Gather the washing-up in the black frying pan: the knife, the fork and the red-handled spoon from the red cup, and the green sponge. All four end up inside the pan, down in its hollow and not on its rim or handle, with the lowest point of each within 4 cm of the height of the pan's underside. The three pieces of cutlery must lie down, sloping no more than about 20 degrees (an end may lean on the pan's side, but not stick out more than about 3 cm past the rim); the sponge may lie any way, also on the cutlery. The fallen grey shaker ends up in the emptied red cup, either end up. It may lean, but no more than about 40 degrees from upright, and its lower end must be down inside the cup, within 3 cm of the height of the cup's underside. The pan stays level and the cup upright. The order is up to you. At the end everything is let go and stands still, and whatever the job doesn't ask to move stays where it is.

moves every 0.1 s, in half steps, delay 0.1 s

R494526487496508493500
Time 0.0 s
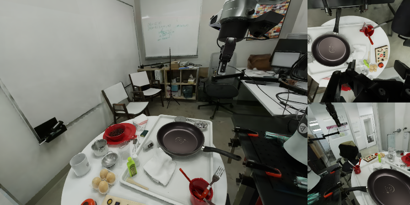C526 R558535358477596481460473412083e679452320

R490552474492516485500
R483574462490522479490
R475586456489526478490
R472590456487528476492
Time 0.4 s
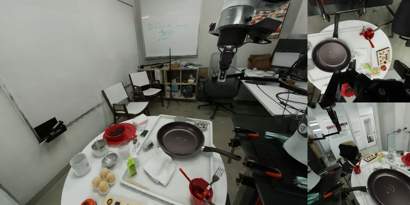C526 R558542354482596480453474416077e676450321

R472592456487528476495
R470590457487530476495
R470590457487530476495
R471590454489530475495
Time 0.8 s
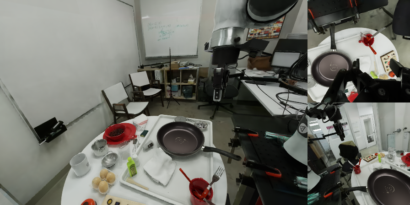C526 R555556347492597475438475426068e662444325

R471590454488530474495
R469590455488530474500
R465588456486530475495
R463588458487530476495
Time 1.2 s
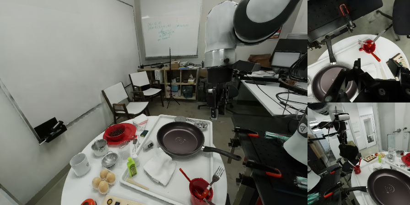C526 R553570340500595470425480436062e647441329

R462588456489530475500
R467564468491522481500
R465566466491520481500
R464568465491522484500
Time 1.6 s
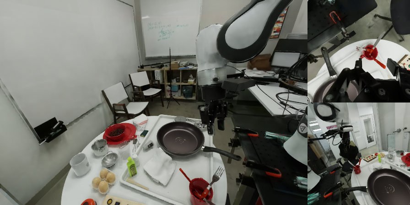C526 R551581335506593465417485446057e630440333

R463578458490524482500
R467568462492520485500
R466572461494518484494
R463576458494518484494
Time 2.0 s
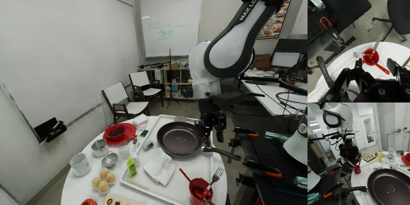C526 R549591329510591460412490454057e617442335

R461582452492520485495
R464570459494516487500
R464574459495514488500
R464572459496514490500
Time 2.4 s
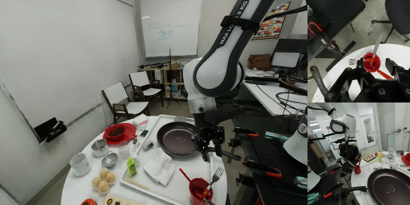C526 R546600324513589457409494460051e605446336

R463570458496514493500
R466564461496512493500
R471550470498510494500
R473542476499510496500
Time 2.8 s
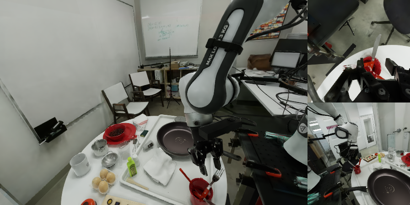C526 R544609318515588455407498464051e594452336

R474534480497510497500
R477528480499508498500
R479524482499508498500
R480520483499508498500
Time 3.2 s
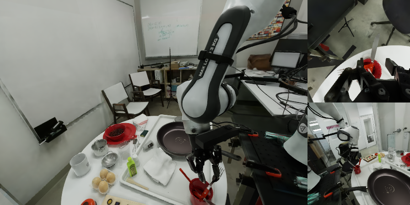C526 R543614316516587454406499466051e589456336

R480520483499508498500
R481520485499506498500
R481520485500506500500
R482514489
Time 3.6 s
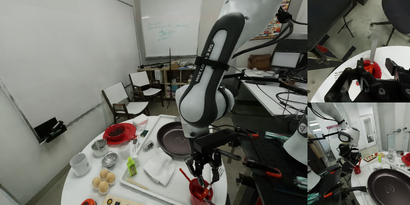C526 R542616314517586453406500467051e586458336

R484510490
R485506492
R486502493
R486502493
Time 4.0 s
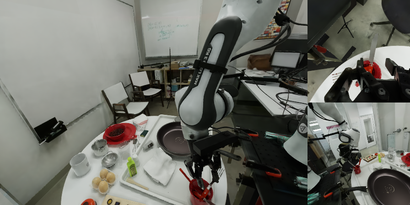C526 R541617314517587453405500467051e585459336

R486502493
R489502494
R493502495
hold
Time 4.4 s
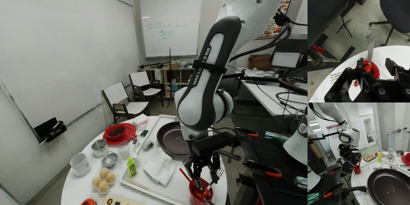C526 R540617313515587452405500469051e584459336

hold
hold
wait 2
R505520490500498500500
R508542479
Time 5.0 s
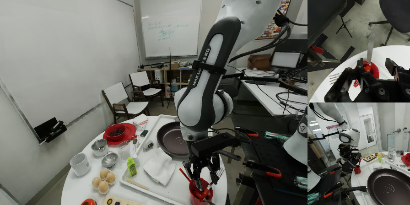C526 R540618313515587453405500470051e583460336

R508542479
R509550476499494498500
R507550478500492500500
R504546480498494501500
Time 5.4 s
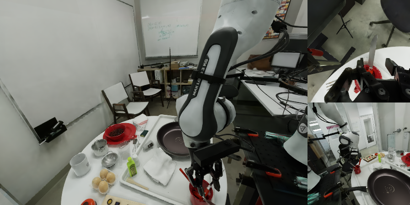C526 R541623309516587453405502470051e580463335

R504540483498494501500
R504534486497494503500
R501528489498494504500
R501524492498496504500
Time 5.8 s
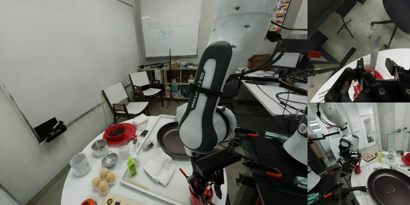C526 R542629306517587453405502469051e576467335

R501520492
R501520492
R502518493
R500516494
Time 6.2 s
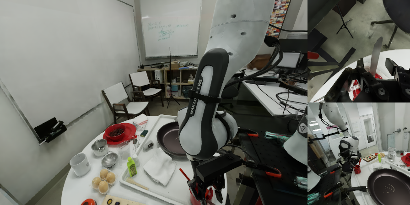C526 R543632305517587453405502469051e574470335

R500512497
R500506500
hold
hold
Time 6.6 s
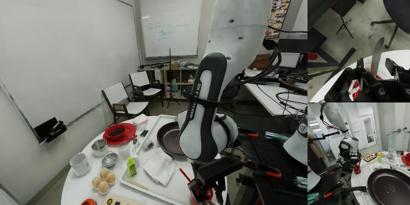C526 R543634304517587453405502469051e573471335

hold
R498500501498496504460
R498500501500496503460
R498500501498498501460
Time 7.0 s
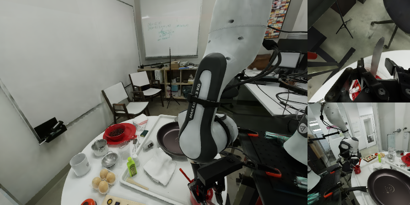C526 R543634304517587453405501468044e573471335

R500500500498498501460
R500500500500500500469
R501500502500500500479
R501500502500500500483
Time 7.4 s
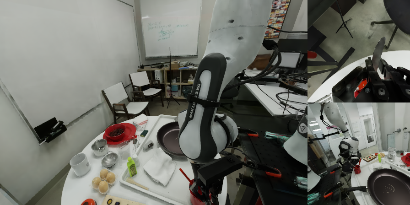C526 R543634304517587453406500467016e573471335

R501500502500500500483
R501500502500500500483
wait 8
R506490498
R510480494
R517456486
R523432477
R526400469503502500490
R528376465506502500490
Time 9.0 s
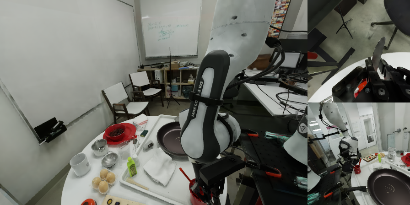C526 R544631303517587453406500466016e575468334

R527358479515500505490
R529350496524494509490
R529386533524488509490
R527428567522486510490
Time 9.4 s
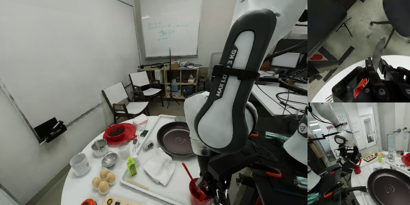C526 R544614300514591461407498463016e588456330

R523468594519484510490
R520492578512488505490
R515504578510486505490
R510506579509482508490
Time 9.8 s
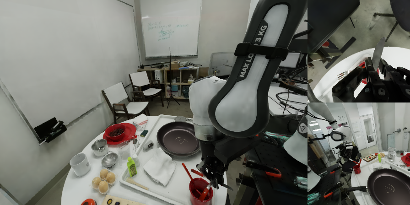C526 R546611311511594468410496458016e595451330

R507510590511480509490
R508508570508484506490
R508510573508484506490
R506514577511480506490
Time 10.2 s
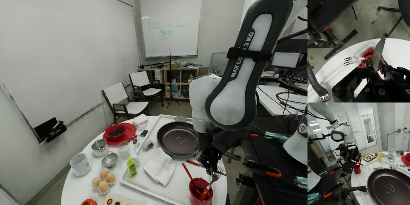C526 R546613324509596473414494450016e595451333

R505516588512478508490
R505514570510484505490
R504516571508484506490
R503518577508480506490
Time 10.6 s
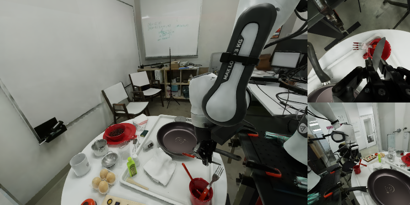C526 R547615335507597478418493443016e593452336

R503520588509478508490
R502516570508484506490
R499518572508484506490
R496520575508482506490
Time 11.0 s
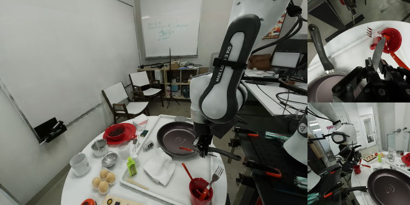C526 R547618346504598483423492437016e592454340

R493524586509478508490
R492520570508482506490
R492522573508482506490
R492524579508482506490
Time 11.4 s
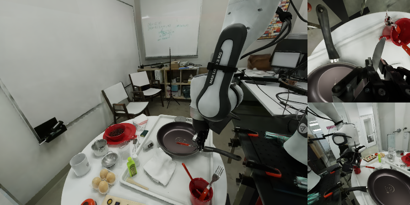C526 R548621357501599488429492430016e590456344

R491528587509480508490
R491522569507484508490
R490526570507484508490
R487528573507482508490
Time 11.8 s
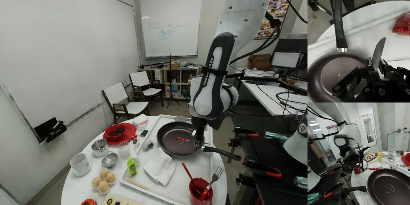C526 R548624370498600493435493424016e588460351

R486532581508478509490
R487526564507484508490
R487528567507484508490
R485530571508482509490
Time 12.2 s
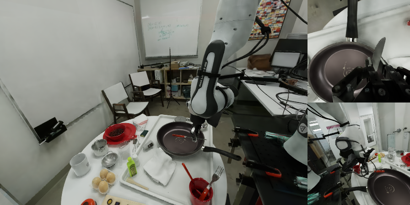C526 R548628381495600496442494419016e587464360

R483532581509478511490
R486528566507484508490
R487530570507484508490
R485532574508482509490
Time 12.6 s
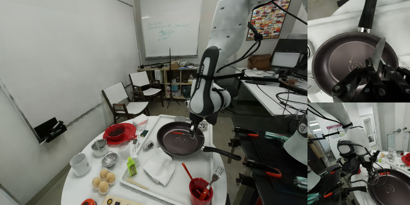C526 R548631391491600500448495415016e587468367

R482534582509478511490
R484528564505484509490
R487534567505484509490
R485540571508482509490
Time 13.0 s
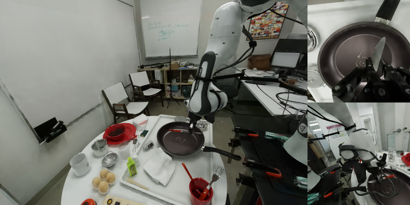C526 R548636403487599503456497410016e590474377

R484540573508482509490
R484554570508482509490
R483562563508484509490
R482558550507486508490
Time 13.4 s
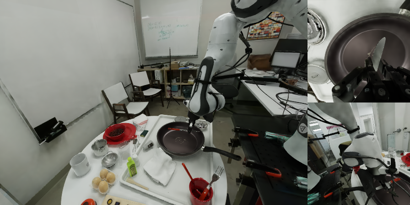C526 R548641412483598505462499408016e592480384

R482558537505488506490
R481552524502490506490
R480546517501492504490
R481538514503494503490
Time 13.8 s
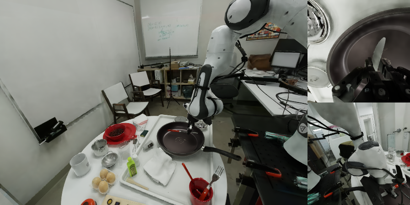C526 R548649417481598506466499406016e593488390

R483532514503494503490
R484526512503494503490
R487524509
R489522509
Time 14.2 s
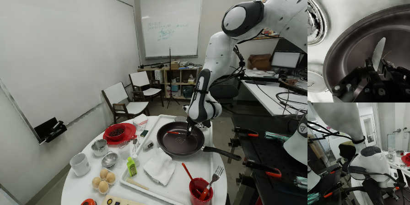C526 R547654418480598507467500406016e592493392

R491522508
R490518506
R490512506
R490506506
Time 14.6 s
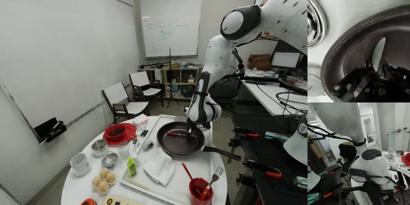C526 R547656418480598507467499406016e592496393

R490502506501496502518
R490500506501496502518
R493500504501498502518
R497502503500498500511
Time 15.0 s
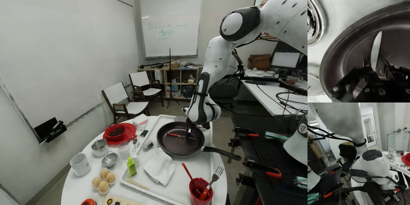C526 R546657418479597507468500405027e592497394

hold
hold
hold
hold
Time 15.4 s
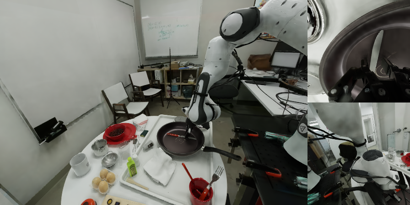C526 R546657419478597507469500405034e592497393

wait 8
R499470490500496494500
R501440480501492492500
R503406452501482483500
R508376421503476476500
R512378402503474473505
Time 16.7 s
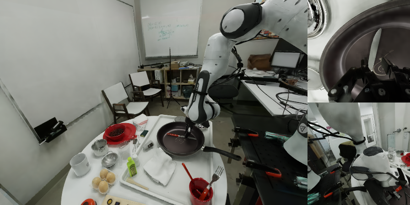C526 R545651416483598506476502403034e588490386

R516390391503476473505
R520408389503478473500
R524434418501486480500
R525444422503486482500
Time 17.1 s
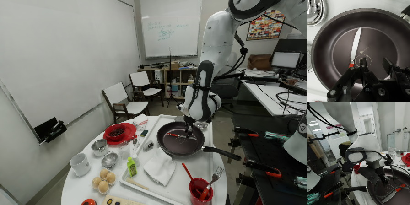C526 R544639401495600507491506401039e580477368

R527450421501484480500
R526448414503482479500
R519454428501486483500
R515452420501486483506
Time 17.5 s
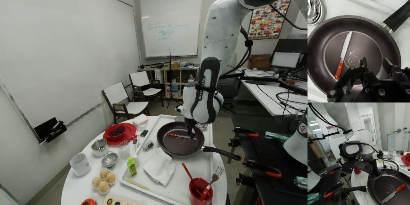C526 R546635393503600508500508400039e577472355

R517450416501484483506
R520446411501482480505
R518454426500484484500
R517454422500484484500
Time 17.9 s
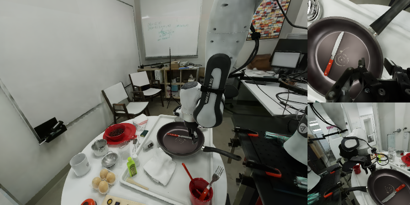C526 R546630380513599511511509401046e576467340

R518452420500482484500
R520450413501480480500
R518456426500484484500
R515456420500484484505
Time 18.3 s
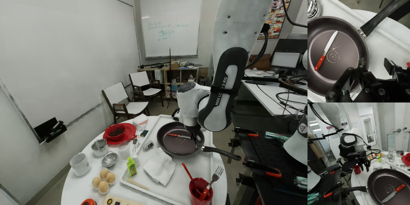C526 R547626371520597514521509403046e579464330

R517456416498484483505
R517454410499480480505
R515460426498486486500
R512466423498484486500
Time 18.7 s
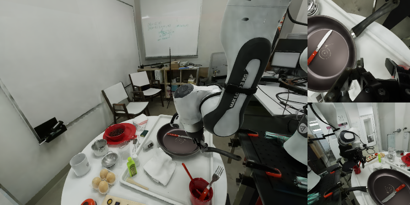C526 R548621359527595517531508405051e582461322

R511470419500484484500
R512472410500482482500
R506478425501486486500
R504486419498486486500
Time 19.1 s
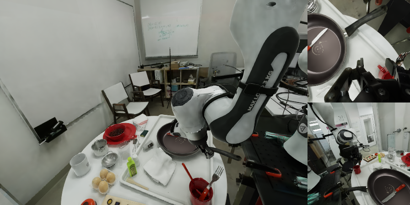C526 R549618348533592520540506408051e585459317

R505492421498486486500
R505496424498486486500
R505498429499488487500
R504500446501490489500
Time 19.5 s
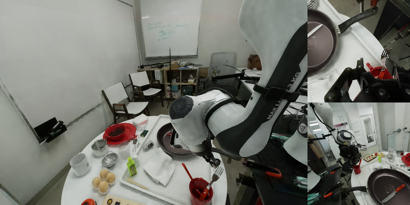C526 R549617337538590523547503412051e586459313

R504504456501492492500
R504508465502494493500
R504510468502496493500
R503510470502496493500
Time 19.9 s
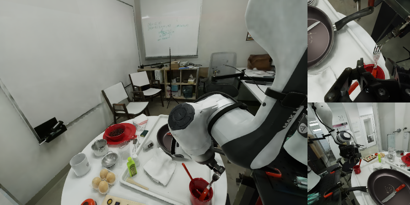C526 R549617331540588525551502414051e586460310

R502510472500496494500
R502508472500496494500
R503508470499496493500
R503506473500498494500
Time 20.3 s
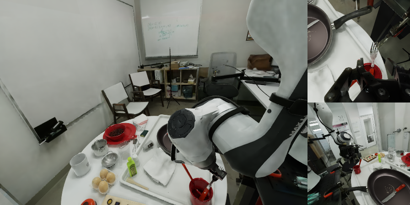C526 R549618329541587527553501415051e586461309

R504506478
R504504483
R504504486
R505502488
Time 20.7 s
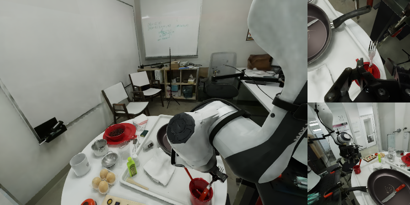C526 R549619327541587527553501415051e585462308

R505502488
R504502489
R503502492
R500502494
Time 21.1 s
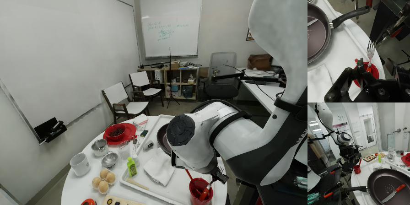C526 R550619326542586528554501416051e585462308

hold
hold
hold
hold
hold
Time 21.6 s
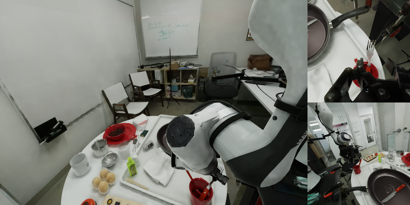C526 R550619326542586527553501415051e585462308

hold
R511522509
R522544516
R519542515
R521552518
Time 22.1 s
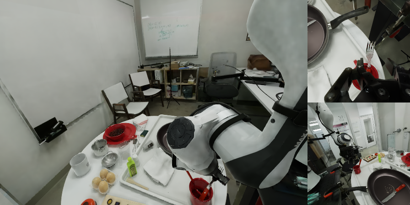C526 R552622327544586528552501415051e583464307

R520552517
R520550517495496504500
R517542514495496504500
R516536512495496504500
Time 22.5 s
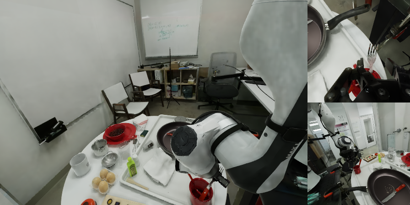C526 R554628329544585528552501415051e580468306

R512530511495496504500
R509524508495496504500
R509522508494496505500
R509520508493498504500
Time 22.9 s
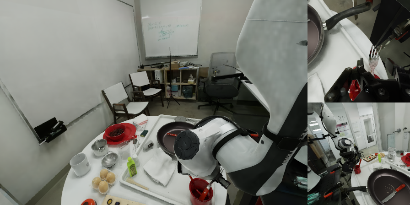C526 R556632330544585528552501415051e578470306

R511520506494498502500
R509518508495498504500
R505514506495496504500
R503510503495496504500
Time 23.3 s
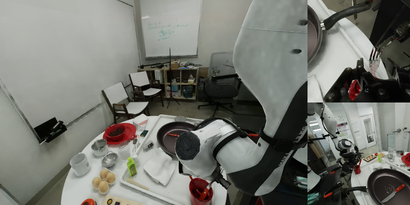C526 R557634331544585528552500415051e576472306

R501506502495496504500
R501504502495496504500
R498504501495496504500
R500504503495496504500
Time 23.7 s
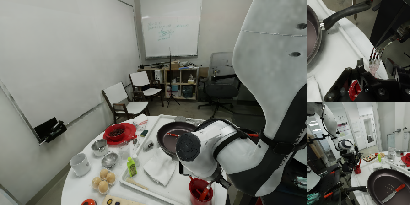C526 R558635331544585528552500415051e576472306

R501502502495498504500
R504500502
hold
hold
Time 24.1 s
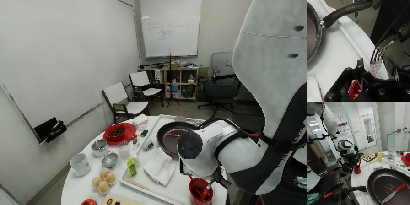C526 R558636331543586527553500415051e576472306

R500496497
R499496496
R499494498
R499494498
R499494498
R500496500
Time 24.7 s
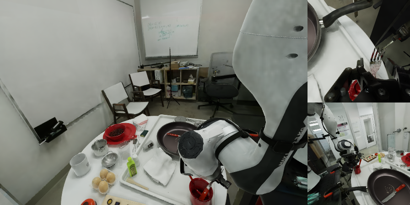C526 R558636331542587526554500416051e576472306

hold
hold
hold
R501498502500500500460
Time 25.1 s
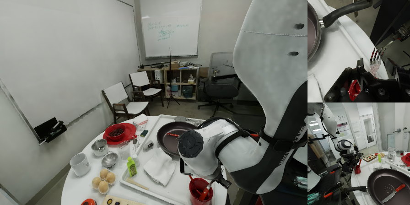C526 R558635331542587526553500415051e576472306

R500500500500500500460
R500500500500500500460
R500500500500500500460
R500500500500500500469
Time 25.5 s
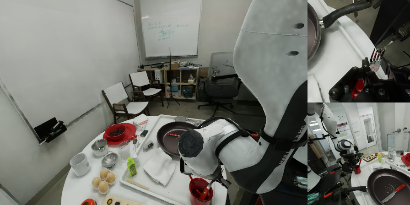C526 R558635331542587526553500415027e576472307

R500500500500500500475
R500500500500500500475
R500500500500500500475
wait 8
R505492503
R510484505
R515466511
R520448517
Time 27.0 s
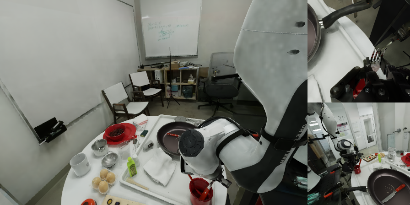C526 R559634331542587526553499415024e578470307

R524428524
R528414529
R528394529500496506490
R526382527496496511490
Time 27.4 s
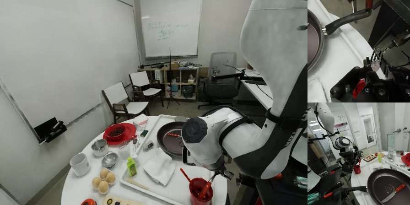C526 R561627334542587525552499415024e583464311

R524386521493496514490
R522394516492498512490
R519424507495498510490
R513452502
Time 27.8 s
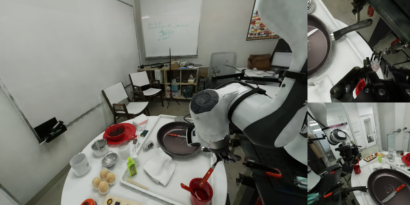C526 R563613338536591522553499415024e595452318

R510476499
R506490500
R501496504506498498490
R498496507506498498490
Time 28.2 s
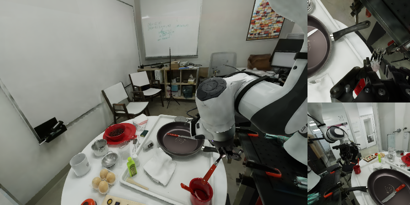C526 R564609337534592519553498415024e602448322

R497496505506500498490
R494498505
R493498504
R493500504
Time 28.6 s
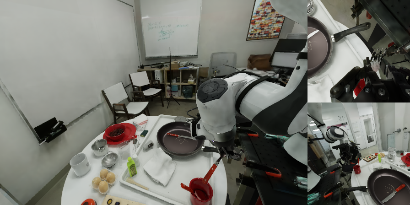C526 R565608337534591521554499416024e602448322

R495500504
R497502503
hold
hold
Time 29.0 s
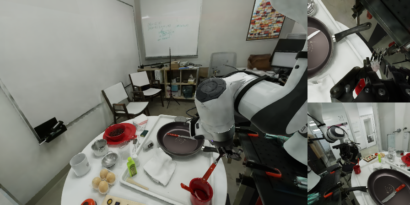C526 R564608338535591522554500416024e602448321

hold
hold
hold
hold
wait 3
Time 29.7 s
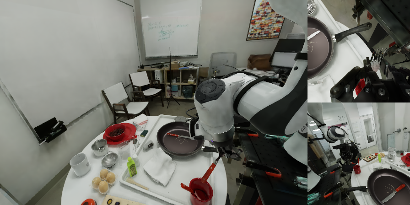C526 R564608338535591522553500415024e601448322

hold
R493508519498508507490
R489516542498516513490
R480526568497524518490
R479534585496530522490
R485534580496528522490
R486536578496528522490
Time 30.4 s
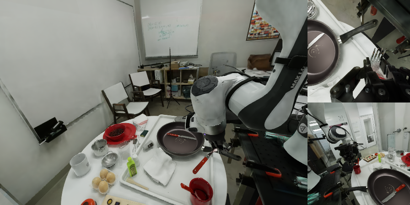C526 R561611347530594518544504410024e598450324

R485536577494528524490
R485534571494524521490
R484536575494526524490
R481538578494526524490
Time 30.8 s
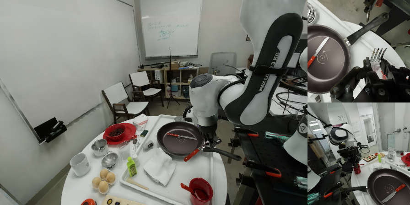C526 R558616359522597513529506404024e593453328

R478536572496524522490
R475538578496524522490
R472542580497526524490
R474540576498524523490
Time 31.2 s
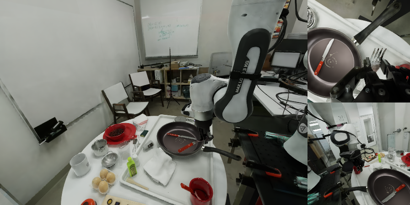C526 R556620370514599509514507401024e588456336

R475544580498524523490
R475548583498526523490
R473546579498524523490
R475550583498524523490
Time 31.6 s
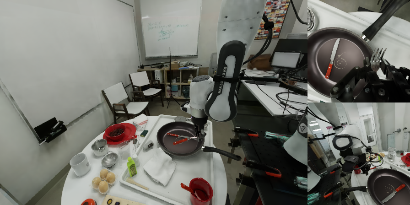C526 R552627382503600506498506400024e584463351

R473554585500526524490
R473552579498524523490
R476558579498524523490
R475562578498524523490
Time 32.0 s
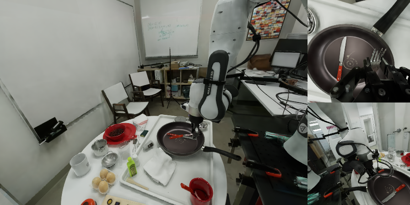C526 R549633392495600504485504401024e584469364

R477556571501520520490
R479564564502518517490
R479566552503514516490
R480560541502510514490
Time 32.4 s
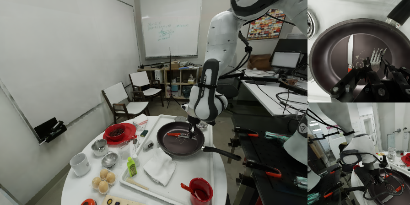C526 R547642401488599504473501404024e586479377

R484556533502506511490
R488548526504502510490
R490540525504500507490
R492532521505500506490
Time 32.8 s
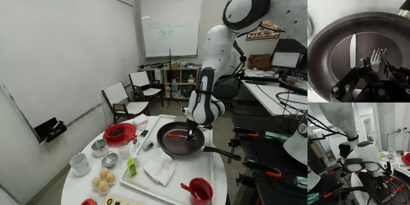C526 R546650405485599504469499405024e585487384

R492526518505498506490
R493522514505498506490
R496520514504498505490
R498518513504498505490
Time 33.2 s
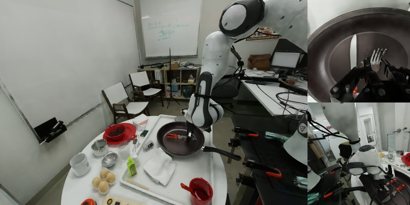C526 R545654406484599504468499405024e585492386

R498518513504498505490
R498512513504498505490
R499506511504498505490
R499502511504498505490
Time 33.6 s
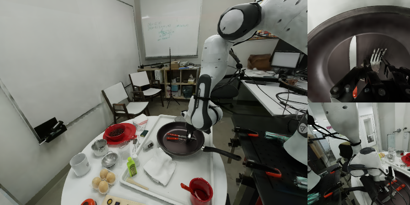C526 R545657406484599504467498405024e584495386

R499498511504496505518
R499496511504496505518
R501496510504498505518
R502496509504498505512
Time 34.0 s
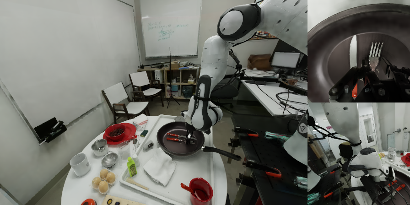C526 R544657407483598505468499405039e584495387

R504498505
R504500499
R505500496
R503498495
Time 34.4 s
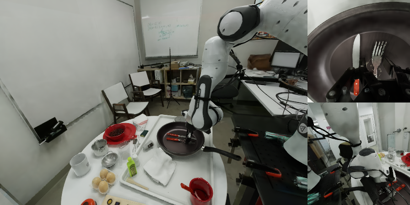C526 R544657408481598506468500405042e585496388

R502496496
R502496499
hold
hold
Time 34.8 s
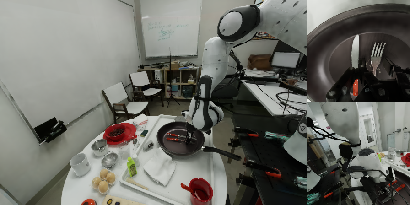C526 R544657407481598506469500405042e585496388

hold
hold
hold
hold
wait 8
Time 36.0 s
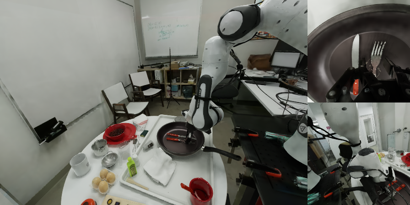C526 R545657407481598506469500405042e585495388

hold
R498474491500498500500
R496446483500494500500
R490412455500488503500
R485386431498482504500
R481384400498478504500
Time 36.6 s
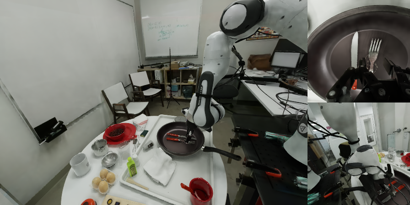C526 R544651405480598506471500404042e586490386

R483390380500474506500
R487410379500474506500
R488428389501476504500
R488442401501480504500
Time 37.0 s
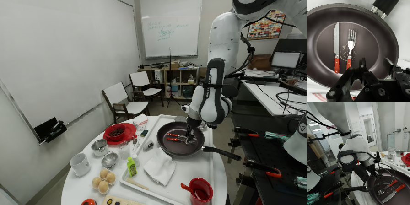C526 R540635387477597502485498401042e588476377

R492460436501486504500
R489462438501488504500
R486460435500488506500
R481454424501486507500
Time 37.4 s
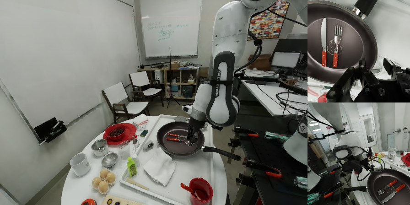C526 R540630377476597500493498400042e588471372

R481462439501490507500
R480460435502488506505
R479458431501488507505
R476452420501486507500
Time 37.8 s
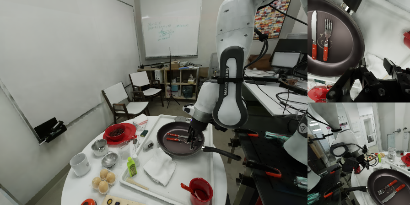C526 R538626367474596498501498400045e588467367

R480460438500492506500
R479460436500492506500
R479458433500490506500
R477456422500488506500
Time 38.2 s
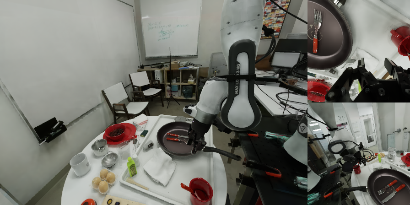C526 R536620356472596496509498400047e589463360

R480464438501492504500
R481470432501492504500
R480474425501492504500
R476474412500490506500
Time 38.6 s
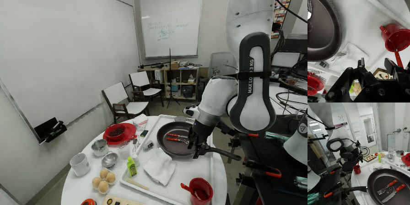C526 R534616345471595494517499401047e589460354

R478480432500494506500
R478486432500496506500
R477492438500496506500
R476496436500496506500
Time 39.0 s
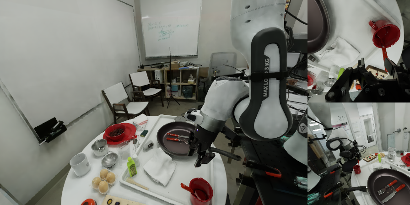C526 R533615335470595492523499403047e588459349

R477500438
R478502450500500506500
R479506457
R478508466498502504500
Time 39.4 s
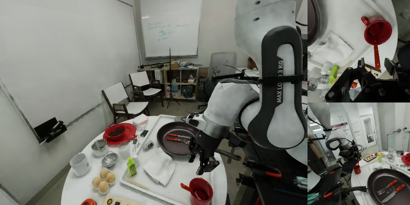C526 R531614327469595491527500404047e586459344

R479512470
R479514473498502501500
R478514474
R476514473498502504500
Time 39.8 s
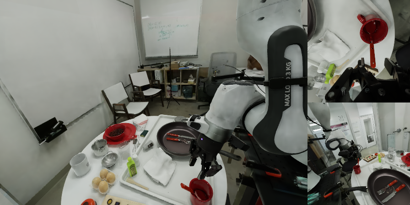C526 R531614324469595491528500404047e586459342

R475516474
R476516479
R477516486
R475514490
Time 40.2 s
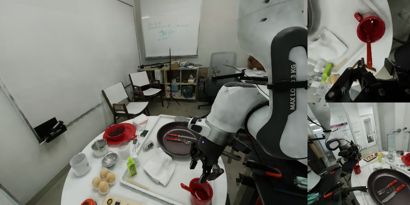C526 R531614321468594490530500405047e584459340

R476512494498506501500
R476512494498506501500
R479512494
R481510493
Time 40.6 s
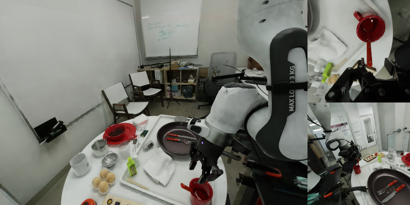C526 R530615320468594491529500404047e583460340

R488508495
R493506498
hold
hold
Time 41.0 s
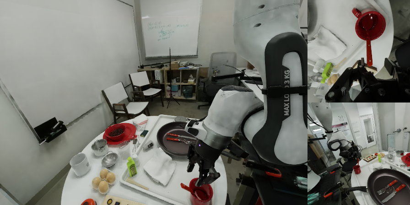C526 R528616320468594490527500404047e582462340

R501496502
R501496502
R501496502
R503496500
R503496500
R503496500
R503496500
R503496500
R503496500
R503496500
R503496500
R503496500
R503496500
R503496500
hold
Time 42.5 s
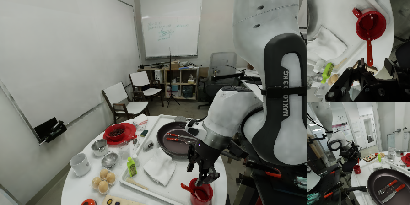C526 R528616320467594491527500404047e582462340

hold
hold
hold
hold
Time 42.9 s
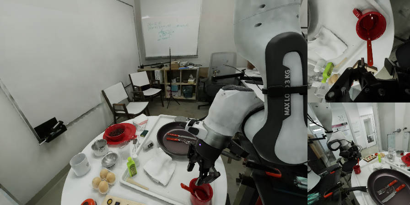C526 R528616320467594491527500404047e581462340

R493526498500498500500
R485550498500496500500
R485550498
R477564498
R472568498498494501500
R470570499500494503500
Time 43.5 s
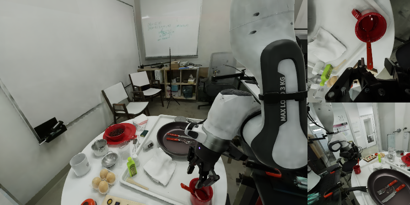C526 R528620319468594490528500404047e578466340

R472566501500494503500
R474562501500494503500
R476554500
R477548498
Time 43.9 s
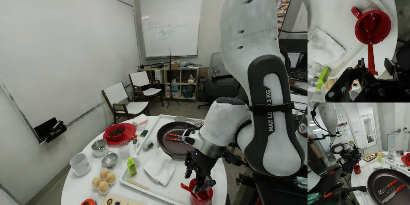C526 R526626319468594490529499404047e573471341

R479544500
R480542499
R482542500
R482540500
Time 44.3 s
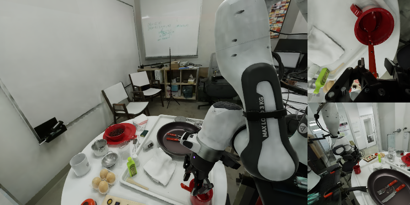C526 R525629319468594489529499404047e571474342

R486534502
R487528503
R489524502
R490522504
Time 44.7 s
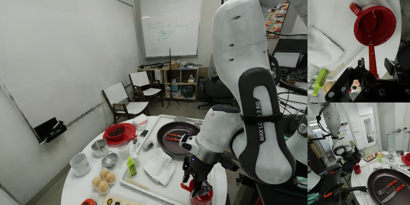C526 R524631318468594489529499404047e569476342

R490522504
R491520502
R494516502
R497510500
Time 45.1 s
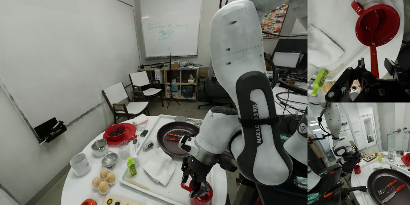C526 R523633319468594489530500405047e568478342

hold
hold
R500494500
R500494500
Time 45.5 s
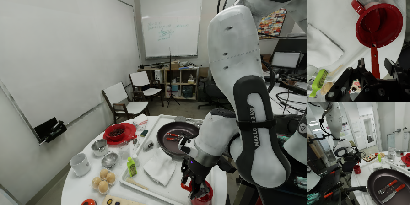C526 R522634319467594489531500405047e567480342

R500494500
R502494499
R502494499
R502494499
R500494500
R501494502
R503494500
R503496500
R504498499
R506500500
R507500499
R506500500
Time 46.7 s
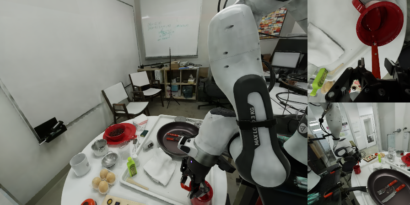C526 R522634319467594489531500405047e568479342

hold
hold
R500500500500500500460
R500500500500500500460
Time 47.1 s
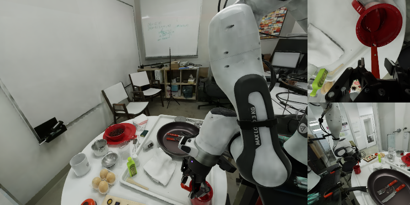C526 R523634319467594489531500405046e568479342

R500500500500500500460
R500500500500500500464
R500500500500500500473
R500500500500500500483
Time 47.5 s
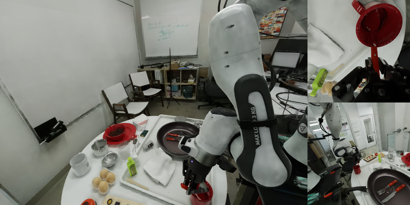C526 R523634319467594489531500405016e568479342

R500500500500500500484
R500500500500500500484
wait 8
R502488499
R503476497
R500448497
R500426494
R496398493502502493490
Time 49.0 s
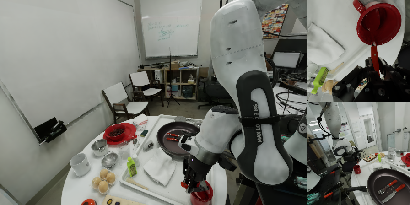C526 R522630319467594489531500405016e572474341

R496378493502502487490
R495372497507502475490
R495376504511502467490
R496402501509504474490
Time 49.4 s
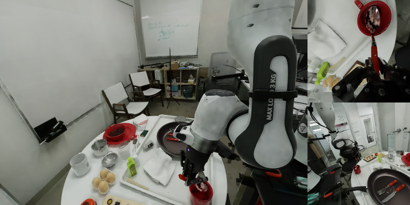C526 R522617319475597491532500405016e582462335

R495424497509504471490
R497452503511504464490
R496476522514504456490
R488486537516504454490
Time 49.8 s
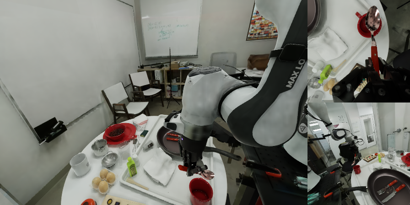C526 R523604319493600497531499405016e596451323

R480500560516508451490
R476514576516512451490
R471532589514516458490
R469548596512518463490
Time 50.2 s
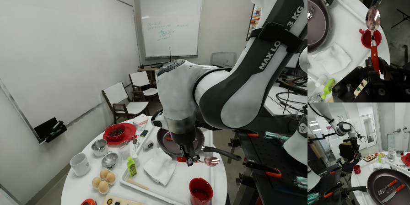C526 R525600326518598502526497404016e594452322

R471558594511518467490
R472562596509518471490
R471562594508520472490
R471560594506520473490
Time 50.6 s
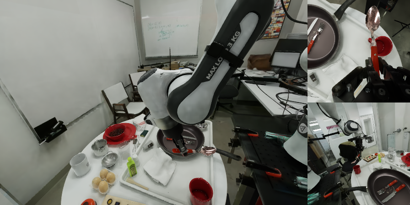C526 R524605342535594504515498401016e584460323

R471550568504514480490
R471554568502516485490
R474556568501516486490
R474560576500520484490
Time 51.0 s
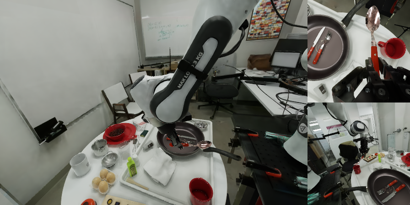C526 R523609352543590503508499400016e577466326

R475554559499516487490
R475560562499516490490
R476564564498516491490
R475568572498518491490
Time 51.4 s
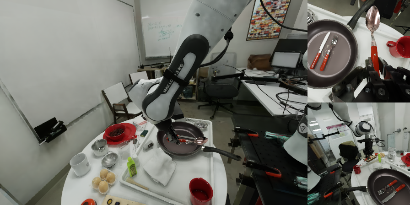C526 R523614364549587500499501400016e570474331

R478560557496516493490
R477566562496516495490
R476570564495516497490
R477574571496516498490
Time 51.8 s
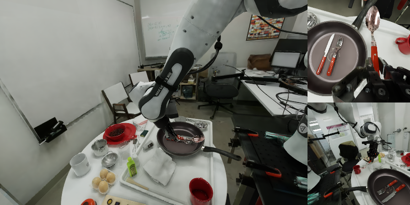C526 R522618373551586497491502400016e567480335

R479566555496512498490
R479568558494514500490
R479572561493514501490
R478578569493516501490
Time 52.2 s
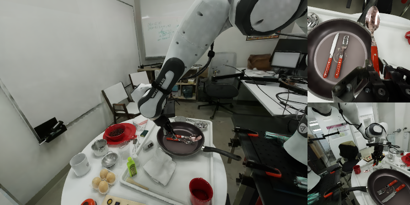C526 R521624383551586494484502401016e564487341

R481568554493512501490
R482576555493510501490
R481582554493510501490
R478584551493510501490
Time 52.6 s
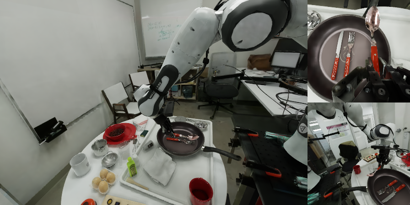C526 R521630394550586490476503403016e562496348

R480596550493510501490
R482602543493510501490
R482596531492508499490
R482594519492506499490
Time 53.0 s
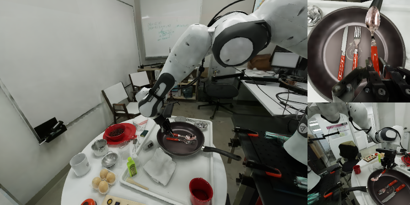C526 R521638402550586488471503404016e561504353

R481588509492504499490
R482580500493504501490
R482574497494504500490
R485566495494504500490
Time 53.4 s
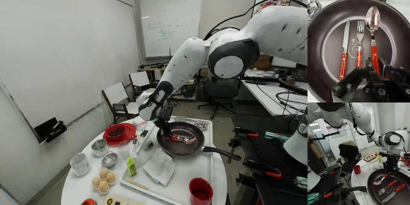C526 R520646405551585486471503404016e560514357

R486560493494504502490
R489558494494504502490
R491556492494504502490
R492556491494504502490
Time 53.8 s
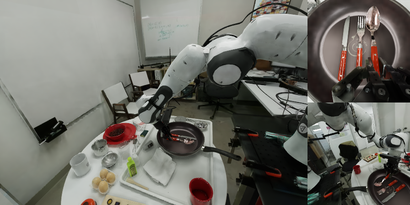C526 R519649406552585487471503404016e560518358

R492552488494504502490
R492546488494504502490
R492542488493504504490
R494538490493504504518
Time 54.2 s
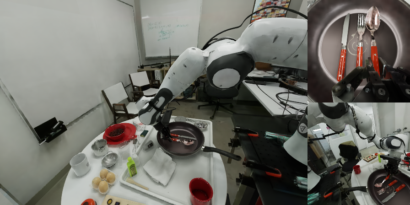C526 R519651406552585487471503404016e560521358

R495536488491504502518
R495536488491504502518
R495532491494504502511
R493524495
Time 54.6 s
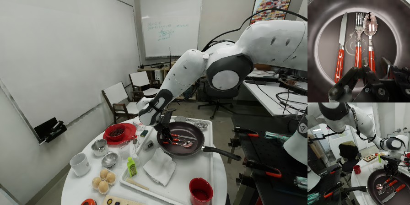C526 R519654405551584484469501405033e561523359

R493512498
R492500499
R494494500
R497492500
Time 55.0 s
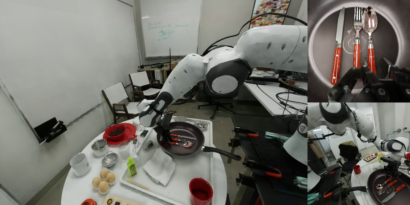C526 R518657404550585483468500405034e561526360

R502494499
R504496499
R506496500
R504496499
R504496499
R504496499
R504496499
R504496499
R504496499
R504496499
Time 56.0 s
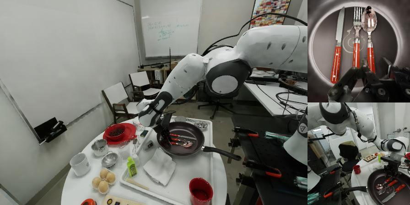C526 R518656404550585483468500405034e561526360

R503496500
hold
hold
hold
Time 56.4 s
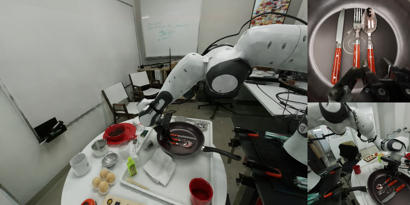C526 R518656404551585483468500405034e561526360

hold
hold
hold
hold
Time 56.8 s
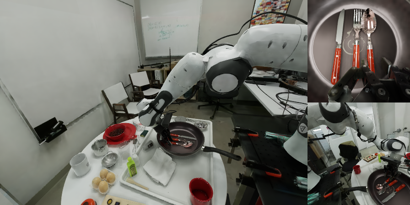C526 R519656404551584483468500405034e561525360

R498502504
R498502504
R491474508502500506500
R484446512505502509500
R464420523508504522513
R448404532512506532513
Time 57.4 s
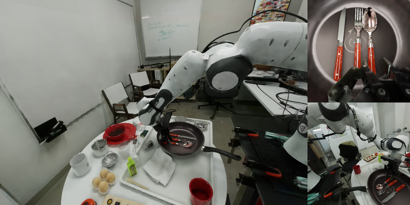C526 R516653406548586485468501405034e561522360

R438416535514508541518
R440434534515510545508
R442458534515510545512
R444478536515510545506
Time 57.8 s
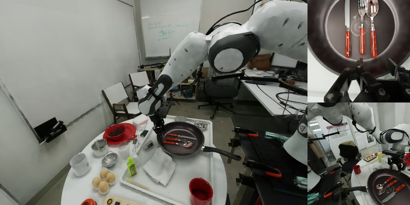C526 R505641414528596492464503407053e561508359

R437490537515508545511
R429496538517508546506
R449498523509506535505
R444500527506506532507
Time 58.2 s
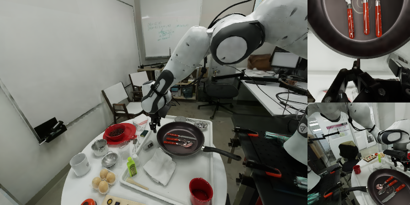C526 R495639421505600502459504409065e562503359

R435500535508504533507
R432502538506504532505
R429510543507504529508
R426518546507504526508
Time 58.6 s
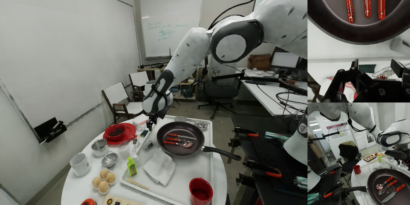C526 R487638426489599509455503411072e563504361

R423524546505502524508
R426530543506500522500
R437530534503500519500
R444528530502500514500
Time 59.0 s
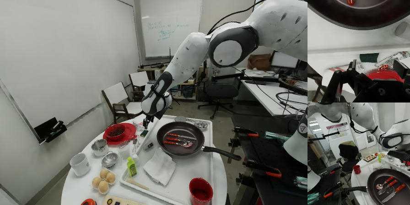C526 R480639432481597513453502412080e563508363

R449526526501500513500
R453524525502500511500
R456522523501500510500
R459522520501500510500
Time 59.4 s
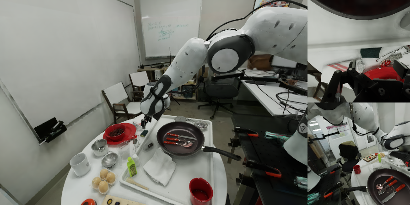C526 R476640434478596515453502412080e563513365

R462522520498500510500
R462522520498502510500
R466520519498502510500
R472520514498502507500
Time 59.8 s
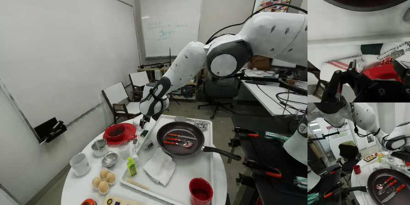C526 R473641436476596515453502412080e563516365

R477518510498502507500
R478516506497502505500
R480514504497502505500
R483514504497502505500
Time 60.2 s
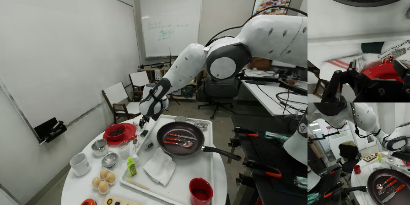C526 R472641437475595516453502412080e564518366

R484512506
R484504506
R484496506
R487490501
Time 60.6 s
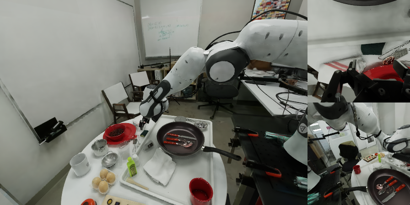C526 R471644437473595515452500412080e564521367

R493492498
R499494496
R505498496
R506500498
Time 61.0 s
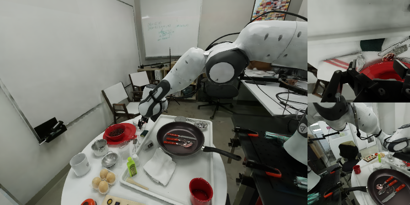C526 R469643438472595515453500412080e564522367

R506500498
R504498499
R504498499
R504498499
R504498499
R504498499
R504498499
R504498499
R504498499
R504498499
R503498500
R503496500
R502496499
hold
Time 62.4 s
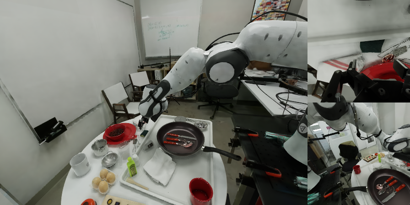C526 R470643437472595514453500412080e564522367

hold
hold
hold
hold
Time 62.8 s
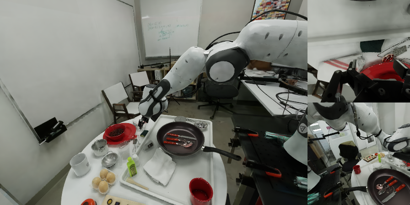C526 R470643437473595514453500412080e564521367

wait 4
R501526502500494500500
R503550500500488500500
R502550499500488500500
R498562501501486502500
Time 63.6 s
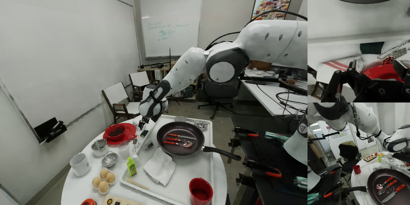C526 R471645436474595514454500411080e564522367

R490562506501486504500
R485560510502488506500
R483554514502490506500
R482548516502492506500
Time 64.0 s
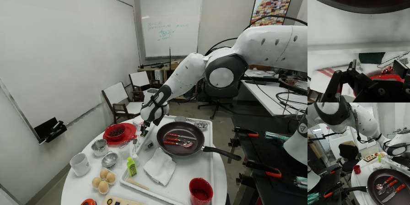C526 R473652435475596512457500410080e564527367

R481542514502492506500
R482538513502492506500
R484534512501494504500
R484532512501494504500
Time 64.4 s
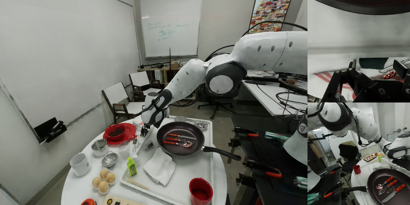C526 R473657435474596513459501409080e565533368

R485532510500494506500
R486530512501496504500
R488524511501496504500
R488520511
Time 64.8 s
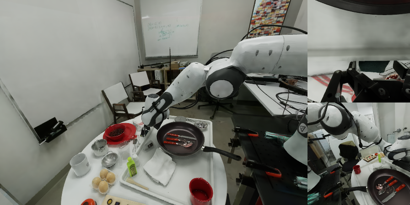C526 R472660435474596513459501409080e566537368

R488514511
R491512511
R491512511
R494512511
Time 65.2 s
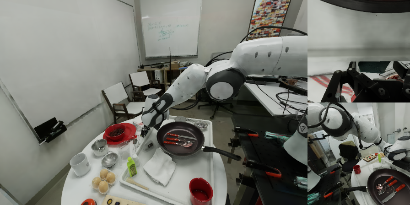C526 R472660435473596513460501408080e567538368

R491508511
R489504509
R490500506
R490496504
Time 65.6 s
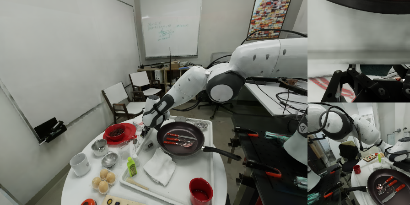C526 R472662436473595512460501408080e568541369

R490494501
R492492499
R492490499
R493490501
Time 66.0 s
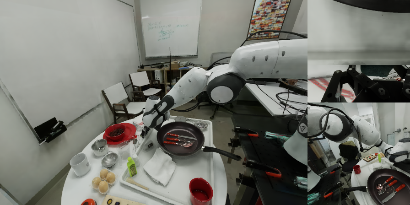C526 R471663437472595512460500408080e568542369

R497494500
R499496498
hold
hold
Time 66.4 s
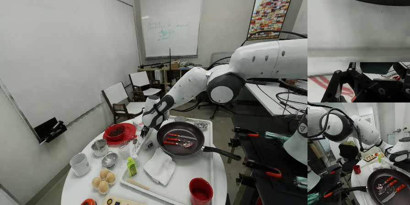C526 R471662437472595513461500408080e568542369

R502498499500500500460
R502498499500500500460
R502498499500500500460
R502498499500500500460
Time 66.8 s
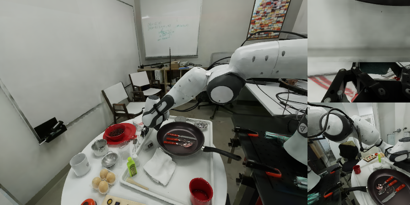C526 R470662437471595513461500408064e568542369

R504500499499500498460
R504502499499500498460
R504500499499500498460
hold
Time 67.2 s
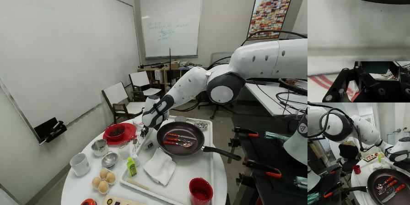C526 R470662437472595512461500408060e568542369

hold
hold
hold
hold
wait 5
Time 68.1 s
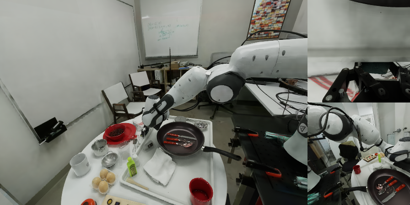C526 R471662437472595512460500408060e568542369

hold
R494480500503500503490
R490462501
R490428501
R490400498
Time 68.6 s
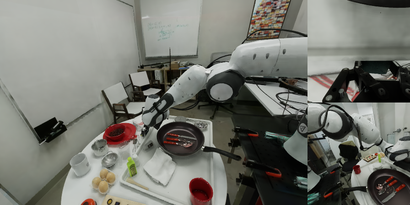C526 R471659437472595512460500408060e567536369

R512384489501508504490
R534380478500518503490
R563404466497530500490
R587430456497540497490
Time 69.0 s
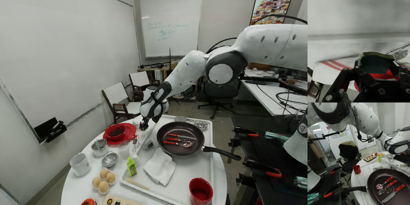C526 R471645437471595513457499410060e565523369

R581456462500536497490
R588470463500542497490
R591472468502546499490
R574476481503540500490
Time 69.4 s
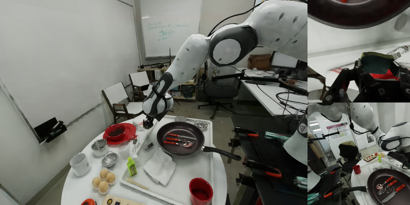C526 R481639431476596514443498418060e564507364

R575474480503542500490
R577472478503548500490
R560474487504540502490
R563476484504542502490
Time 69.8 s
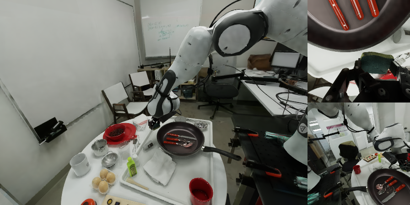C526 R493638426481597517429498430060e564499359

R569480482504546502490
R553482491504538502490
R558486487504542502490
R562488486504546502490
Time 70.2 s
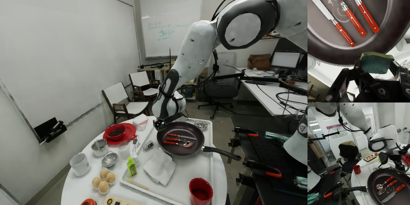C526 R505638421488598518416499445060e564493353

R546488495505538503490
R549496492505540503490
R553502491505542503490
R552522492505542503490
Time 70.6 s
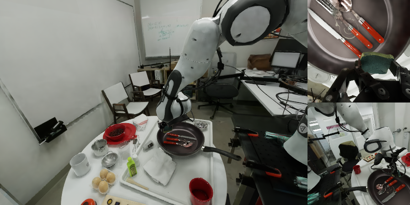C526 R514639417492598518409500460060e564491350

R544534496508536503490
R527534503510528505490
R511540512510520505490
R499542517510514505490
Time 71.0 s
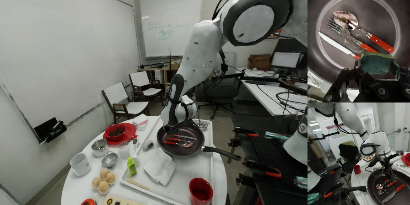C526 R523644413497598518403502474060e563492348

R490542522508510506490
R484540524509510508490
R480536528509510508490
R477532531509508508490
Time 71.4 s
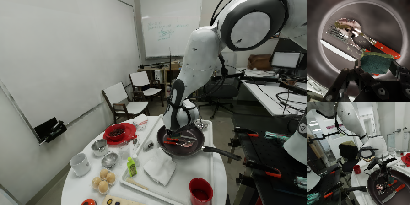C526 R526648411498598518403503476060e562494349

R472530532509508508490
R471530531508508509490
R471530531508508509490
R472526532508508509490
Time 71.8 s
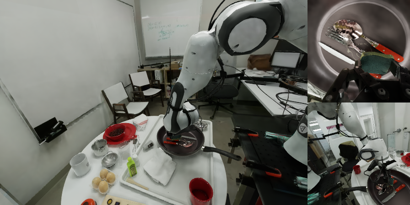C526 R526652411499598518403503477060e561497350

R472520532509506508490
R472516532509506508490
R471512531509506508522
R471512531509506508522
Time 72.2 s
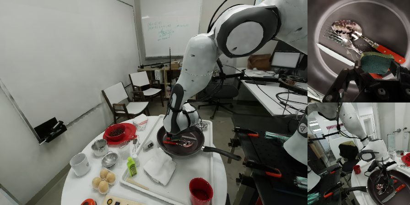C526 R526653411499598518403503477060e561498350

R472510529509506508522
R477510525508506506516
R485510519505504506508
R491506511
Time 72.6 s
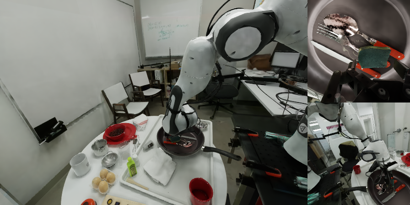C526 R524654414496598521402501479082e560501351

R497502505
hold
R499494498
R499494496
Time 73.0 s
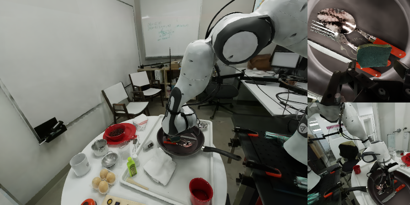C526 R523655416495597523402500480082e560503352

R500494494
R502494496
R502494496
R503494497
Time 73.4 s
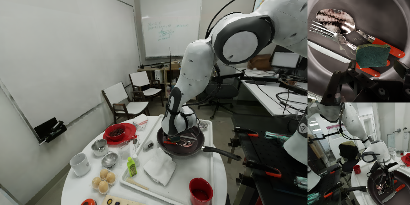C526 R522655416495597523402499480082e560502352

R503494497
R503494497
R503494497
R503496497
R505496496
R505498496
R505498496
hold
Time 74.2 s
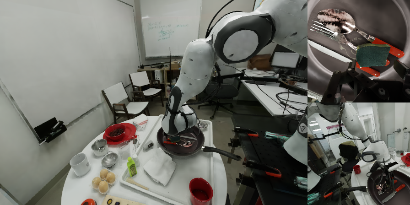C526 R523654415495597522402500479082e560502352

hold
hold
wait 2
R492474499497506500500
R485446498496512501500
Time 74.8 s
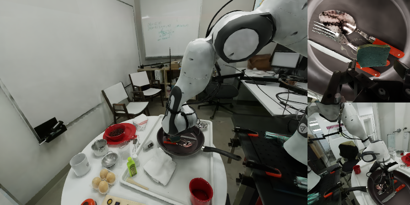C526 R523654415495597522402500480082e561501351

R474424491490526504494
R466412485486538505494
R464422481481546506493
R466436479481548506500
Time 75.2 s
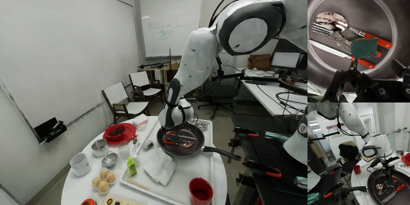C526 R518645415494598519401496491075e562495348

R469456482480550504500
R471470485480552504500
R467482489481552506500
R461486492481552506500
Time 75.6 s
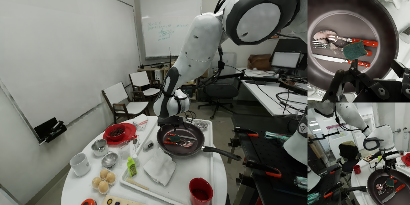C526 R513637412494599510401492515074e563489345

R457490493481552506495
R455492494481552506495
R452494494481552506494
R451496495480552504500
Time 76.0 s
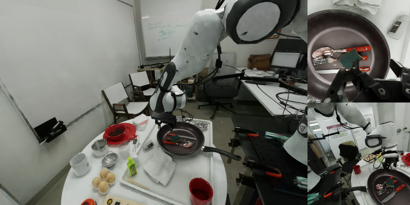C526 R508635410491600502409491539069e563489345

R448500495478552506500
R445504498478552506500
R441510499480552504495
R435518496480552504495
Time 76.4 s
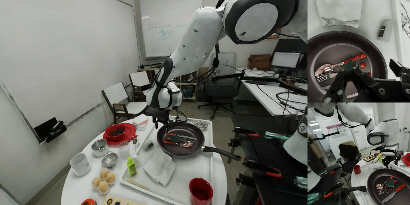C526 R502633408486599495422492561067e563489346

R432526493483546504493
R435532493484540503500
R442536495486534502500
R453534498489526499500
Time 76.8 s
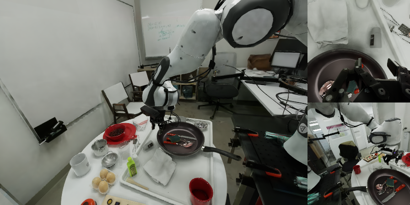C526 R494632406481598490437495577059e563491347

R459532501492522499500
R464530502493518498500
R467530502494514500500
R469530501494512500500
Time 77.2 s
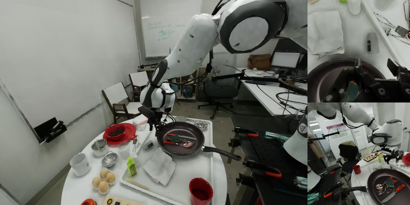C526 R490634405479597489444497583059e562494348

R469528501493512498500
R469528501493512498500
R473526502495512497500
R479526503496508498500
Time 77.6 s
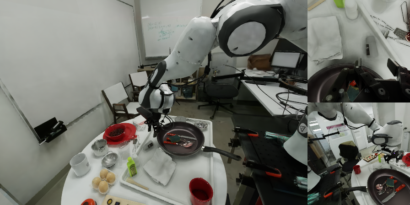C526 R486635404477597488448498585059e561496348

R484524503496506498500
R489524502497506497500
R490522504497506497500
R490520504497504497500
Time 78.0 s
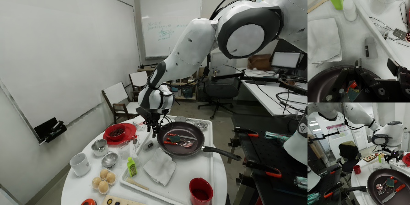C526 R486636404477597488449499586059e561498349

R490518504
R493514504
R495508504
hold
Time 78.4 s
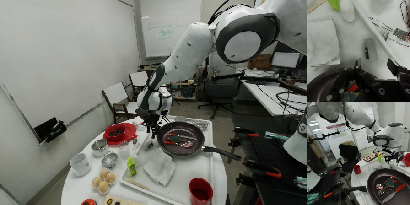C526 R484638404477597487450500587059e560500349

R503498503
R504494502
R506494500
R506496500
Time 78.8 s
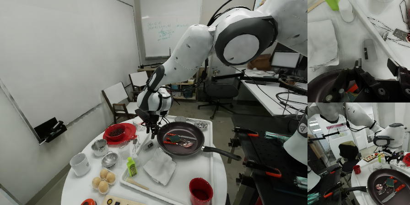C526 R484639405477597487450500587059e560501349

R504496499
R503496497
R502496496
R502496496
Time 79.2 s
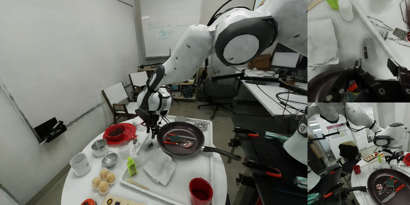C526 R484639405478597487450500587059e560501349

R502496496
R502496496
R502496496
R503496497
R503496497
R504496499
R504498499
R504498499
R504500499
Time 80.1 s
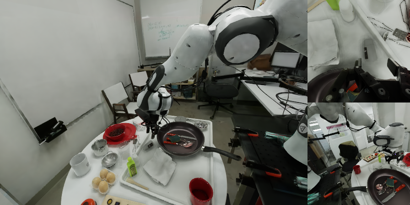C526 R484638405478597487450500587059e560501349

hold
hold
hold
hold
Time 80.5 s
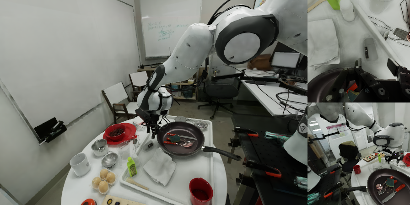C526 R485638404478597487450500587059e560501349

hold
R494524500502502499500
R489548499503504495500
R484570500505506493500
R479584500505506493500
R476580505506504495500
R474574510506504498500
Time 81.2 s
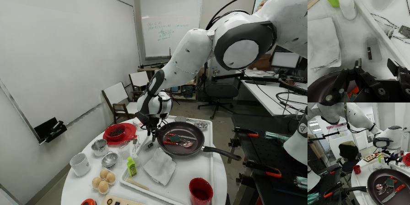C526 R485644403482597487452502588059e559504348

R472566514506502500500
R473558515507502502500
R475548517505502503500
R476544515505502503500
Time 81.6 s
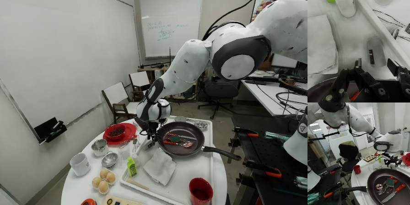C526 R484650402483598488453503588059e558511348

R476542515
R478542514
R478542514
R481542514
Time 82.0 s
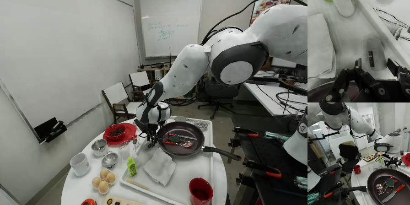C526 R483653402484598489453502588059e557514348

R481538514
R481532514
R481528514
R481524514
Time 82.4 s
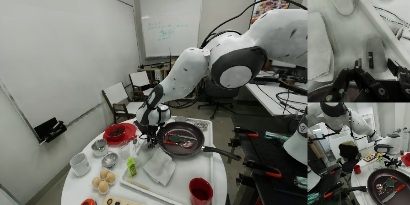C526 R483656402484598489453502588059e557517348

R482522513
R485520510
R488514508
R490508504
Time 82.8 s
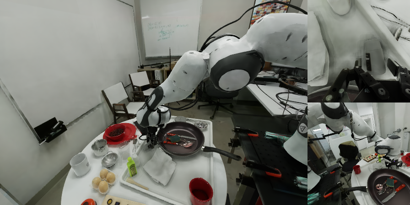C526 R482658403483598490453501588059e557519349

R493500501
R496496498
R500496497
R503496497
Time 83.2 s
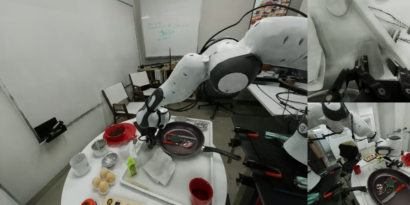C526 R480659404482598491453500588059e558521350

R504498499
R504498499
R504498499
R504498499
R503498497
R503498497
R504498499
R504498499
R504498499
R503498497
R503496497
R503496497
R502496499
R500496497
R500496497
R500496497500500500460
R500496497500500500460
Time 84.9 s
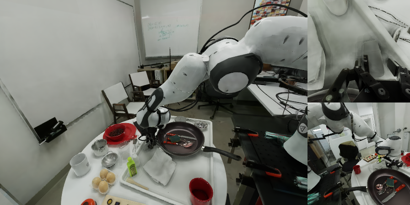C526 R481659404482598490454500589058e558520350

R500498497500500500460
R500500500500500500460
R500502500500500500461
R500502500500500500461
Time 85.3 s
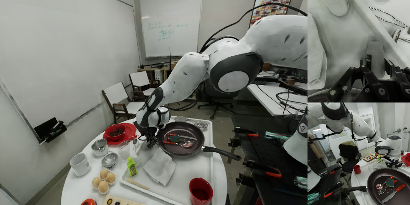C526 R481658403482598490454500589039e557520350

R500502500500500500461
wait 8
R502484499502500496490
R505464496503498492490
R506442492508490488490
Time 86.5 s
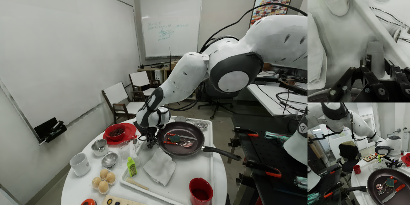C526 R481658403483598491453500588039e557518348

R511422488510482484490
R515416484508472482490
R520416483507466483490
R524428485505460485490
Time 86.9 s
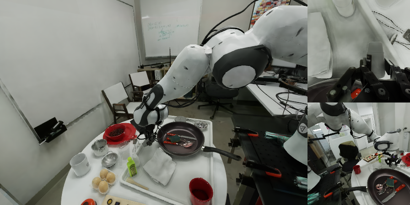C526 R480648402490599496443498582039e557513344

R527438485504456489490
R529448485502450490490
R530452482501448492490
R528456481500444494490
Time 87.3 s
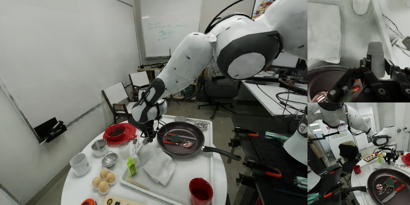C526 R482642400495600498428498569039e557506341

R527456479500444494490
R527458476499442496490
R526458475500442497490
R523460475499440498490
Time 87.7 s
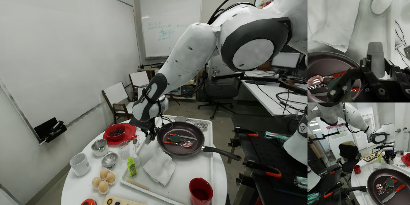C526 R485637398498600499412499547039e558501340

R521460476499440498490
R521460479500442500490
R520460480501442502490
R518460481501442502490
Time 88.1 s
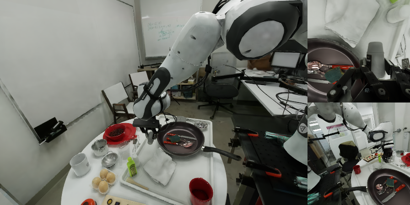C526 R488632394500600498401500516039e560494339

R520460480501440502490
R518460481501440502490
R520460483501442502490
R520460483501442502490
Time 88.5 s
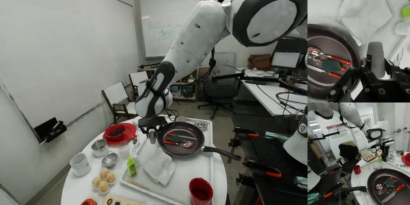C526 R490628390500600499401500487039e562489338

R521460484501442502490
R518464487501450502490
R516468491500456500490
R511476498500472500490
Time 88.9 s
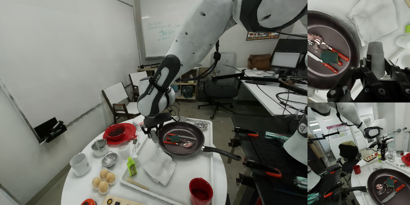C526 R492624387501600500408501462039e565484338

R508484503500484503490
R505488506500492503490
R504492507500494503490
R502492509
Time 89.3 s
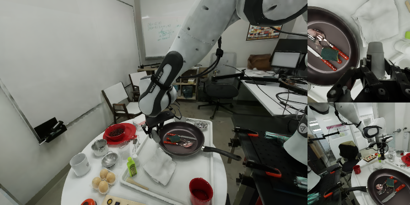C526 R493623386501600500410501456039e566482338

R501492510
R499492508
R500494506
R500496503
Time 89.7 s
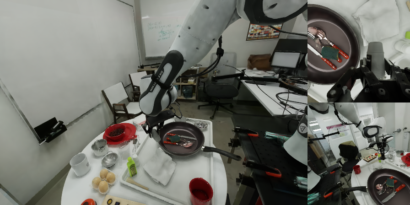C526 R493623387500600500411500455039e566481338

hold
hold
hold
hold
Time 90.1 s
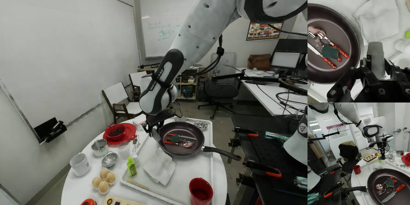C526 R493622387500600500411500455039e566481339

hold
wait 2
R502500496500490500490
R506500492501480502490
R511500482501466502490
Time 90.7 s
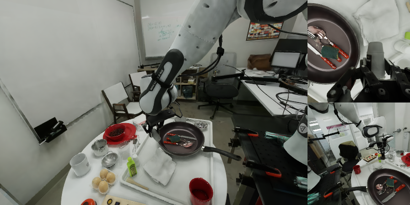C526 R493622387499600500413500451039e567480339

R517498477501456504490
R520494474501450504490
R523492475501446504490
R526488475501446504490
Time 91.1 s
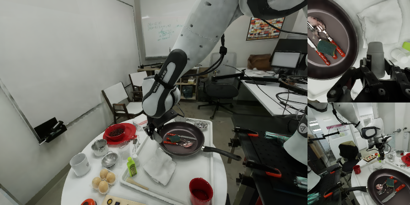C526 R494623383497600500426498432039e568478339

R526488475501446504490
R527488474501444504490
R527490474501444504490
R527492476501444504490
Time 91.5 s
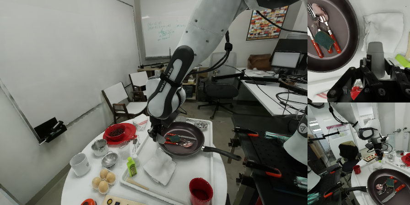C526 R497622379494600500448496414039e571475342

R527492476501446504490
R527492476503446503490
R527492476503446503490
R527492476502444506490
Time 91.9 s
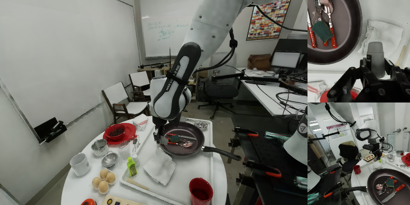C526 R500622375492600498474496403039e573472344

R526492478502444506490
R528494478501446504490
R528494478501446504490
R529494475501446507490
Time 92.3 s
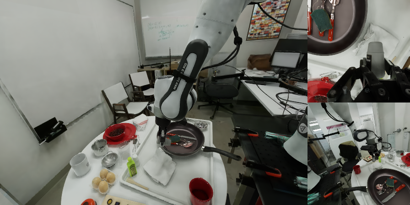C526 R503621371489599496499496400039e576470347

R529494472501446507490
R532494470499446508490
R535496467498446510490
R538496464495448512490
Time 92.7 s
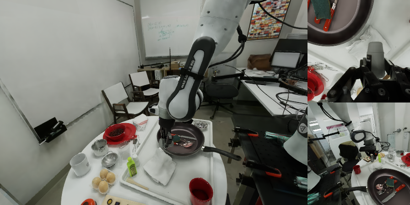C526 R506620365486599492530497405039e580467352

R539496463493448514490
R543496458490450516490
R546498452487452519490
R550500445483456523490
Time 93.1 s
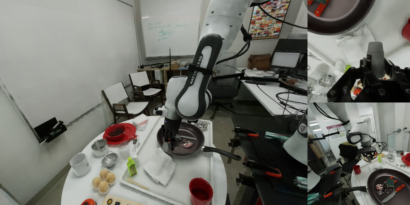C526 R511620359481597484552496415039e585466360

R552502438480458526490
R554510431474466528490
R552514423468470530490
R532516443473482524490
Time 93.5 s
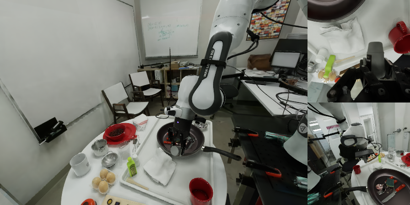C526 R521618348474591468572496430039e597469377

R525516438470486526490
R526514429467484529490
R516512439472488522490
R522510433469488525490
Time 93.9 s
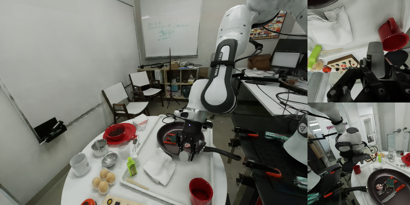C526 R527619341469584456578496437039e606477391

R522510431467486526490
R517508440472490522490
R517508440470490521490
R514506446473490518490
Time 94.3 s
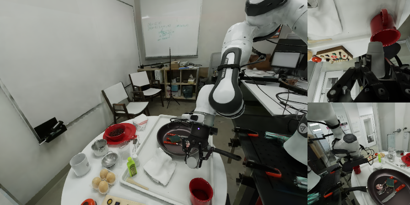C526 R532619332464573443583497444039e617490403

R514506446475490517490
R513508451478490514490
R512510463481492511490
R514512467482494507490
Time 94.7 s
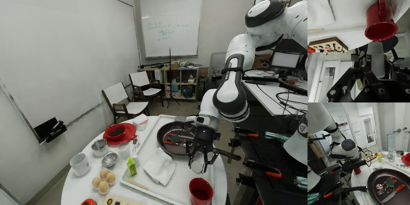C526 R534618327461566436585500448039e624498407

R513514470484494506490
R515514471486492505490
R515514471486492505490
R516514473486492505490
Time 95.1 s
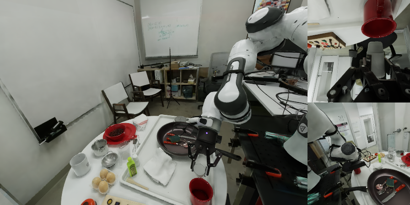C526 R536618324460561432586501450039e629504409

R515516474487494503490
R511516480489496502490
R508516485490496501490
R507514486492496499490
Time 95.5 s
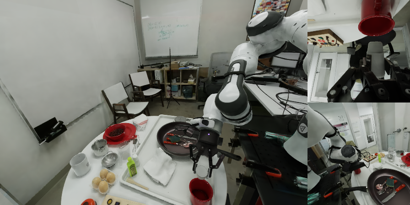C526 R537618322460558429587502451039e631507410

R506514489493498498490
R505516490493498498490
R503514492
R499512496
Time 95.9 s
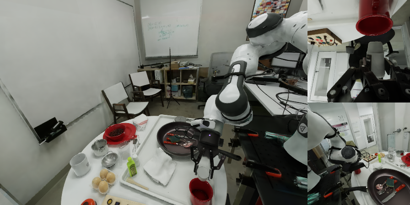C526 R538619321460557428588501452039e632508410

R496506498
R497502500
hold
hold
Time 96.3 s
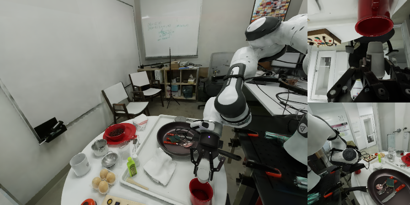C526 R537620320460555427588499452039e633511411

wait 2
R503520503
R503540503
R501558502503498500490
R497568497
R493572492
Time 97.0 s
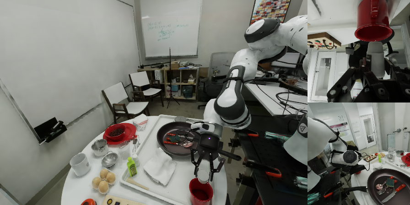C526 R539624322461556427588499452039e632514411

R489568491
R489554491
R489546494
R490540495
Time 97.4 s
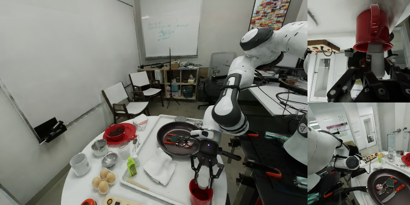C526 R539633321461556427588499453039e630521411

R492536497
R492532497
R493524495
R493524495
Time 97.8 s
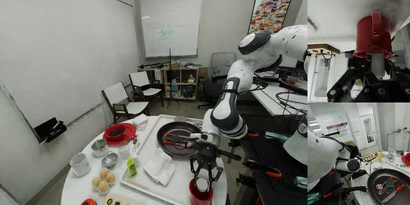C526 R538637321461555426588499453039e630525411

R495524497
R495526497
R495524497
R495518494
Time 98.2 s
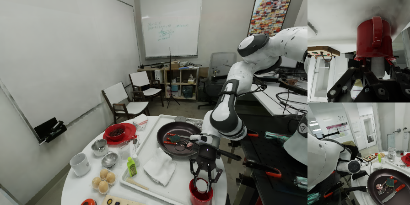C526 R538640321461555427588500452039e629527411

R495512494
R496510495
R496508495
R497508497503500500514
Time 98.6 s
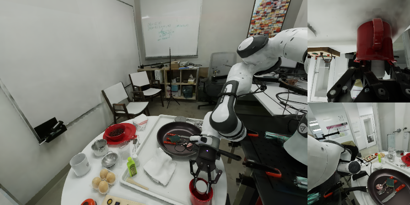C526 R538640321461555426588500453039e629528411

R497508497503500500507
R497506497503500500507
R497504500
hold
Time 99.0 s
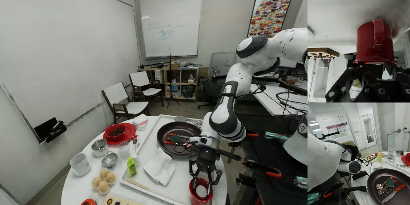C526 R538641320461556427588500453046e628528411

hold
hold
hold
hold
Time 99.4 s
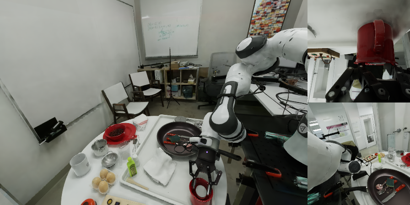C526 R538642321461556427588500453046e627528411

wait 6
R504478507
R506458513
R513430524505500496505
R520408533513500491505
R531392542527500482511
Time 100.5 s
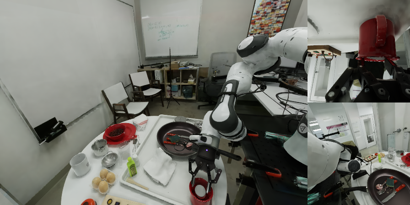C526 R537638322459556428588502452049e629524411

R539386545536498474507
R548386543543496468513
R554392543551494464507
R554412541549494465510
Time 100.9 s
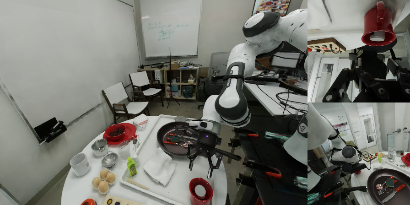C526 R537622327461565435587502450062e626503408

R553428539546494468500
R545456533534496475500
R538478525524498482500
R531494518514500485500
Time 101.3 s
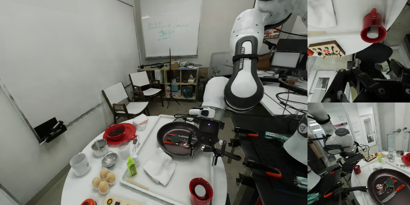C526 R540611331469579447588503453069e620476396

R523500512508502488500
R517500507504502489500
R512500505502502490500
R510500505503500492500
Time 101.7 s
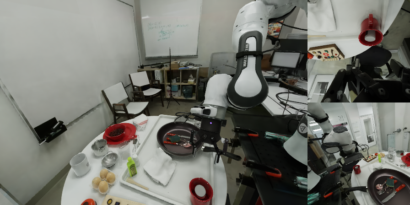C526 R543611332472582450588501452069e619471392

R505498503503500495500
hold
hold
hold
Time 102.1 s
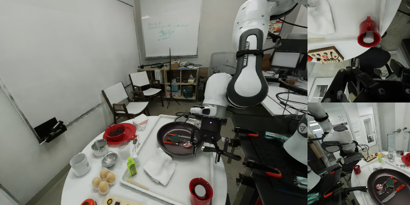C526 R544611333474583451588500452069e619470391

hold
hold
hold
hold
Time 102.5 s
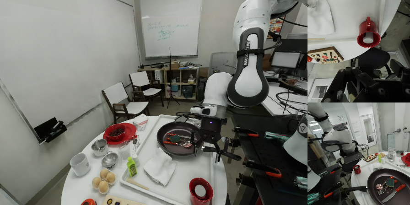C526 R544611333474584452588500453069e618469390

hold
hold
hold
hold
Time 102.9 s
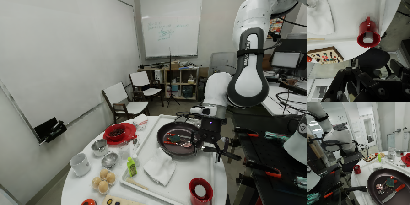C526 R544611333474584452588500453069e618469390

hold
hold
hold
hold
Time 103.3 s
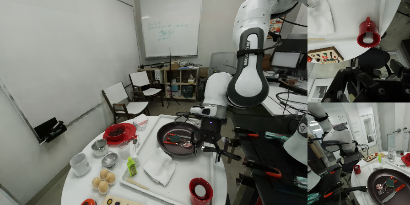C526 R544611333474584452588500453069e618469390

hold
hold
hold
hold
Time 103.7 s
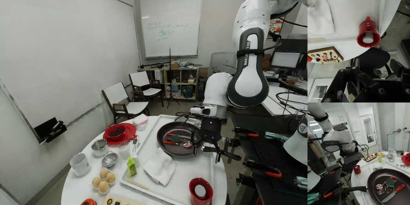C526 R544611332474584452588500453069e618469390

done
